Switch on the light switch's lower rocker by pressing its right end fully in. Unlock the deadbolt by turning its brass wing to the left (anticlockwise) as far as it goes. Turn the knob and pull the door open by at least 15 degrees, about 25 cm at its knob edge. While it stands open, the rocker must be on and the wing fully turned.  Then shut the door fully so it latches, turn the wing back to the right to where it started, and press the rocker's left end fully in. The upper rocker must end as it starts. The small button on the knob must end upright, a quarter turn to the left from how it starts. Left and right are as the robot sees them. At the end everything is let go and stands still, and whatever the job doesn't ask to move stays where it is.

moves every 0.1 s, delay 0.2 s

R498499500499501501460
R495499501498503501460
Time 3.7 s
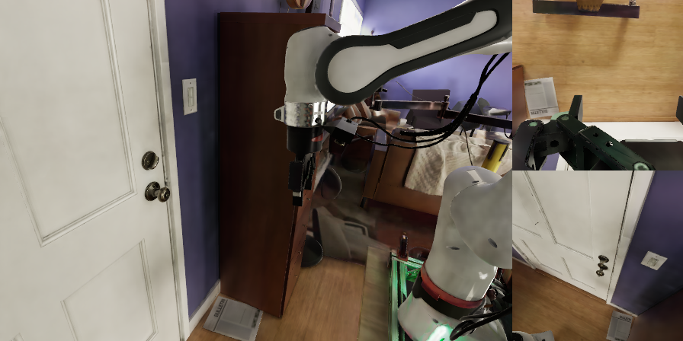C525 R527581380508599491462494408088e630486343

R488497502495507503460
R481495503491510505460
R471492506488515508460
R464489510485519509460
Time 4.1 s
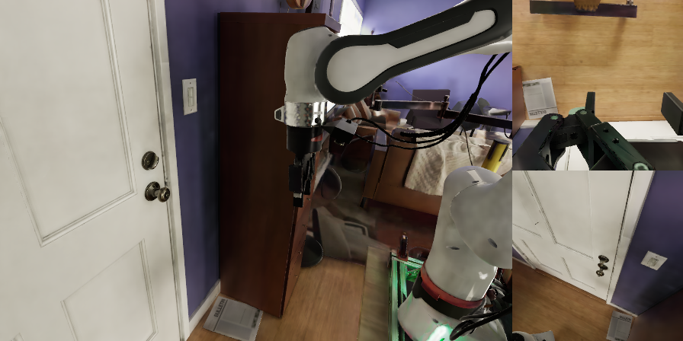C525 R526581380506599488460492409061e630486344

R456485514482523510460
R450483518480526510463
R444480525478530511473
R439478530476532511482
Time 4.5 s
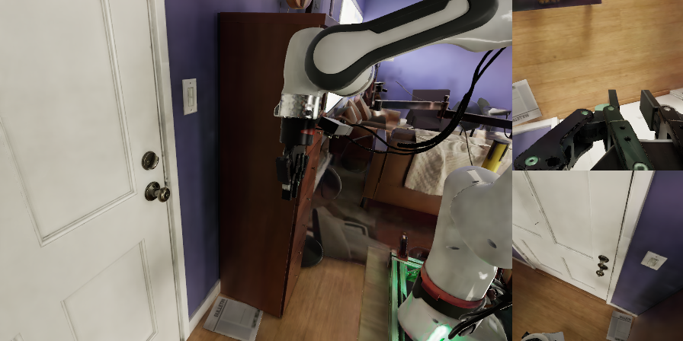C525 R518579381493596473446474420023e626485347

R435475538474535512491
R432473544472537512500
R431471553471539512500
R431470560470540512500
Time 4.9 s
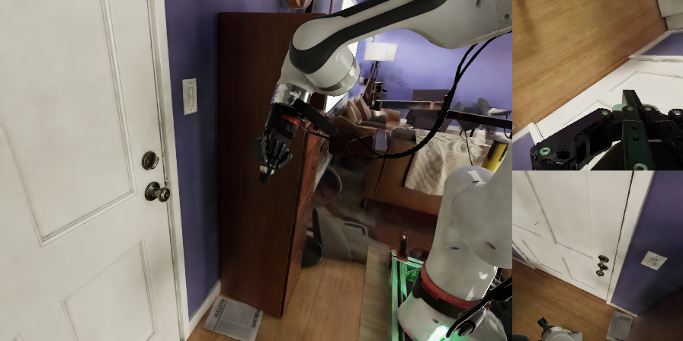C525 R501572387469584456430448450000e617483353

R432470570469541512500
R434470576467541512500
R438472584466541511500
R442474590466541511500
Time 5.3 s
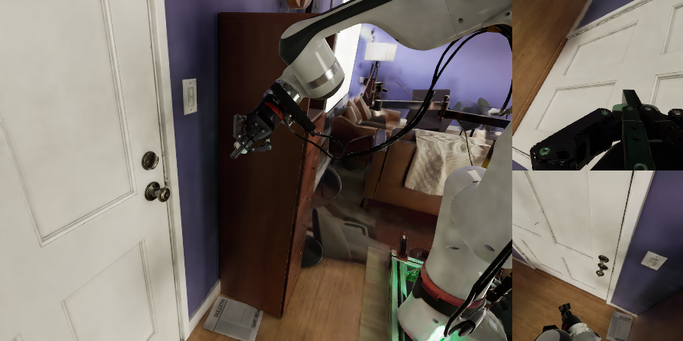C525 R482563403438562451429430501000e607483360

R448477595466540511500
R453479597465540512500
R461483598465538512500
R466486599466537513500
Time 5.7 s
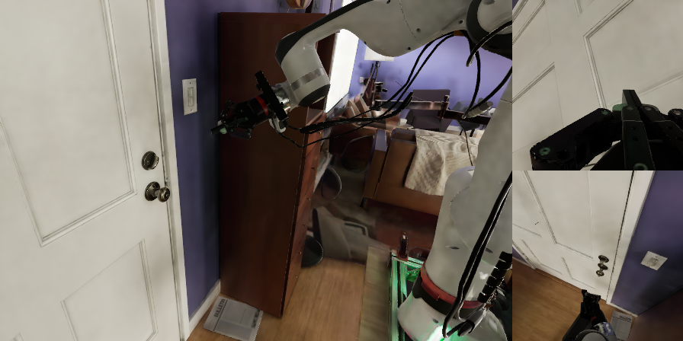C525 R466555428413536466451431553000e594485367

R474490596467534513500
R478493594468533513500
R484496588470530512500
R487497583471528512500
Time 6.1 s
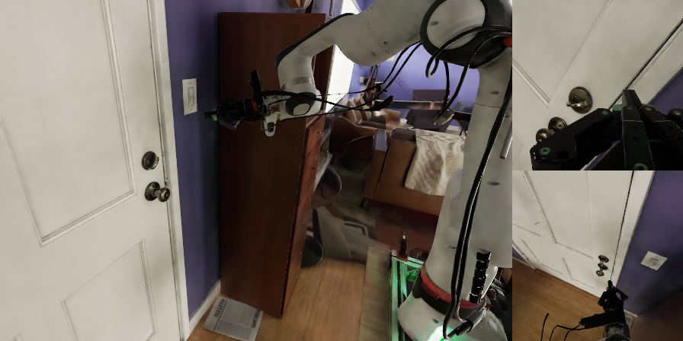C525 R457551455401515493486451586000e584488373

R491498574474525512500
R493500567476522511500
R495501557480519510500
R496501550482516509500
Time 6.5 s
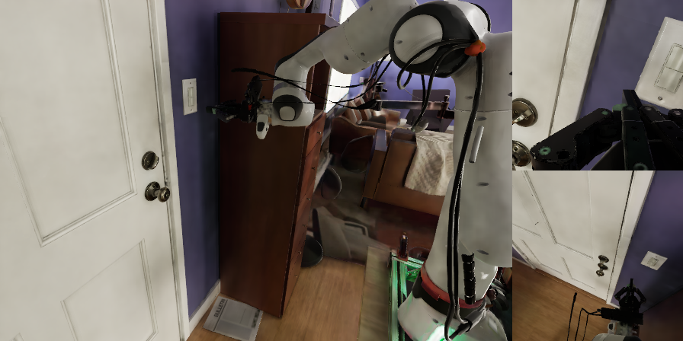C525 R455551478402505519517477596000e576493378

R496500538486512507500
R496499529490509506500
R496497520493506504500
R496497513495504502500
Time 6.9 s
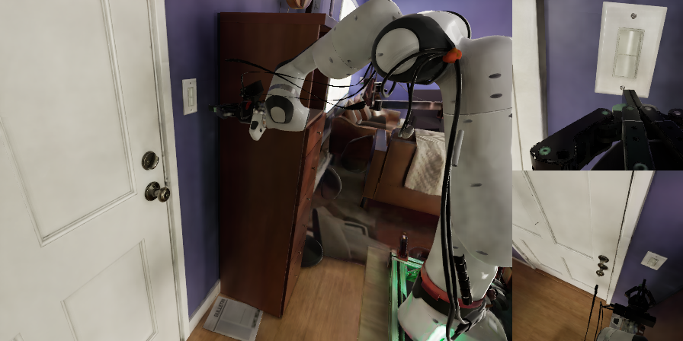C525 R455553490406501533533494594000e571496381

R497496510496503501500
R498496508497502501500
R498496508498502502500
R498496507498502502500
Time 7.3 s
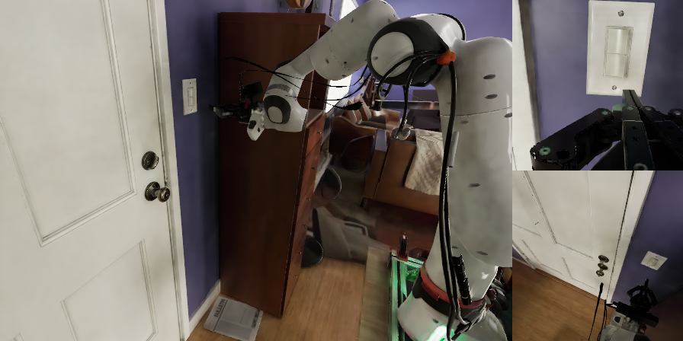C525 R455553492407501535535497593000e570497382

R498497506
R498499504
R499499502
R499500501
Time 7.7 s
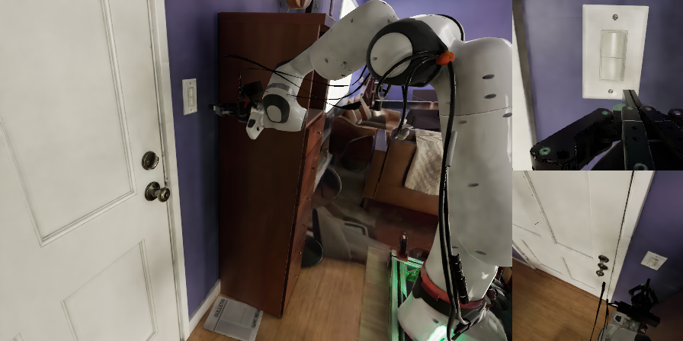C525 R454552494407500537537499593000e570498383

hold
hold
hold
hold
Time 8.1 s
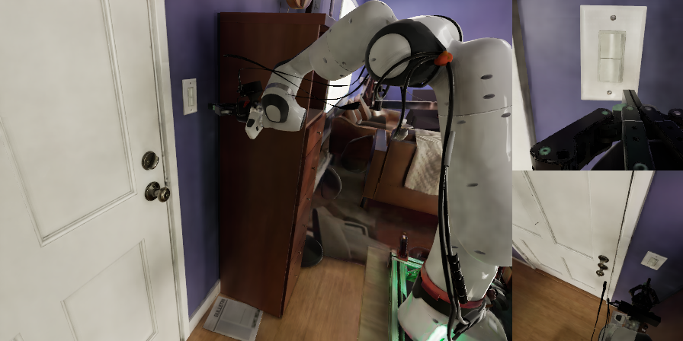C525 R454552494407500537537500593000e569498383

R496499501
R492498503
R484497505
R477497508
R473498510
R471499511
R474500511
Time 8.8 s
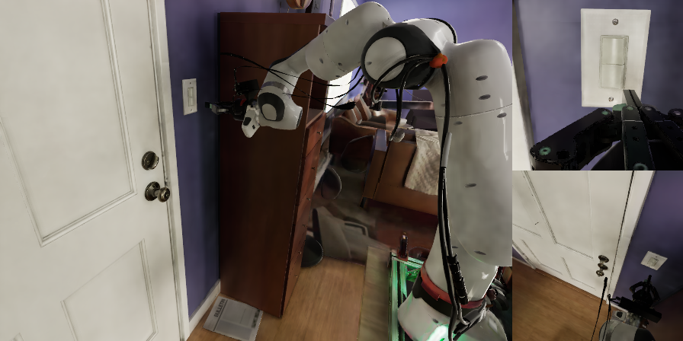C525 R450551495407500537537500593000e567500384

R477501511
R482501510
R486500508
R489500506
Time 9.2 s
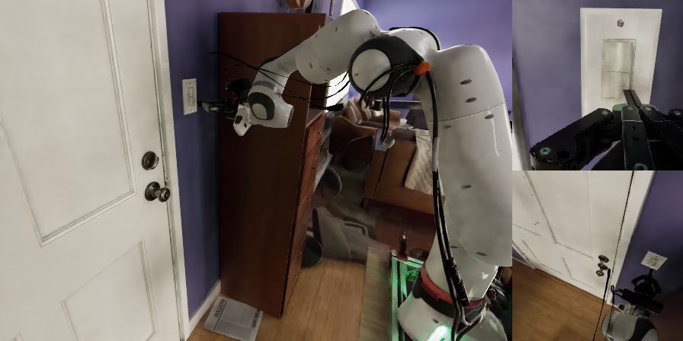C525 R443551498407500537537500593000e563504386

R491499505
R493499504
R494499503
R494499502
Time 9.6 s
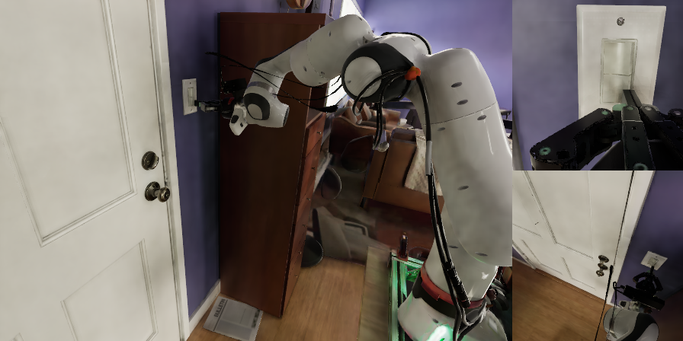C525 R440551499407500537537500593000e561506387

R495499502
R495499502
R494499502
R495499501
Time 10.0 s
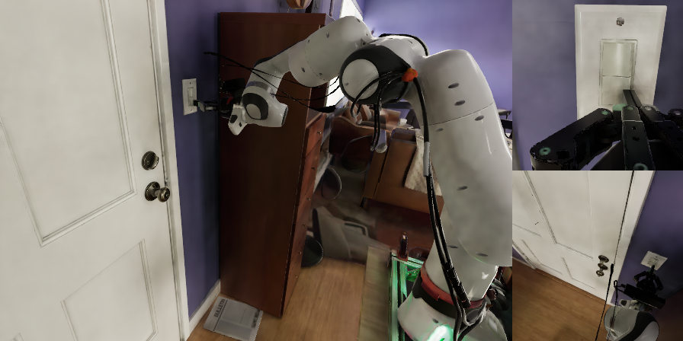C525 R439551500407500537537500593000e560507388

R495499500
R496499499
R497499499
R497499500
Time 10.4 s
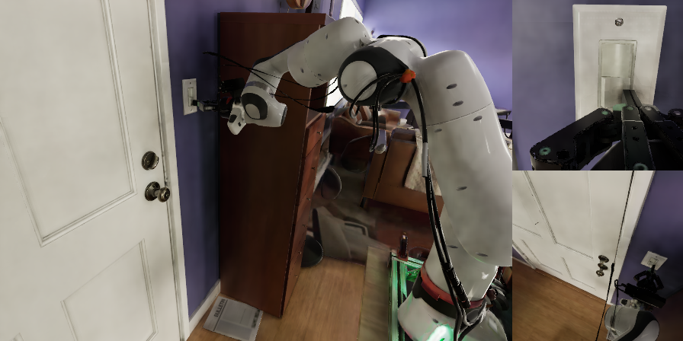C525 R439551501407500537537500593000e560507388

R497499500
R497499500
R497499500
R501500497
R505501495
R511501491500500500540
R517502486499500500540
R521506477497499501540
R523508467495499502540
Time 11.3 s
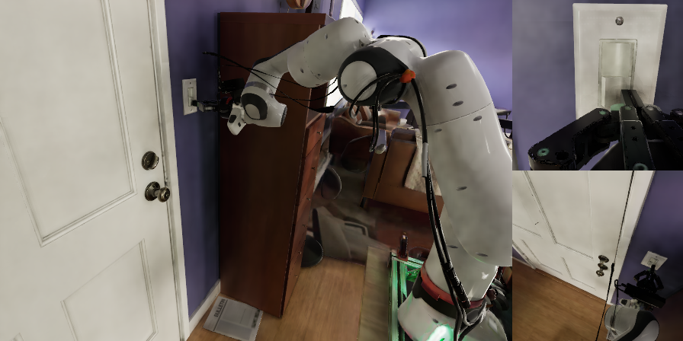C525 R439551500407501538538500593008e560507388

R517513456491497505540
R510517447489496506540
R501524440486495507531
R494528437483495508522
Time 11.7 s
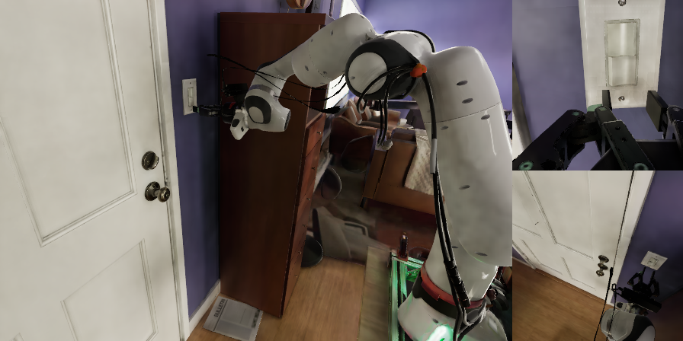C525 R442556495407502538538508592044e562504386

R489532433481495509513
R487533432479495510500
R486534432478495510500
R486534433478495509500
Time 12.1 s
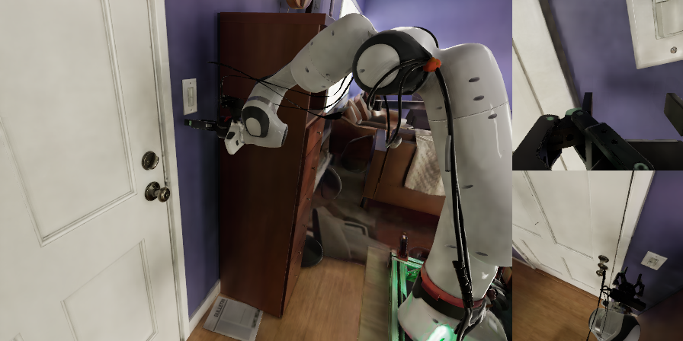C525 R437566479406502534534527590071e562502383

R486534437479495509500
R486534440479496509500
R486532447481496508500
R486530452483496507500
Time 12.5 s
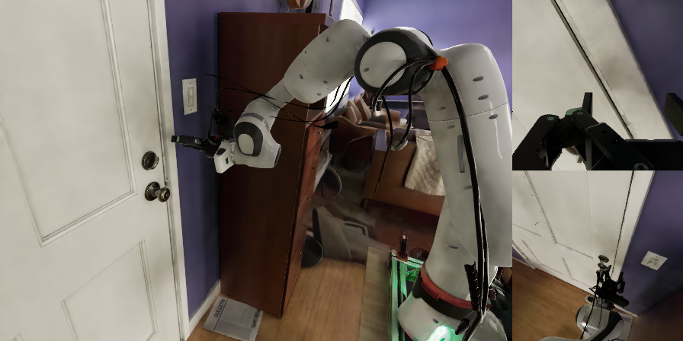C525 R430578460405502530527550582071e560503381

R486524463486497506500
R487518471489498505500e494507504
R489511482493498504500e496507506
R489504493496499503500
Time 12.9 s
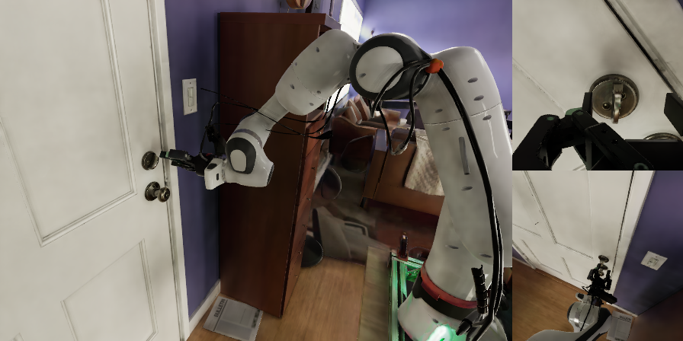C525 R425588447404502527522566572071e557506381

R490499503499500503500
R490498506
R490499505
R490500504
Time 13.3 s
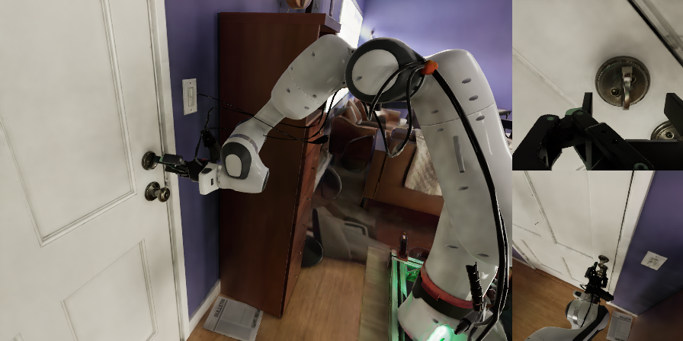C525 R421590444403501526519570568071e555508382

R492501503e499506509
R495502503e501505510
R497502502501500499460
R499502502502499499460
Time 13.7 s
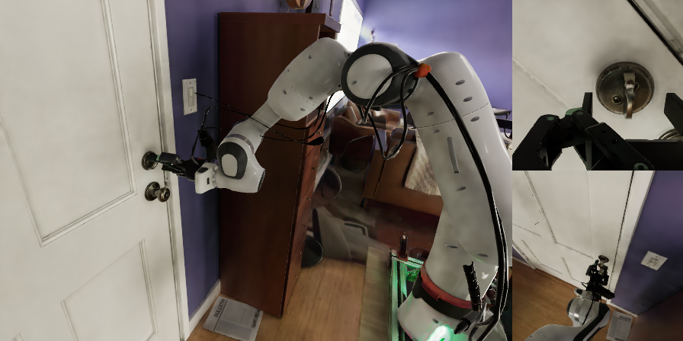C525 R418589445403500526518571568071e554509383

R499502499503499498460
R500502497504499498460
R500502497504499498460
R500501497503499499462
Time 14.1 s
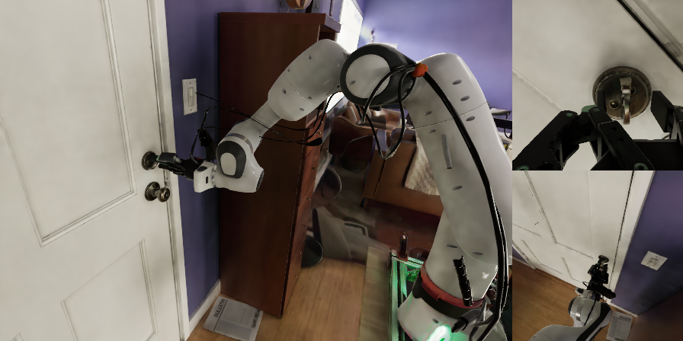C525 R418589446404500527518573566043e555510385

R501501498502499499471
R501501498502499499481
R501501499501499499490
R501501499500499500490
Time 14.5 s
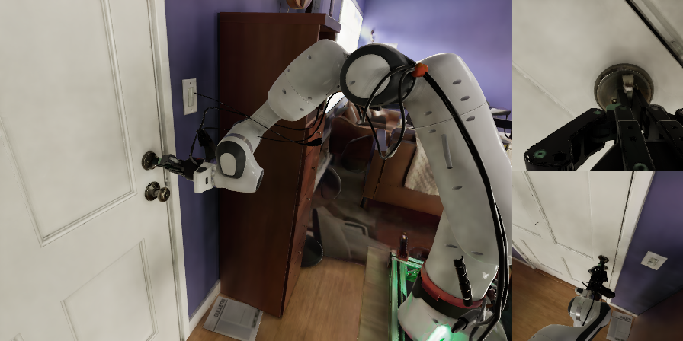C525 R417589445404500526519571568010e555510385

R501501499499500500490
hold
hold
hold
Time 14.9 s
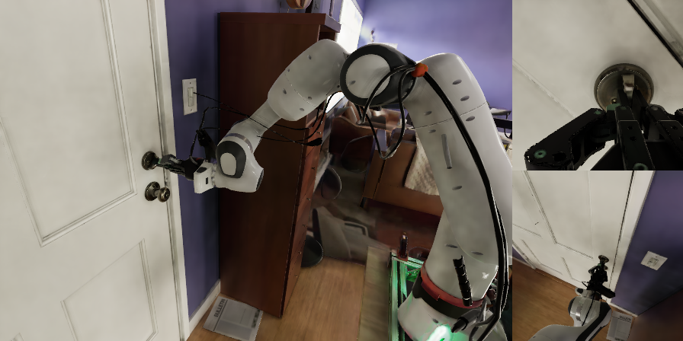C525 R417589445403500526519570569010e555510385

R500501499505500499490
R500500499510500497490
R500500499524500493490
R500500499535500490490
R500499499548500487490
R500499499556500484490e495500491
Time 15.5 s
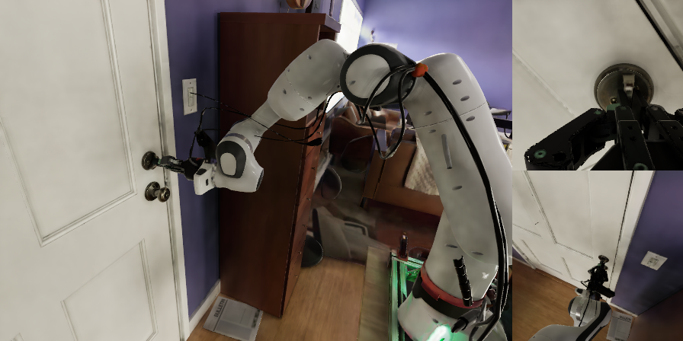C525 R417589445403500526521560577010e554510385

R500499499563500483490e495500491
R500499499567500482490
R500500499568500482490
R500500499567500482490
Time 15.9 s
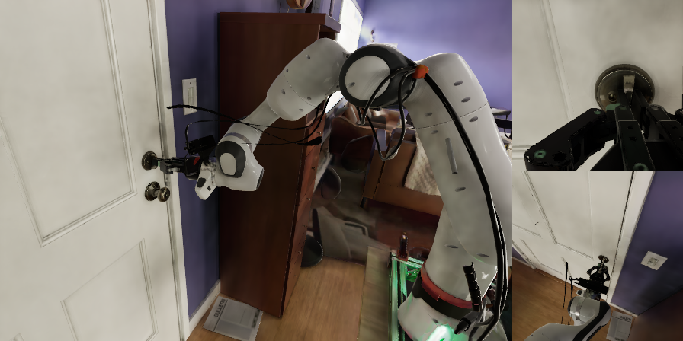C525 R417589445403501526526506596010e553510383

R500500499562500484490
R500501499556500486490
R500501500544501490490e496502495
R500501500533501493490e498502499
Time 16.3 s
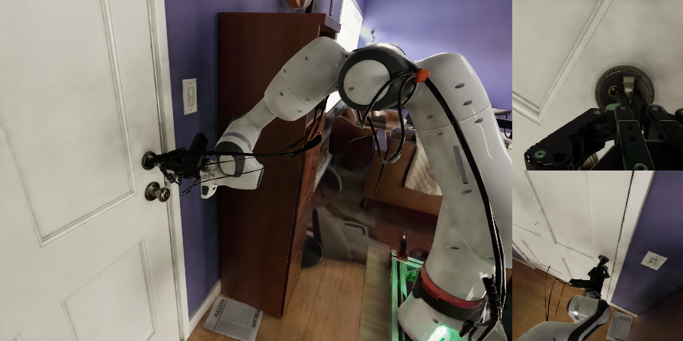C525 R417588445403502525519442579010e552510379

R501501500520501497490
R501502501511501499491
R501502501508501500490
R501502501506501500490
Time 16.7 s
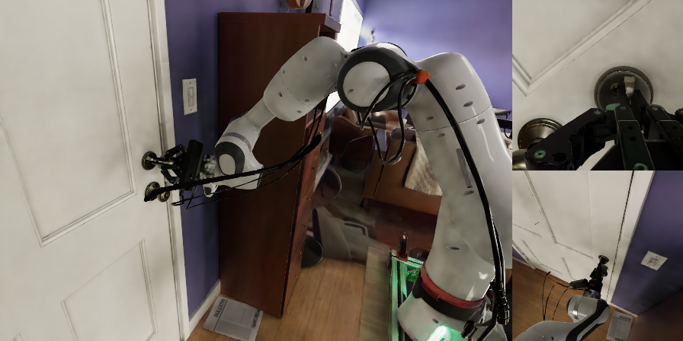C525 R417588445403502525513420558010e551510378

R501502501506501500490
R501502501505501500490
R501501501504501501490
R501501501503501501490
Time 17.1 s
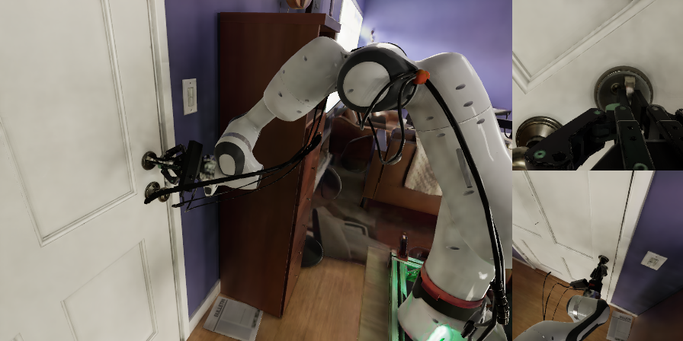C525 R417588445403502525513418556011e551510378

R501502501
R501501501
R500501501
R500501501
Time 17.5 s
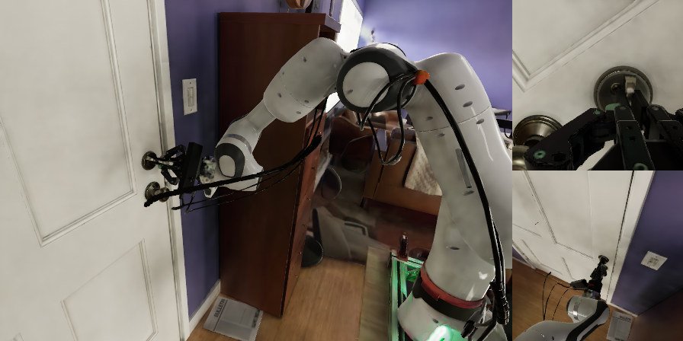C525 R417588445403501526514417554011e551510378

R500501501
R500499500500500500540
R499497500500500500540
R499497500499500500540
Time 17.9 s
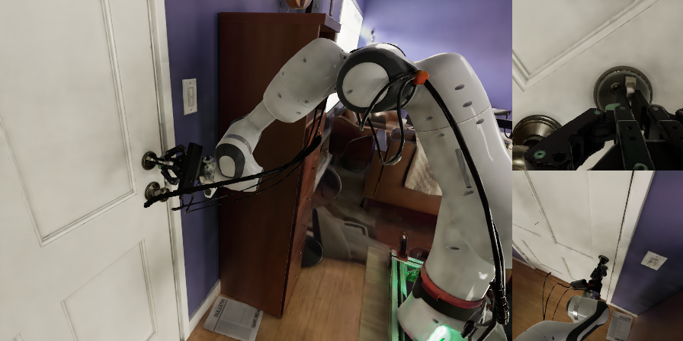C525 R417588445403500526514417553011e551510378

R499493499497500501540
R502492498494500502540
R506493497490500503540e510492506
R514498493479500506540e515489508
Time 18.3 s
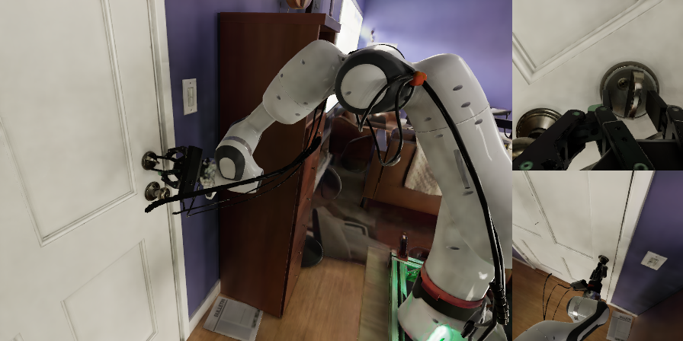C525 R417590444404501526513415551043e551511379

R522501491469501510532
R528504488456501514523
R530505486446501517514
R527508486436501520505
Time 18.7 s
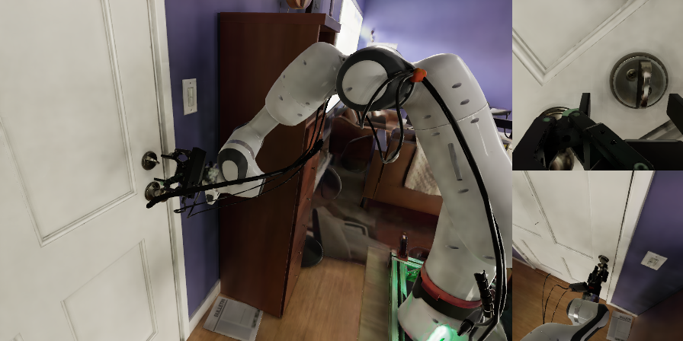C525 R420594443404502527516425564079e552510382

R523509488429502522500
R516512492424502524500e515499522
R510514495421502525500e513505527
R505517499420503527500
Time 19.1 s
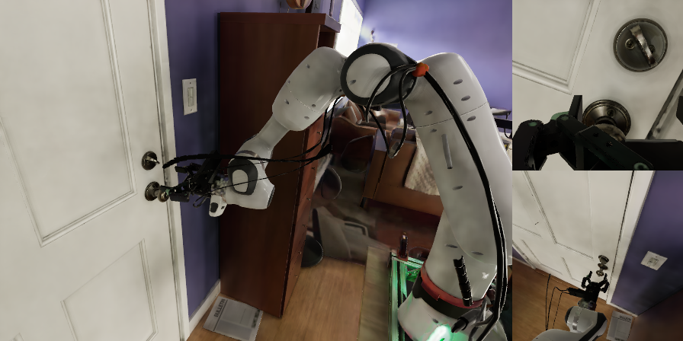C525 R427602440404502528526477594089e555510386

R502521501420502527500
R499523501423502527500
R498522500426501526500e510525537
R496519501433501524500e512525537
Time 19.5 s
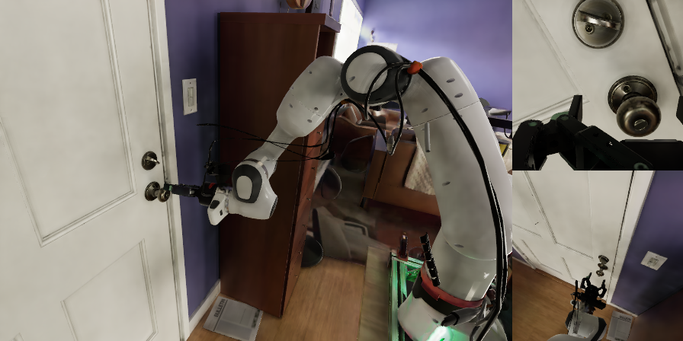C525 R430609439405502530526554580089e558513395

R494515503440500522500
R492511505452500518500
R489508504462499515500
R485503504474498511500e505522520
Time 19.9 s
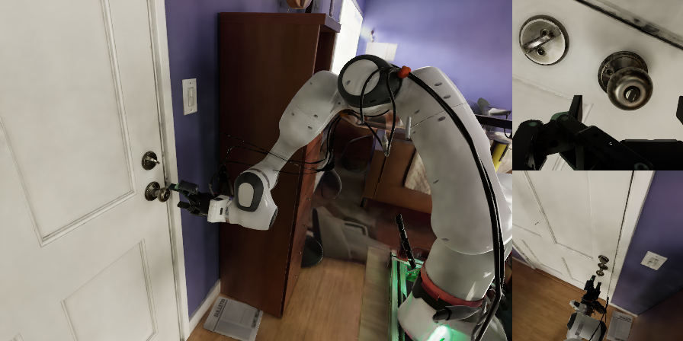C525 R431616439405501533512594531089e561520404

R481500504483498507500e504520517
R479499507489498504500
R478500508492498502500
R477500507494497501500
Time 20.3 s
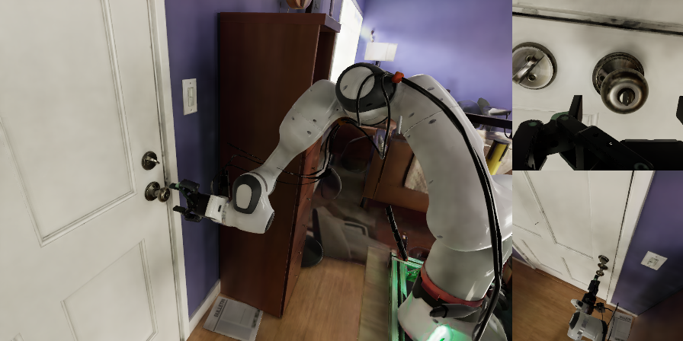C525 R428618441406499534503599510089e563525410

R477501505494497501500e497519509
R480501503495496501500e499518509
R483502502495497500500
R489503503496497500500
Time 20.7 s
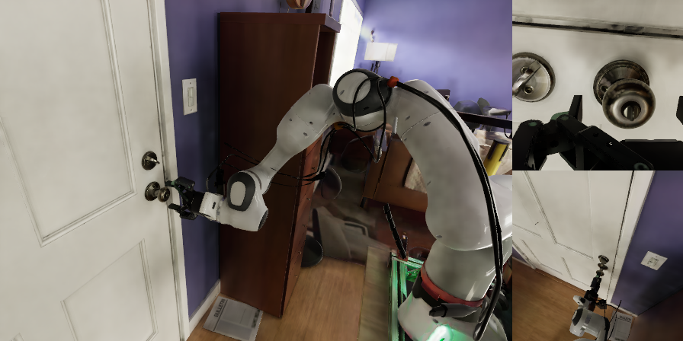C525 R423617443406499534501600507089e562529412

R492503501497497500500
R493502499497497499460e504511509
R494502498497497499460e506511510
R494501498497497499460
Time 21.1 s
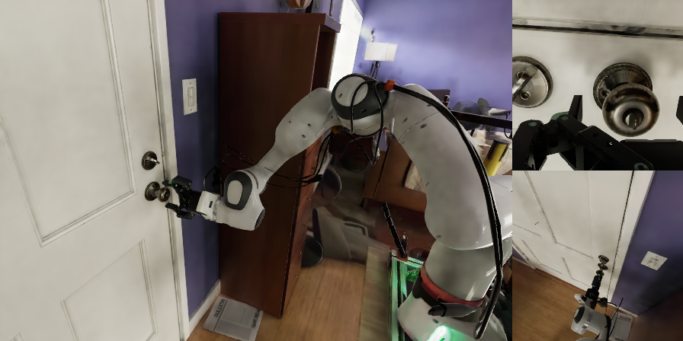C525 R421617444406498534501600506087e563532414

R496503499497498500460
R496502498498498500460
R496501497498498500460
R498499496498498500460
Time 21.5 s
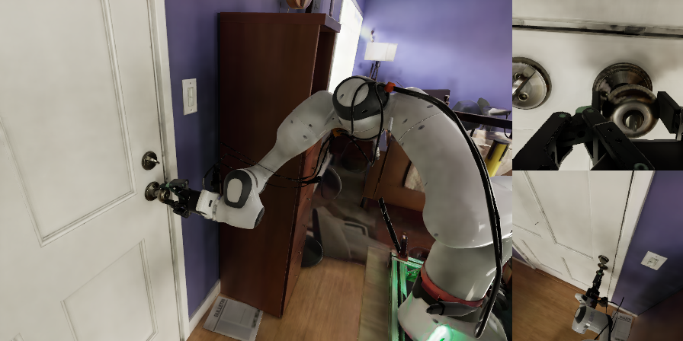C525 R421617445406499533501600506055e564534416

R498499496498498500460
R498499496498499500460
R498499496
R498499496
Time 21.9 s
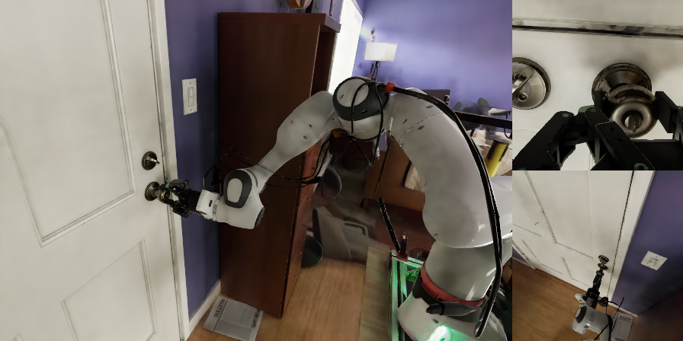C525 R421618445405499533501600505053e564534416

R498499496
R498499496
R498499496
R498499496
R498499496
R502511499506499497490
R506522501513499495490
R506522501529499489490
R506522501542499485490e489502493
R507522501551500481490e486499490
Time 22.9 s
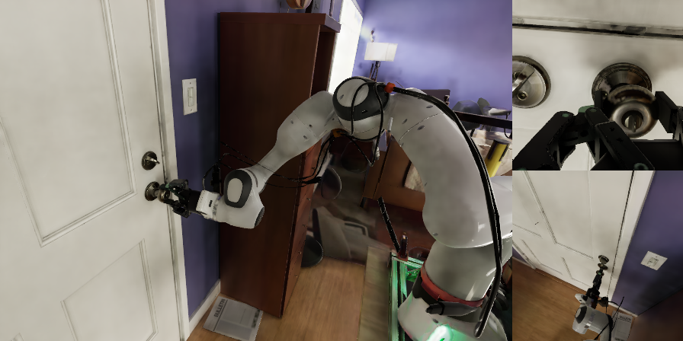C525 R420617445405499532502599510053e564534416

R507523500554500480490
R511525499547501482490
R514526497540501484490
R524527493527502488490
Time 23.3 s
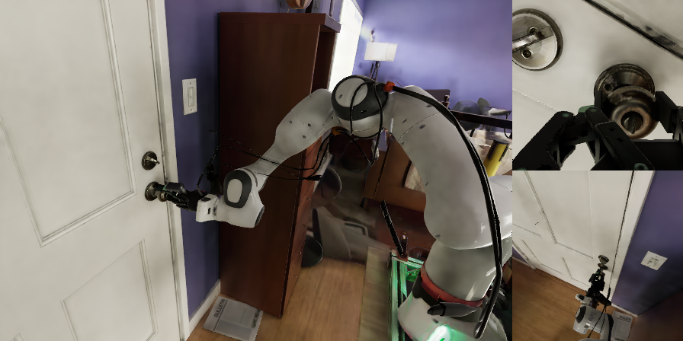C525 R420616445405498530515584552053e563533414

R533528488517503491490e508495503
R546528482510503493490e518491508
R557528476506503494490
R568529469504503494490
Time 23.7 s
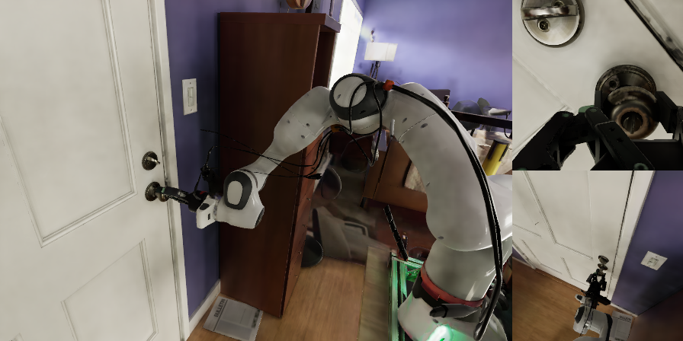C525 R421616444405496530520568570053e562531413

R576528464503503493490
R581528459500503494490e536477507
R584528456496503494490e539479509
R585527453489503497490
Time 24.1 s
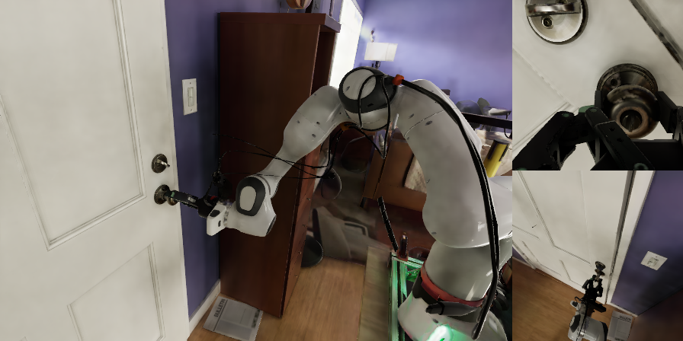C525 R431616438405495532520567571052e568527415

R584527451483503500490
R581526451477503503490
R578526451471502505490e545503518
R572525454468502506490e547511521
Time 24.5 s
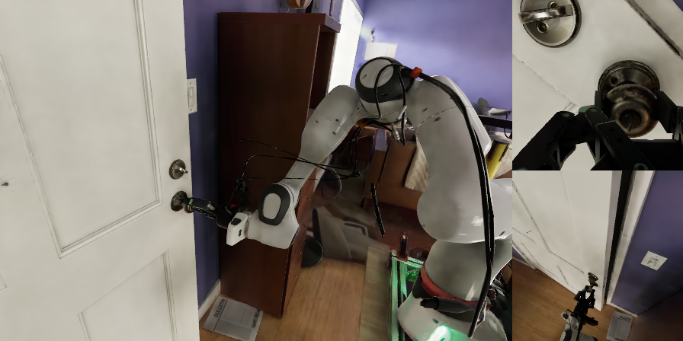C525 R448616428406495535519576562052e578523418

R567524456466501507490
R559524462467502508490
R551523467468503508490
R541522476473504505490e536531521
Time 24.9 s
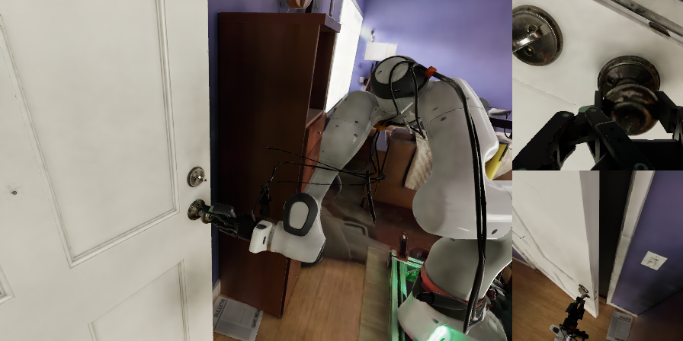C525 R464617416406495535509592538052e590524422

R533522484478504503490e532530519
R525521492485504500490
R519521497490504498490
R516521500493504497490
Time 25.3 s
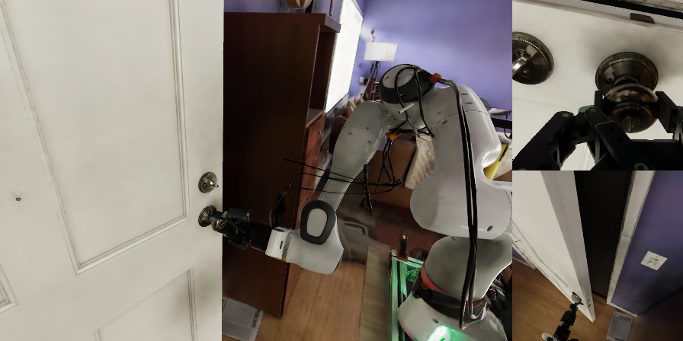C525 R472617408407495535501599516053e598528426

R515521501494503496490
R515521501495503496490
R515521501496503495490
R515521501496503495490
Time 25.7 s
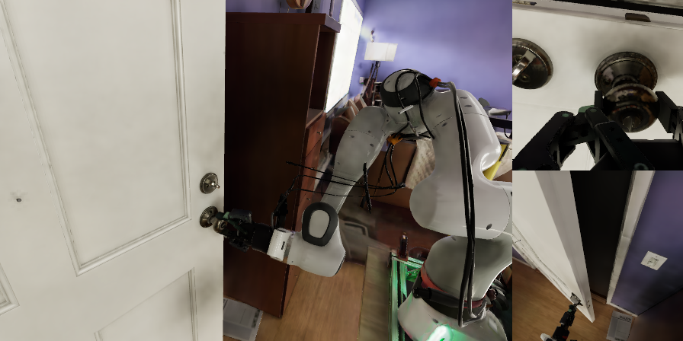C525 R472618408407495536499599512053e601532428

R515521501496503495490
R512521504496503495490
R509521506496503495490
R500521514496502495490
R491521522496502495490e502512505
R477521534496501495490e497514506
R465521544496501496490
R454521552496501496490
R446521556496501497490
R442521557496502497490
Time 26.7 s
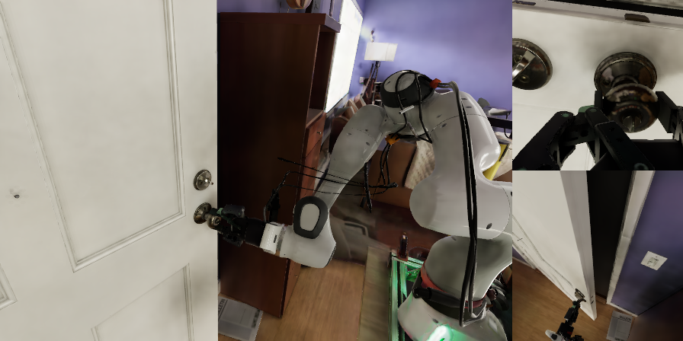C525 R466618413406496534500599512053e600533428

R441521555496502497490
R443521550497502497490
R447521546497502497490e464529501
R453521540497502497490e466528500
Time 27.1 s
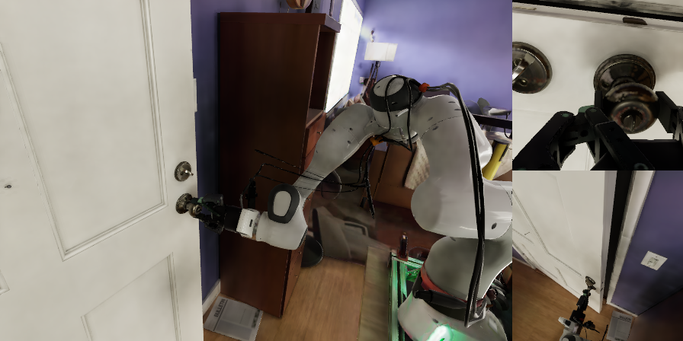C525 R449618427405497531500599511053e592537429

R457521536498502497490
R464521530498502497490
R469521526498502498490
R476521522498502498490
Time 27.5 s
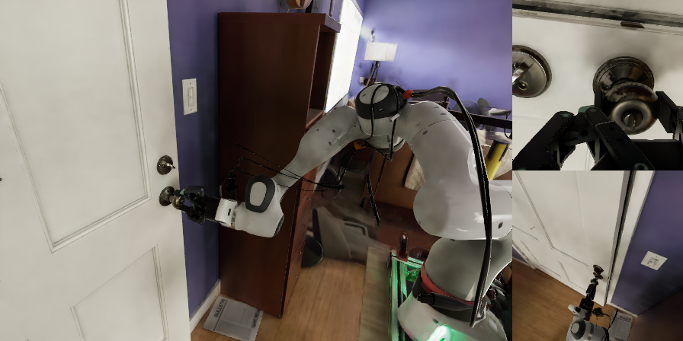C525 R433618437405497530501599511053e584542429

R481521519499502498490
R487522515
R491522513e489516499
R494522511e492515500
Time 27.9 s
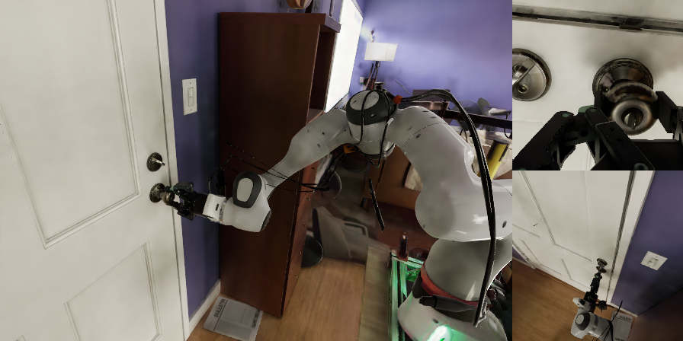C525 R424618442405498530500600509053e578547428

R497522510
R499522509
R500522508
R500522508
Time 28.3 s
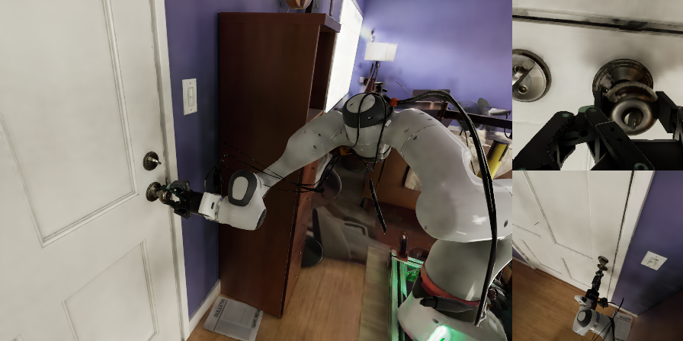C525 R421618443405498530500600509053e576549427

R500522508
R499522508
R499522508499501497490e496515501
R497522509e495516501
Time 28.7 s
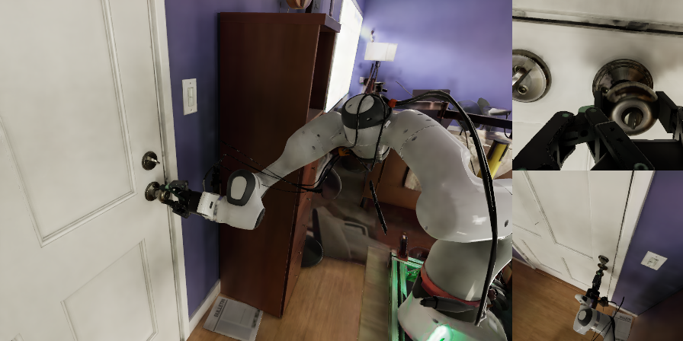C525 R420618444405498530500600509053e575549427

R494522510
R494522510
R494522511500502498490
R494522511500502498490
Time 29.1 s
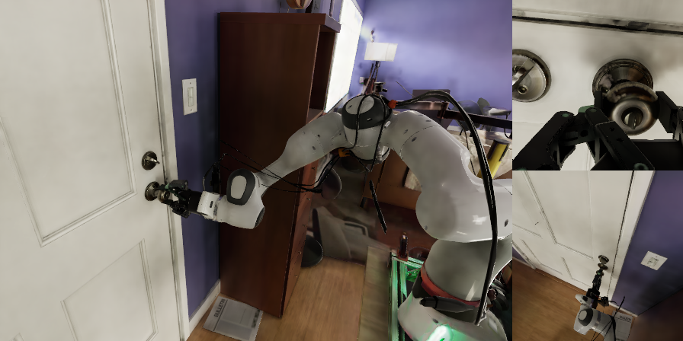C525 R420618444404498529501600509053e575550427

R494522511500502498490
R494522511499502498490
R494522511499503498490
R494522511499503498490
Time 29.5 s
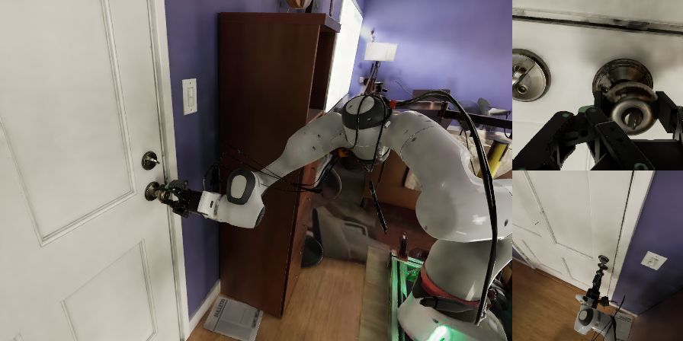C525 R420618444404498529501600509053e576550428

R494522511499503498490
R499515508499501498527
R504508506500500498527
R504508506500500498527
R504505505500501499520
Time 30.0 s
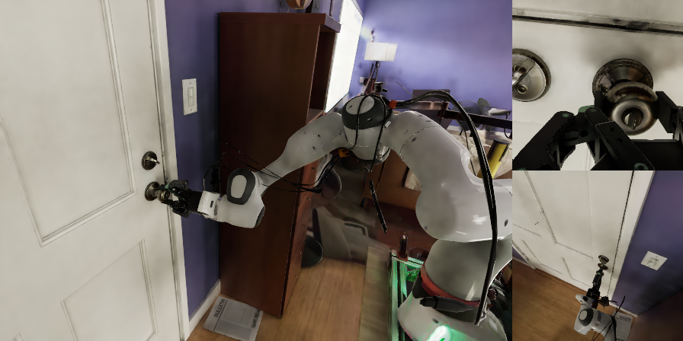C525 R420618444404499528501600509056e576550428

R505501501500501500511
R507499498
R512498495499502501500
R517499492498502501500
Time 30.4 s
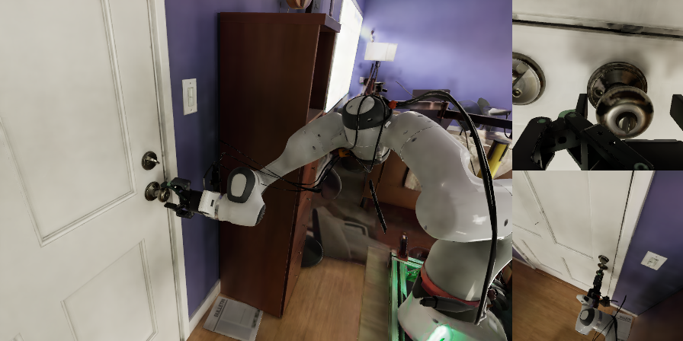C525 R420619445404500528503600509080e576550428

R522499491498503501500
R525499491498504501500
R523498493499505501500e520496506
R521498494500505501500e518496505
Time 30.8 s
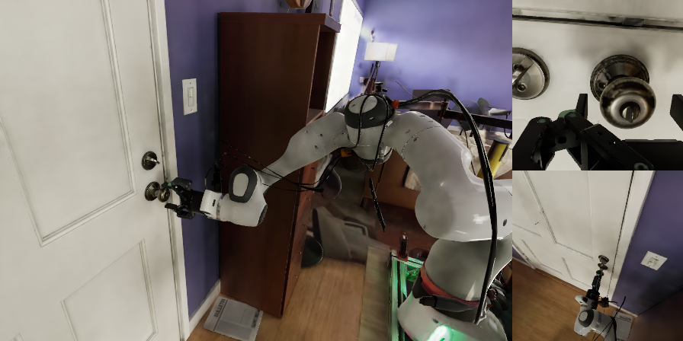C525 R422618442404501527502600506080e578550428

R517497496502504501460
R513498498502504501460
R511500500503504500460
R509500501503504500460
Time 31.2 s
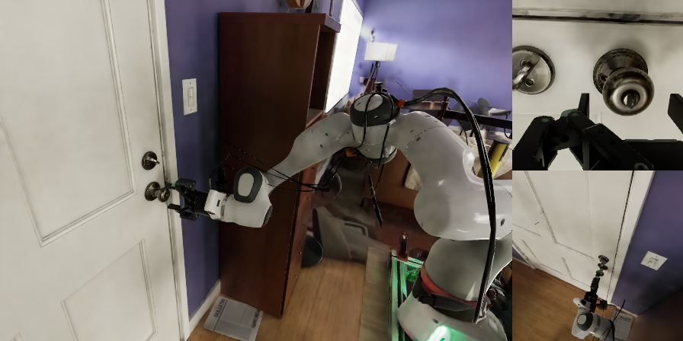C525 R426617440404501528502600503072e582550430

R509501501503504500460
R509501501503504500460
R508501501502504500463
R506501502502503500472
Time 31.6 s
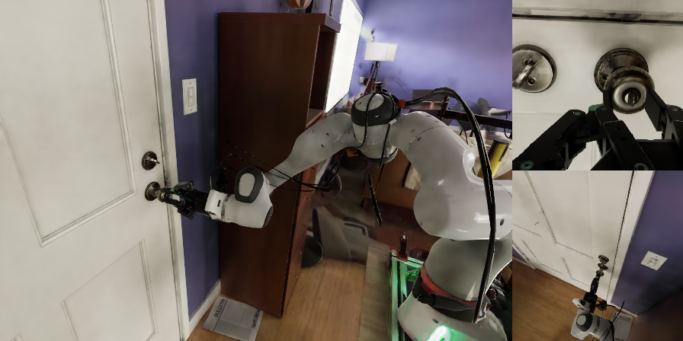C525 R426617440404501529502600504033e582550430

R504501502501501500482
R501500502501500500491
R500497502
R500497502
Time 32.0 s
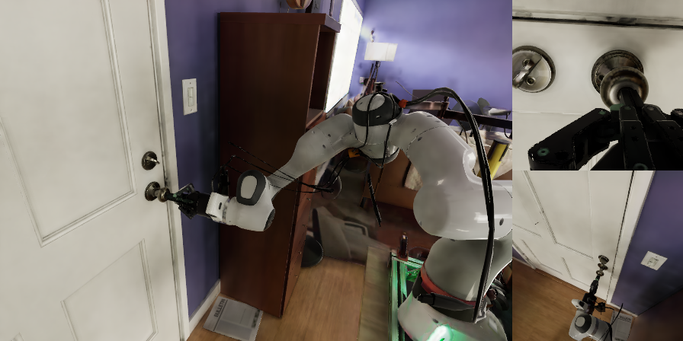C525 R428618440405501531502600505004e583550430

R501497501506500499500
R502497501511500497496
R502497501523500493496
R502497501533500490496
R502497501544499485496
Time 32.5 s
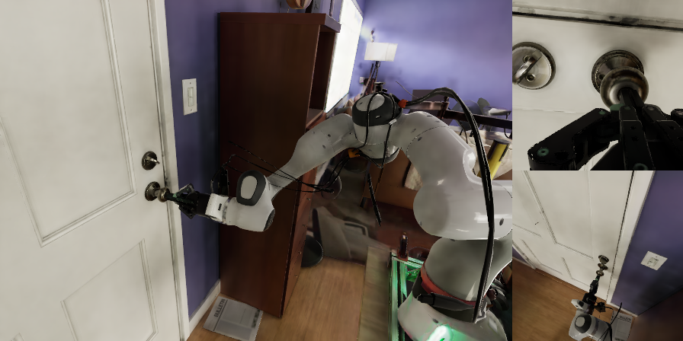C525 R428618440405500532504599511004e583549430

R502497501552499482496
R502497501558499479496
R502497501562499477496
R502497501562499477496
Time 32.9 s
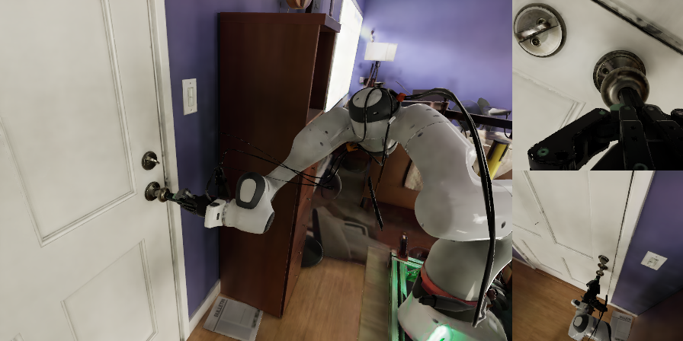C525 R428618440405499532517584552004e579543427

R502497501561499478496e476465473
R501497501555499480496e480472476
R501497500550499482496
R501497500539499486496
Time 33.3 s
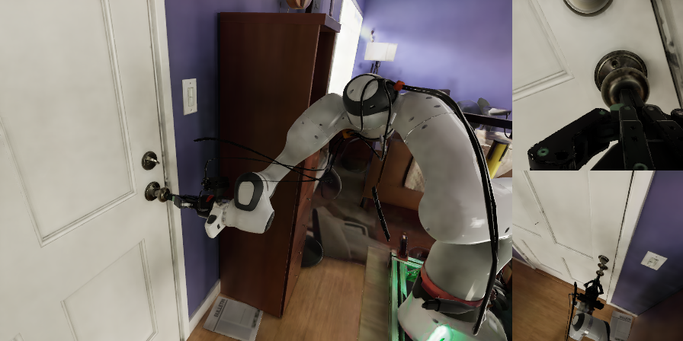C525 R428618440405500532530531590004e571533420

R501497500529500490496
R501497500517500494496e497492493
R501497500509499497496e500495497
R501497500504499499496
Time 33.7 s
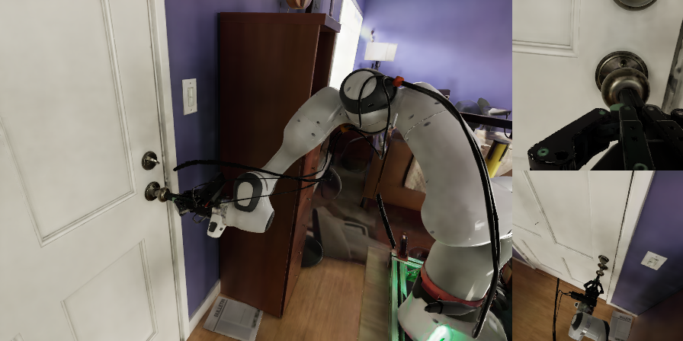C525 R428618440405501532532490594004e568530416

R501497500
R501497500
R501497500
R501497500
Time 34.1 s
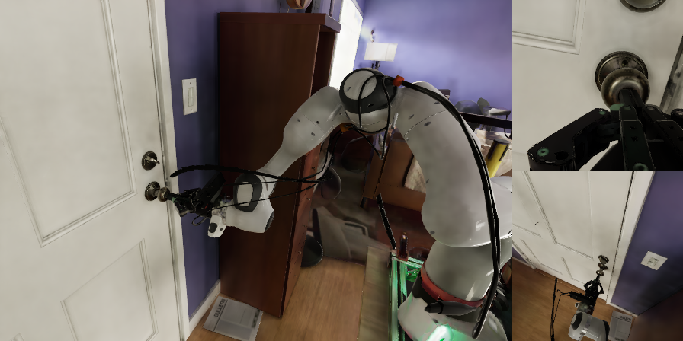C525 R428618440405501532532484594004e568529416

R501497500
R500498498500500500540
R498499497500500500540
R498499497500500500540
R497499495500500500540e504505506
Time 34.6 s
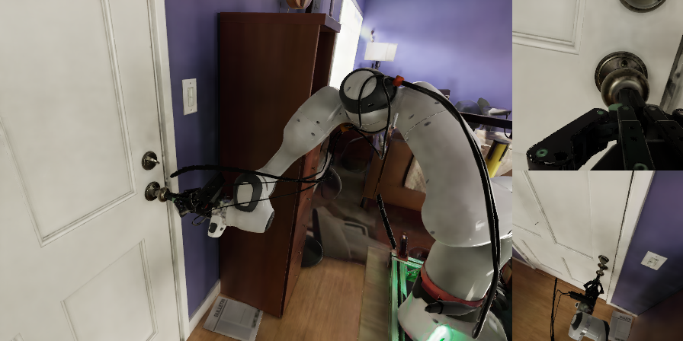C525 R428618440405500532532484593011e568529416

R498497495501499499540e507505506
R499495496501499499537
R499489496506499497528
R499484494510498496519
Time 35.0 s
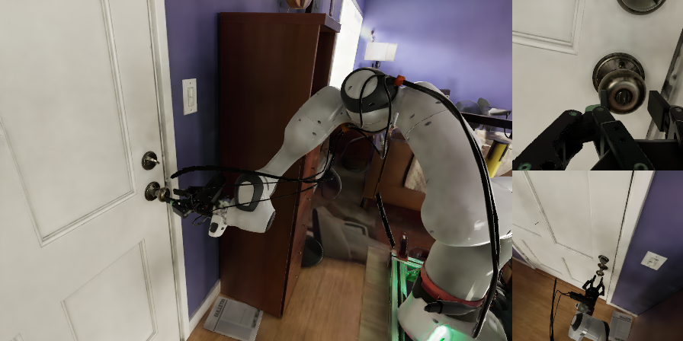C525 R429617440406500533532482593047e569529416

R498475493515497494510e508483494
R497467492519496492500e508476490
R497462492522495491500
R498461492524495490500
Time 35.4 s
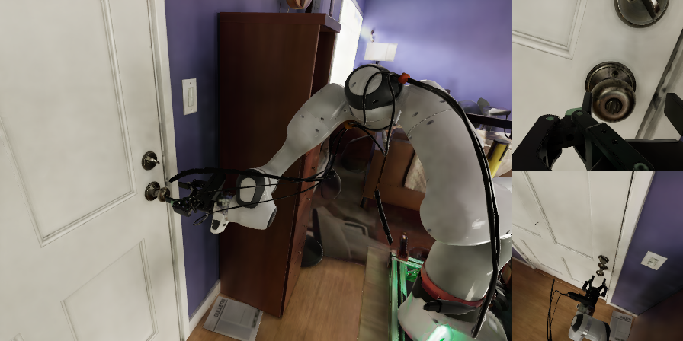C525 R430612441406499533532469590071e571526416

R497461492524495489500
R496463491523495489500
R492466493521496490500
R489469494519496491500
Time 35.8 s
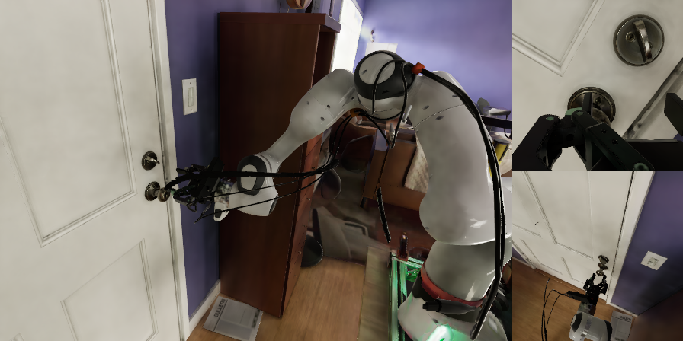C525 R430601442405498531527446580071e573519412

R484476495516496492500e496488487
R481480498514497493500e493495491
R477486501511497494500
R473489502508497495500
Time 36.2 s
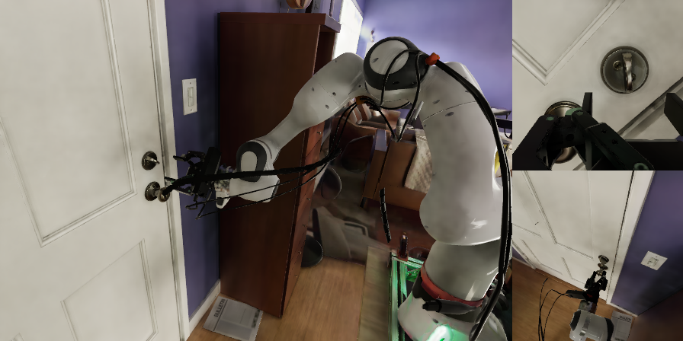C525 R429592442404499528521429567071e574512407

R472494502505498496500
R471497503503498497500
R472502503501498498500
R473505504
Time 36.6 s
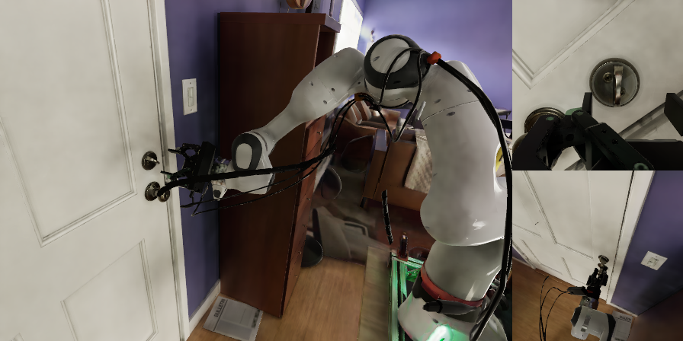C525 R425587443404499528518422560071e573512406

R476508504
R479508503
R481508501499498498460
R483508500499498498460e493516510
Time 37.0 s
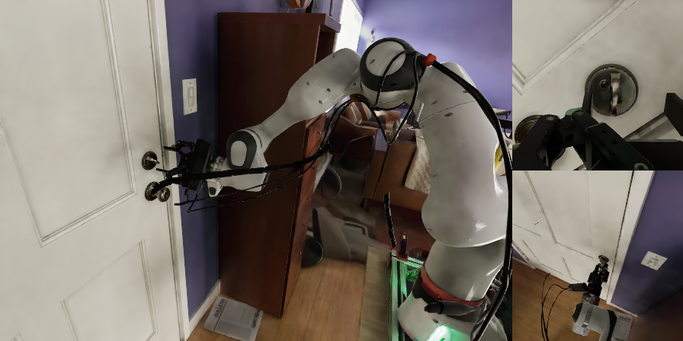C525 R422586445404499528518422559071e571513406

R485507499499498498460e494515509
R485506498499498498460
R486505497499498499460
R487504497499498499461
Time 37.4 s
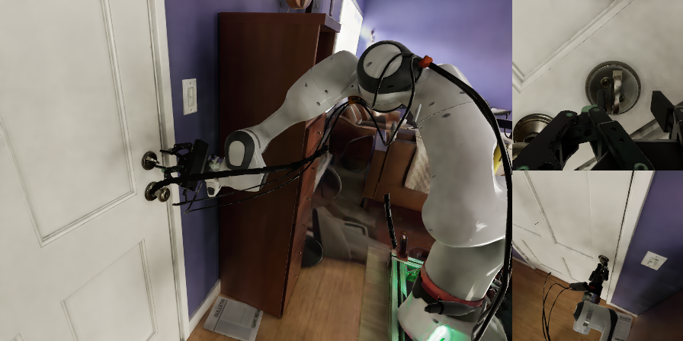C525 R421587446404499528518421559043e570515407

R488503498499498499471
R491501500499499500480
R495499502500499500490
R498497503500500500492
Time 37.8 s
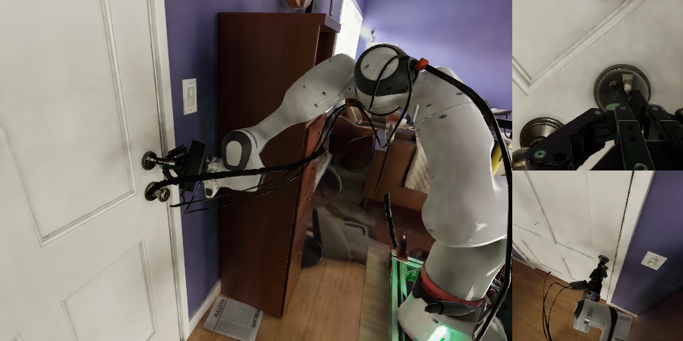C525 R418588444404501526516422560009e569516408

R498497503500500500492
R501497502495500502492
R504497500489500503492
R504497501476500507492
R504498501465500510492
R504498501453500513492
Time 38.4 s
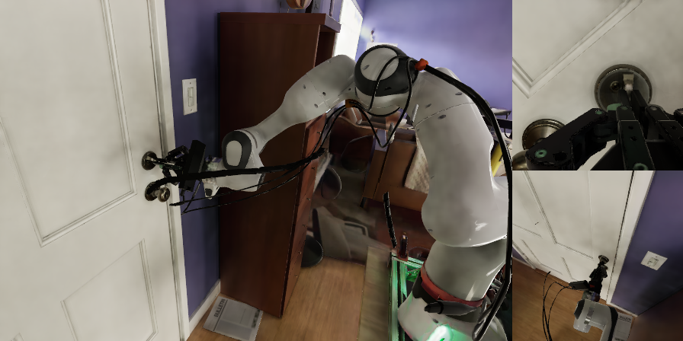C525 R418588444404501526517425564008e570517409

R504498501444500516492
R504498501437500518492
R503498501433500519492
R503498500433500519492
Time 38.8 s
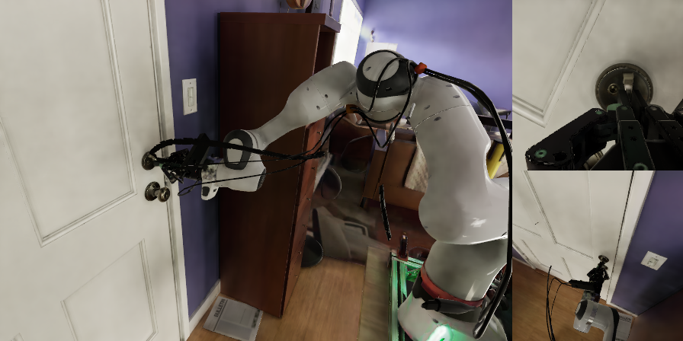C525 R419589444404501526524462590008e573522414

R503498500433500520492e520531525
R502498500439500518492e518529521
R502497500444500517492
R502497500456500513492
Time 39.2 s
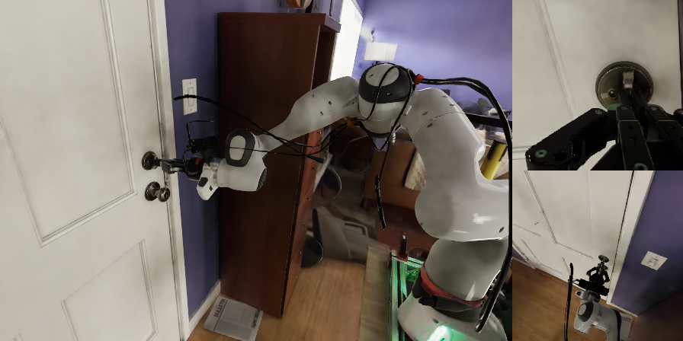C525 R419589445403501526525529592008e579530422

R502497500466500510492
R501496500479500507492
R501496500487500504492
R501496501493500503492
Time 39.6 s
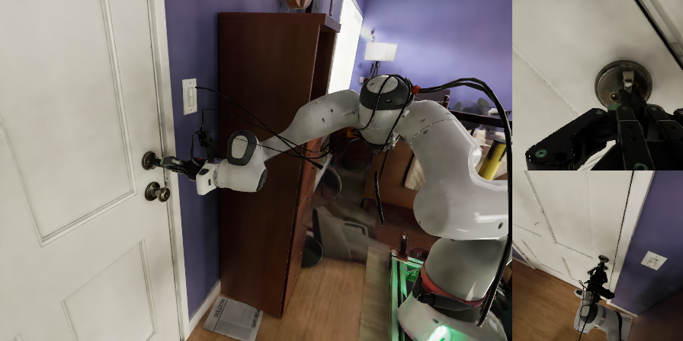C525 R419589444403501525520566572008e582538427

R501496501495500502492
R501496501495500502492
R501496501495500502492
R501496501496500502492
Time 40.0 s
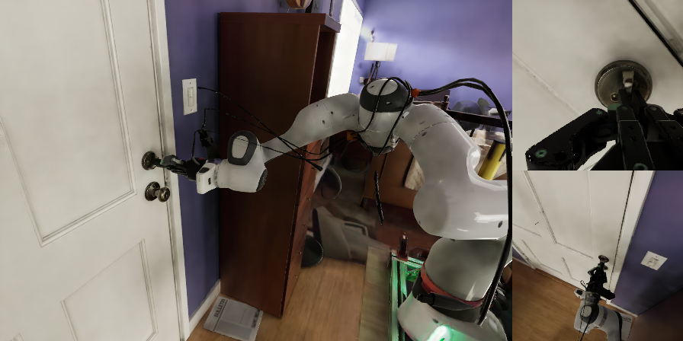C525 R419589444403501525518570569008e583540428

R501496501497500501492
R501496501e500492497
R501496501
R501496501
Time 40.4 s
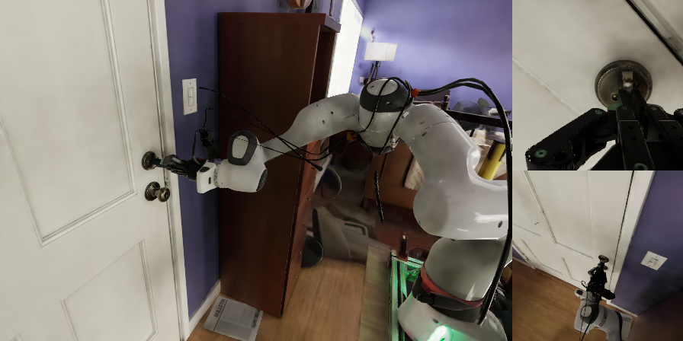C525 R419589444403501525518572567008e583540428

R501496501
R501496501
R501496501
R502497500503500500536
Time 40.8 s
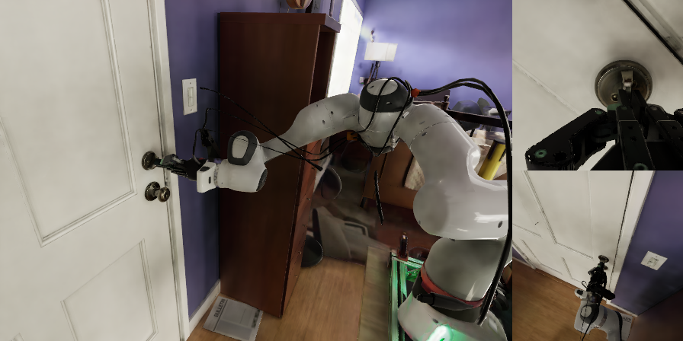C525 R419589444403501525517574566009e583540428

R502498500504500499536
R502498499504500499534
R501503494505499498525
R504507489504499498516
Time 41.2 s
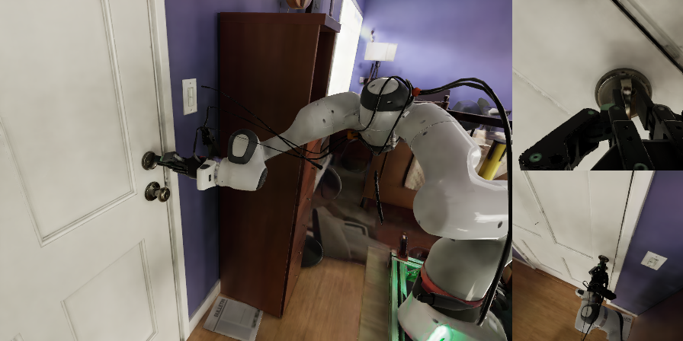C525 R419587446403500526517574565024e583539427

R507510486504498498507
R513512483504498497500
R518512480504498497500
R521507483506499497500
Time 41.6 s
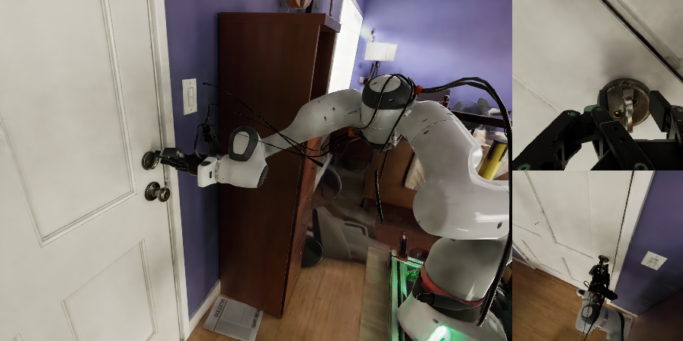C525 R420586447403499526517574565044e584537427

R522501487508500497500
R522491499513501496500e515472492
R522484510518502494500e512465487
R524475521523504492460
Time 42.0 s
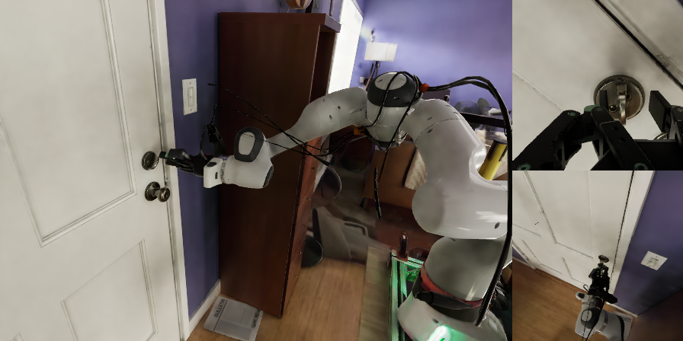C525 R425586448404500527518573565044e588535427

R526471529527505490460
R528468536530506487460
R530469541531507485469
R530469545531508483478e500451465
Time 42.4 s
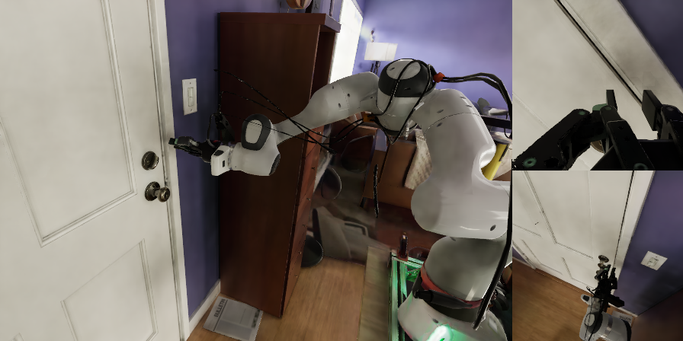C525 R431575458405497531523561576027e591526424

R528468548531508483488e495454464
R524468547530508482500
R521468545529507482500
R513474540526506483500
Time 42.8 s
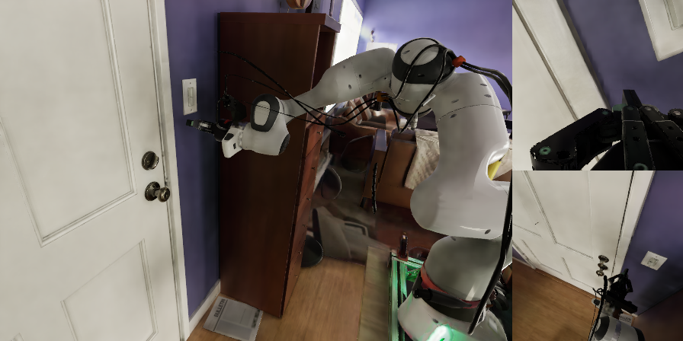C525 R440561475408496538535537586000e594514416

R507481536523505484500
R499494527519503486500e481498493
R494504520515502488500e481504498
R491513510511501490500
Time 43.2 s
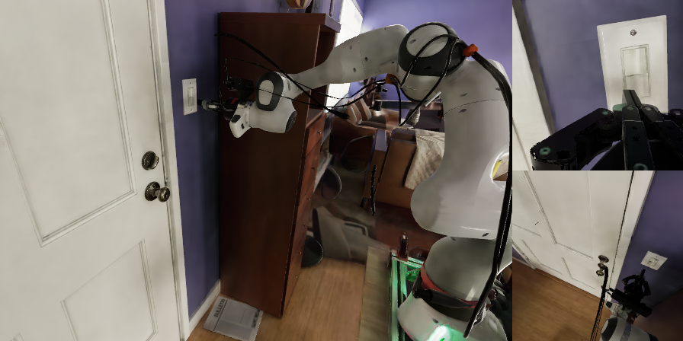C525 R446546489411497545544514589000e592506409

R489519504507500491500
R491523500506500492500
R493524499505499492500
R495526498504499492500
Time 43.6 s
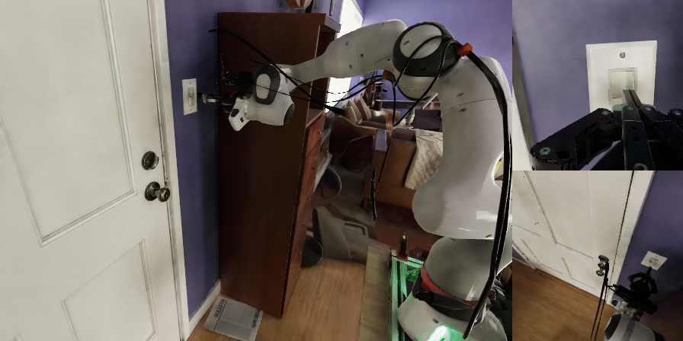C525 R445542494411496546546506588000e589506407

R496526498504499493500
R495526498504500493500
R495526498504499493500
R495523498504499494500
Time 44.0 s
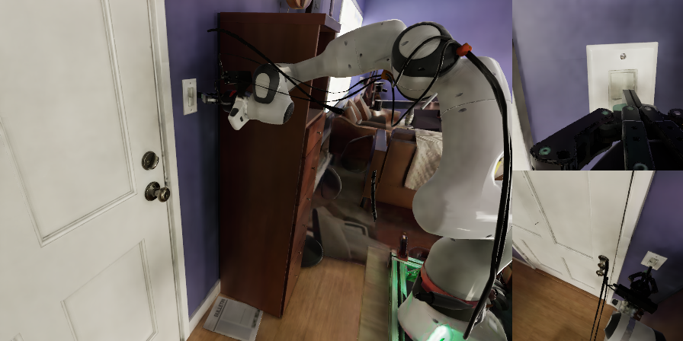C525 R445543494411497546546505589000e588506407

R496516499503500496500
R498509501503500498500
R499503502
R500498502
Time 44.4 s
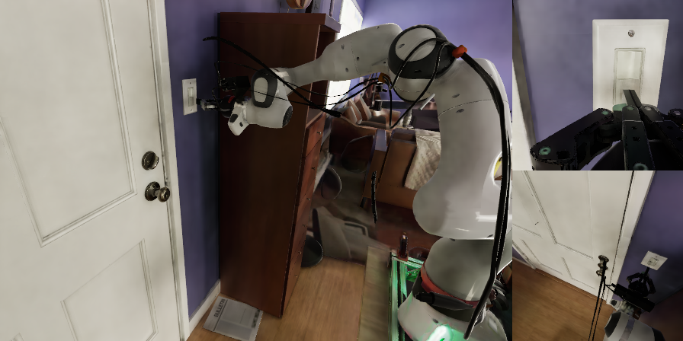C525 R443549493411501546546501589000e587507408

R500496501
R500496499
R500497499
R500498498
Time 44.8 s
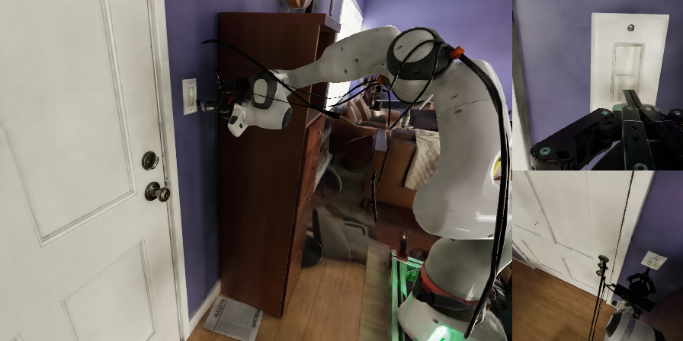C525 R443549494411501546546499589000e587508409

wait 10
R499500501
R496500502
R493501504
R490501505
R488501506
R488504508
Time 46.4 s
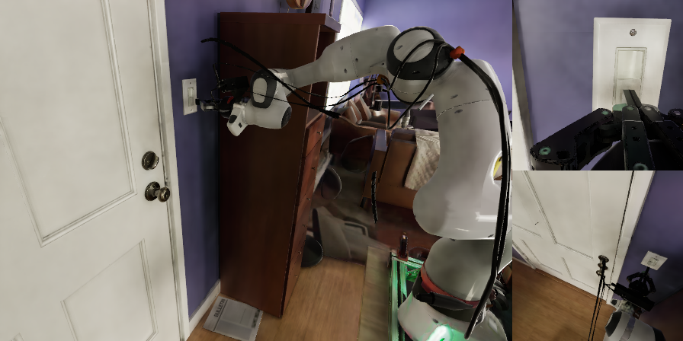C525 R443548493411500546546499589000e587508409

R489507509
R489508510e485510504
R490509510e486509503
R491508509
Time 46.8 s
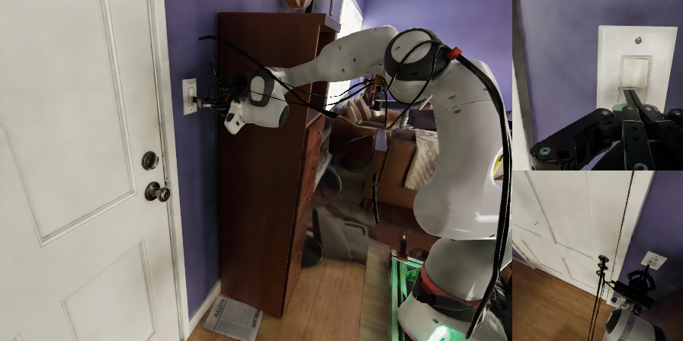C525 R440547493411499545545499589000e585509409

R492506507
R493506507
R494507507
R494508507
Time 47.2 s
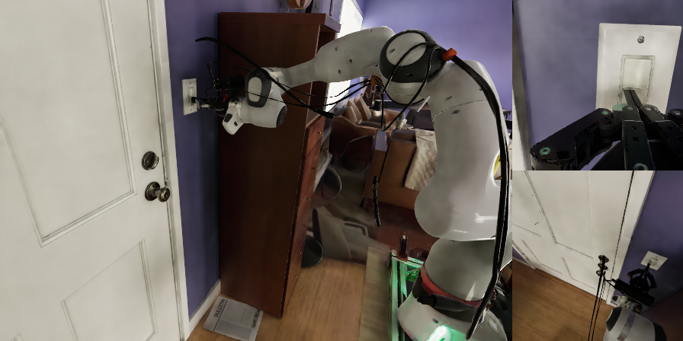C525 R439547494411499546546498589000e583509409

R494508507
R494508506
R495508506
R495508506
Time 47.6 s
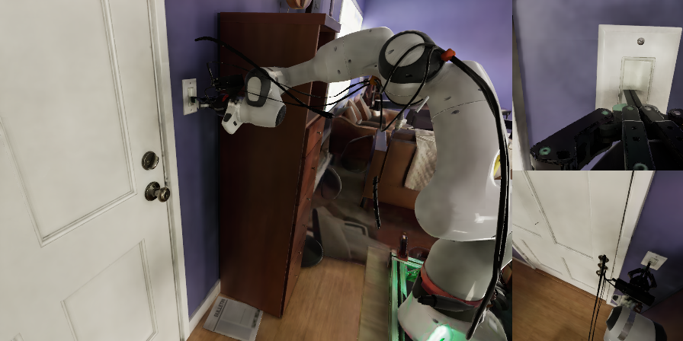C525 R438547495411499546546498589000e583510409

R496508506
R496507505
R497505503
R498503502
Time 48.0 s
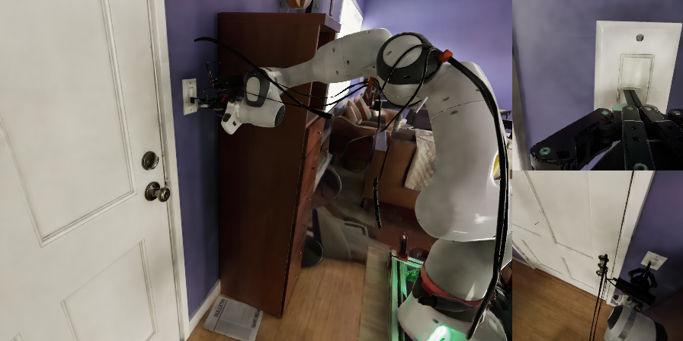C525 R438548495411500546546499589000e582511410

hold
hold
hold
R501498498
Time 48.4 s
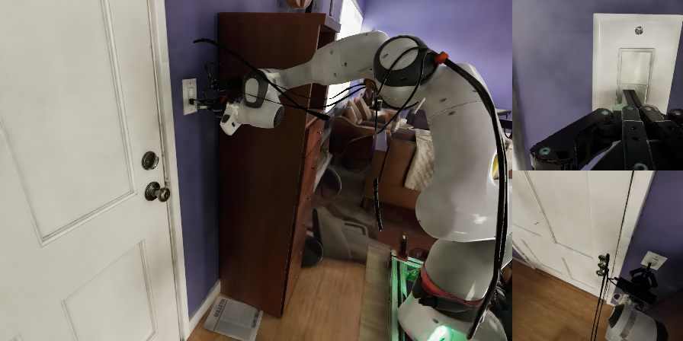C525 R437549496411500546546500589000e581512411

R501498498
R501499498
R501499498
R501499498
R501499498
R501499498
R501499498
R501499498
R501499498
R501499498
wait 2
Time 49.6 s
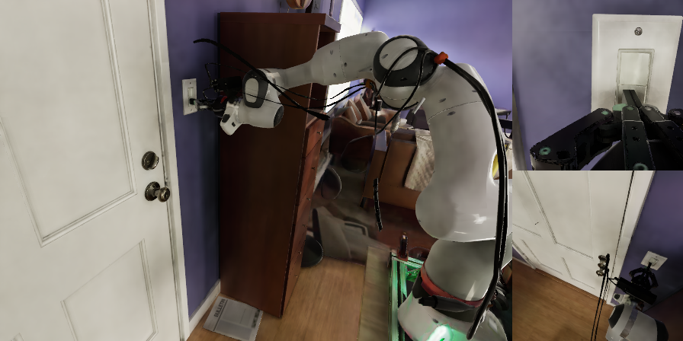C525 R437549497411500546546500589000e581512411

hold
hold
hold
hold
hold
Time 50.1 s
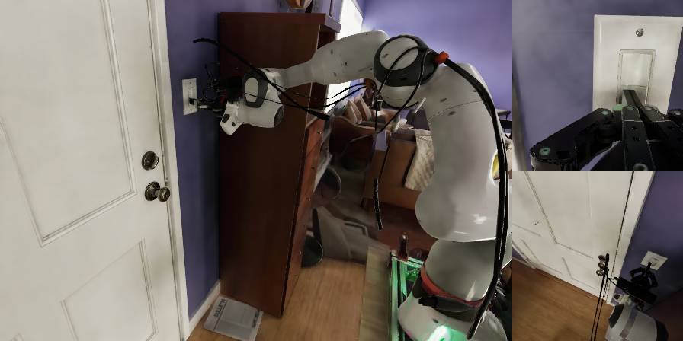C525 R437549496411500546546499589000e581512410

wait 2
R506500499
R511500496
R523499491500500500540
R533498486500500501540
R542497481501500501540
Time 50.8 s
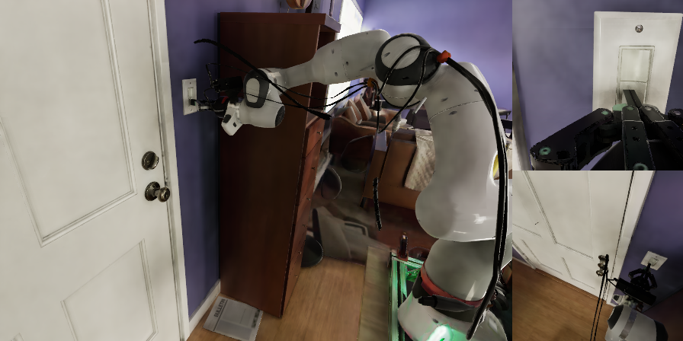C525 R439550496411501546546499589002e582510410

R549497477501500501540e528459461
R549497475501500501540e524458454
R548496473501500501540
R538495475502500500540
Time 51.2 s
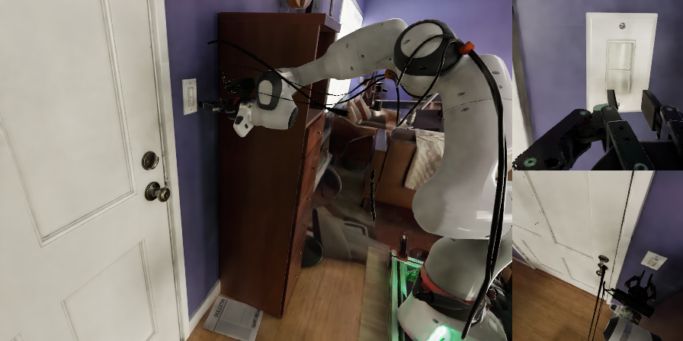C525 R450550492411501546546500589035e590503405

R530494478502499500540
R518493485502499501531
R508492490502499502522
R502492494502499502513
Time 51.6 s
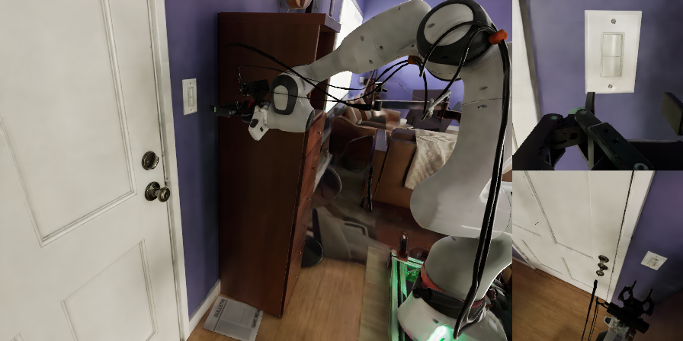C525 R461550487412503547547500588071e594495394

R498491497502499503500
R497491499502499503500
R497490500501499503500
R498492500
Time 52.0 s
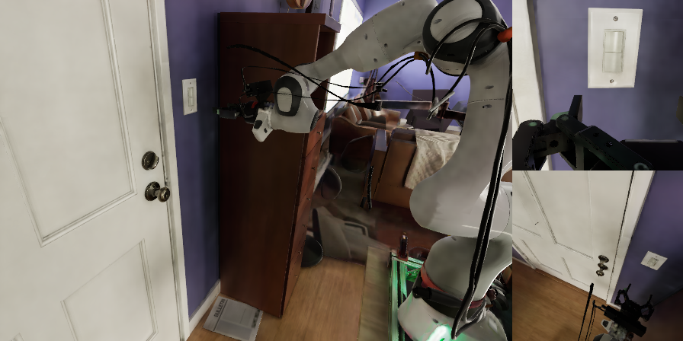C525 R463551485411503546546499589089e594492391

R498494500
R498496500
R499498500
hold
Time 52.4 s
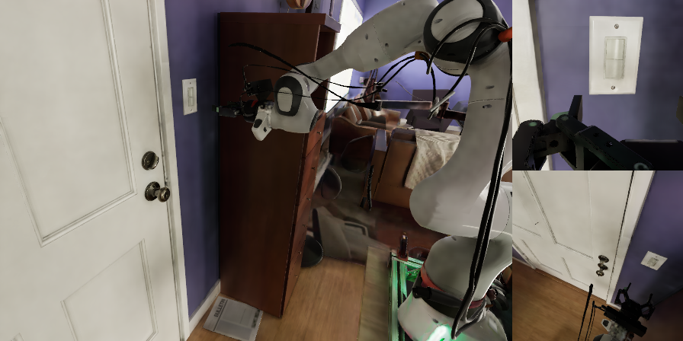C525 R463549485411501546546500589089e594492390

hold
hold
hold
hold
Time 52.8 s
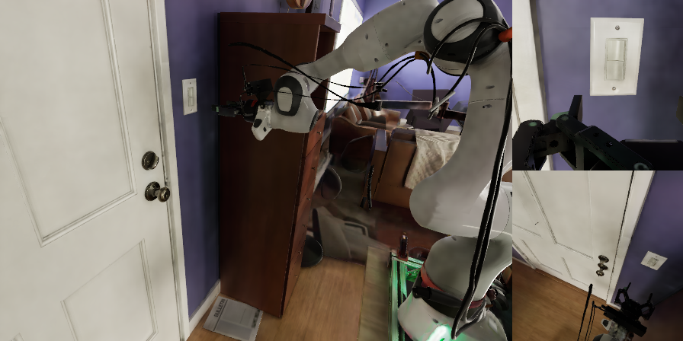C525 R463549485411501546546500589089e594492390

hold
hold
hold
hold
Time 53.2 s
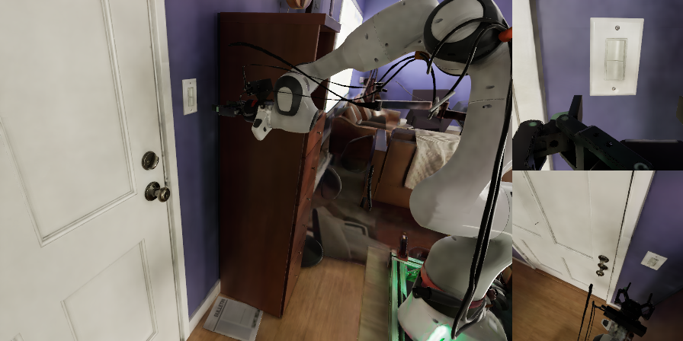C525 R463549485411501546546500589089e594492390

hold
hold
hold
hold
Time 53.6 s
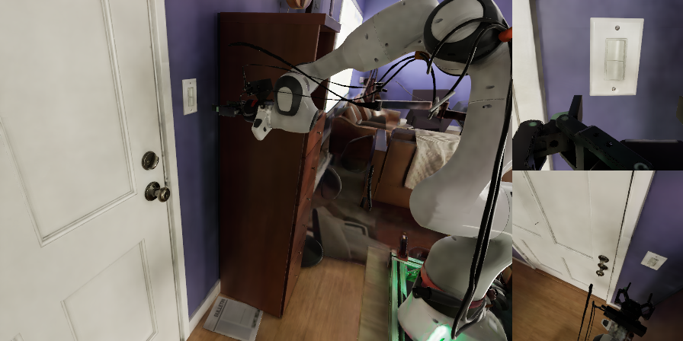C525 R463549485411501546546500589089e594492390

done
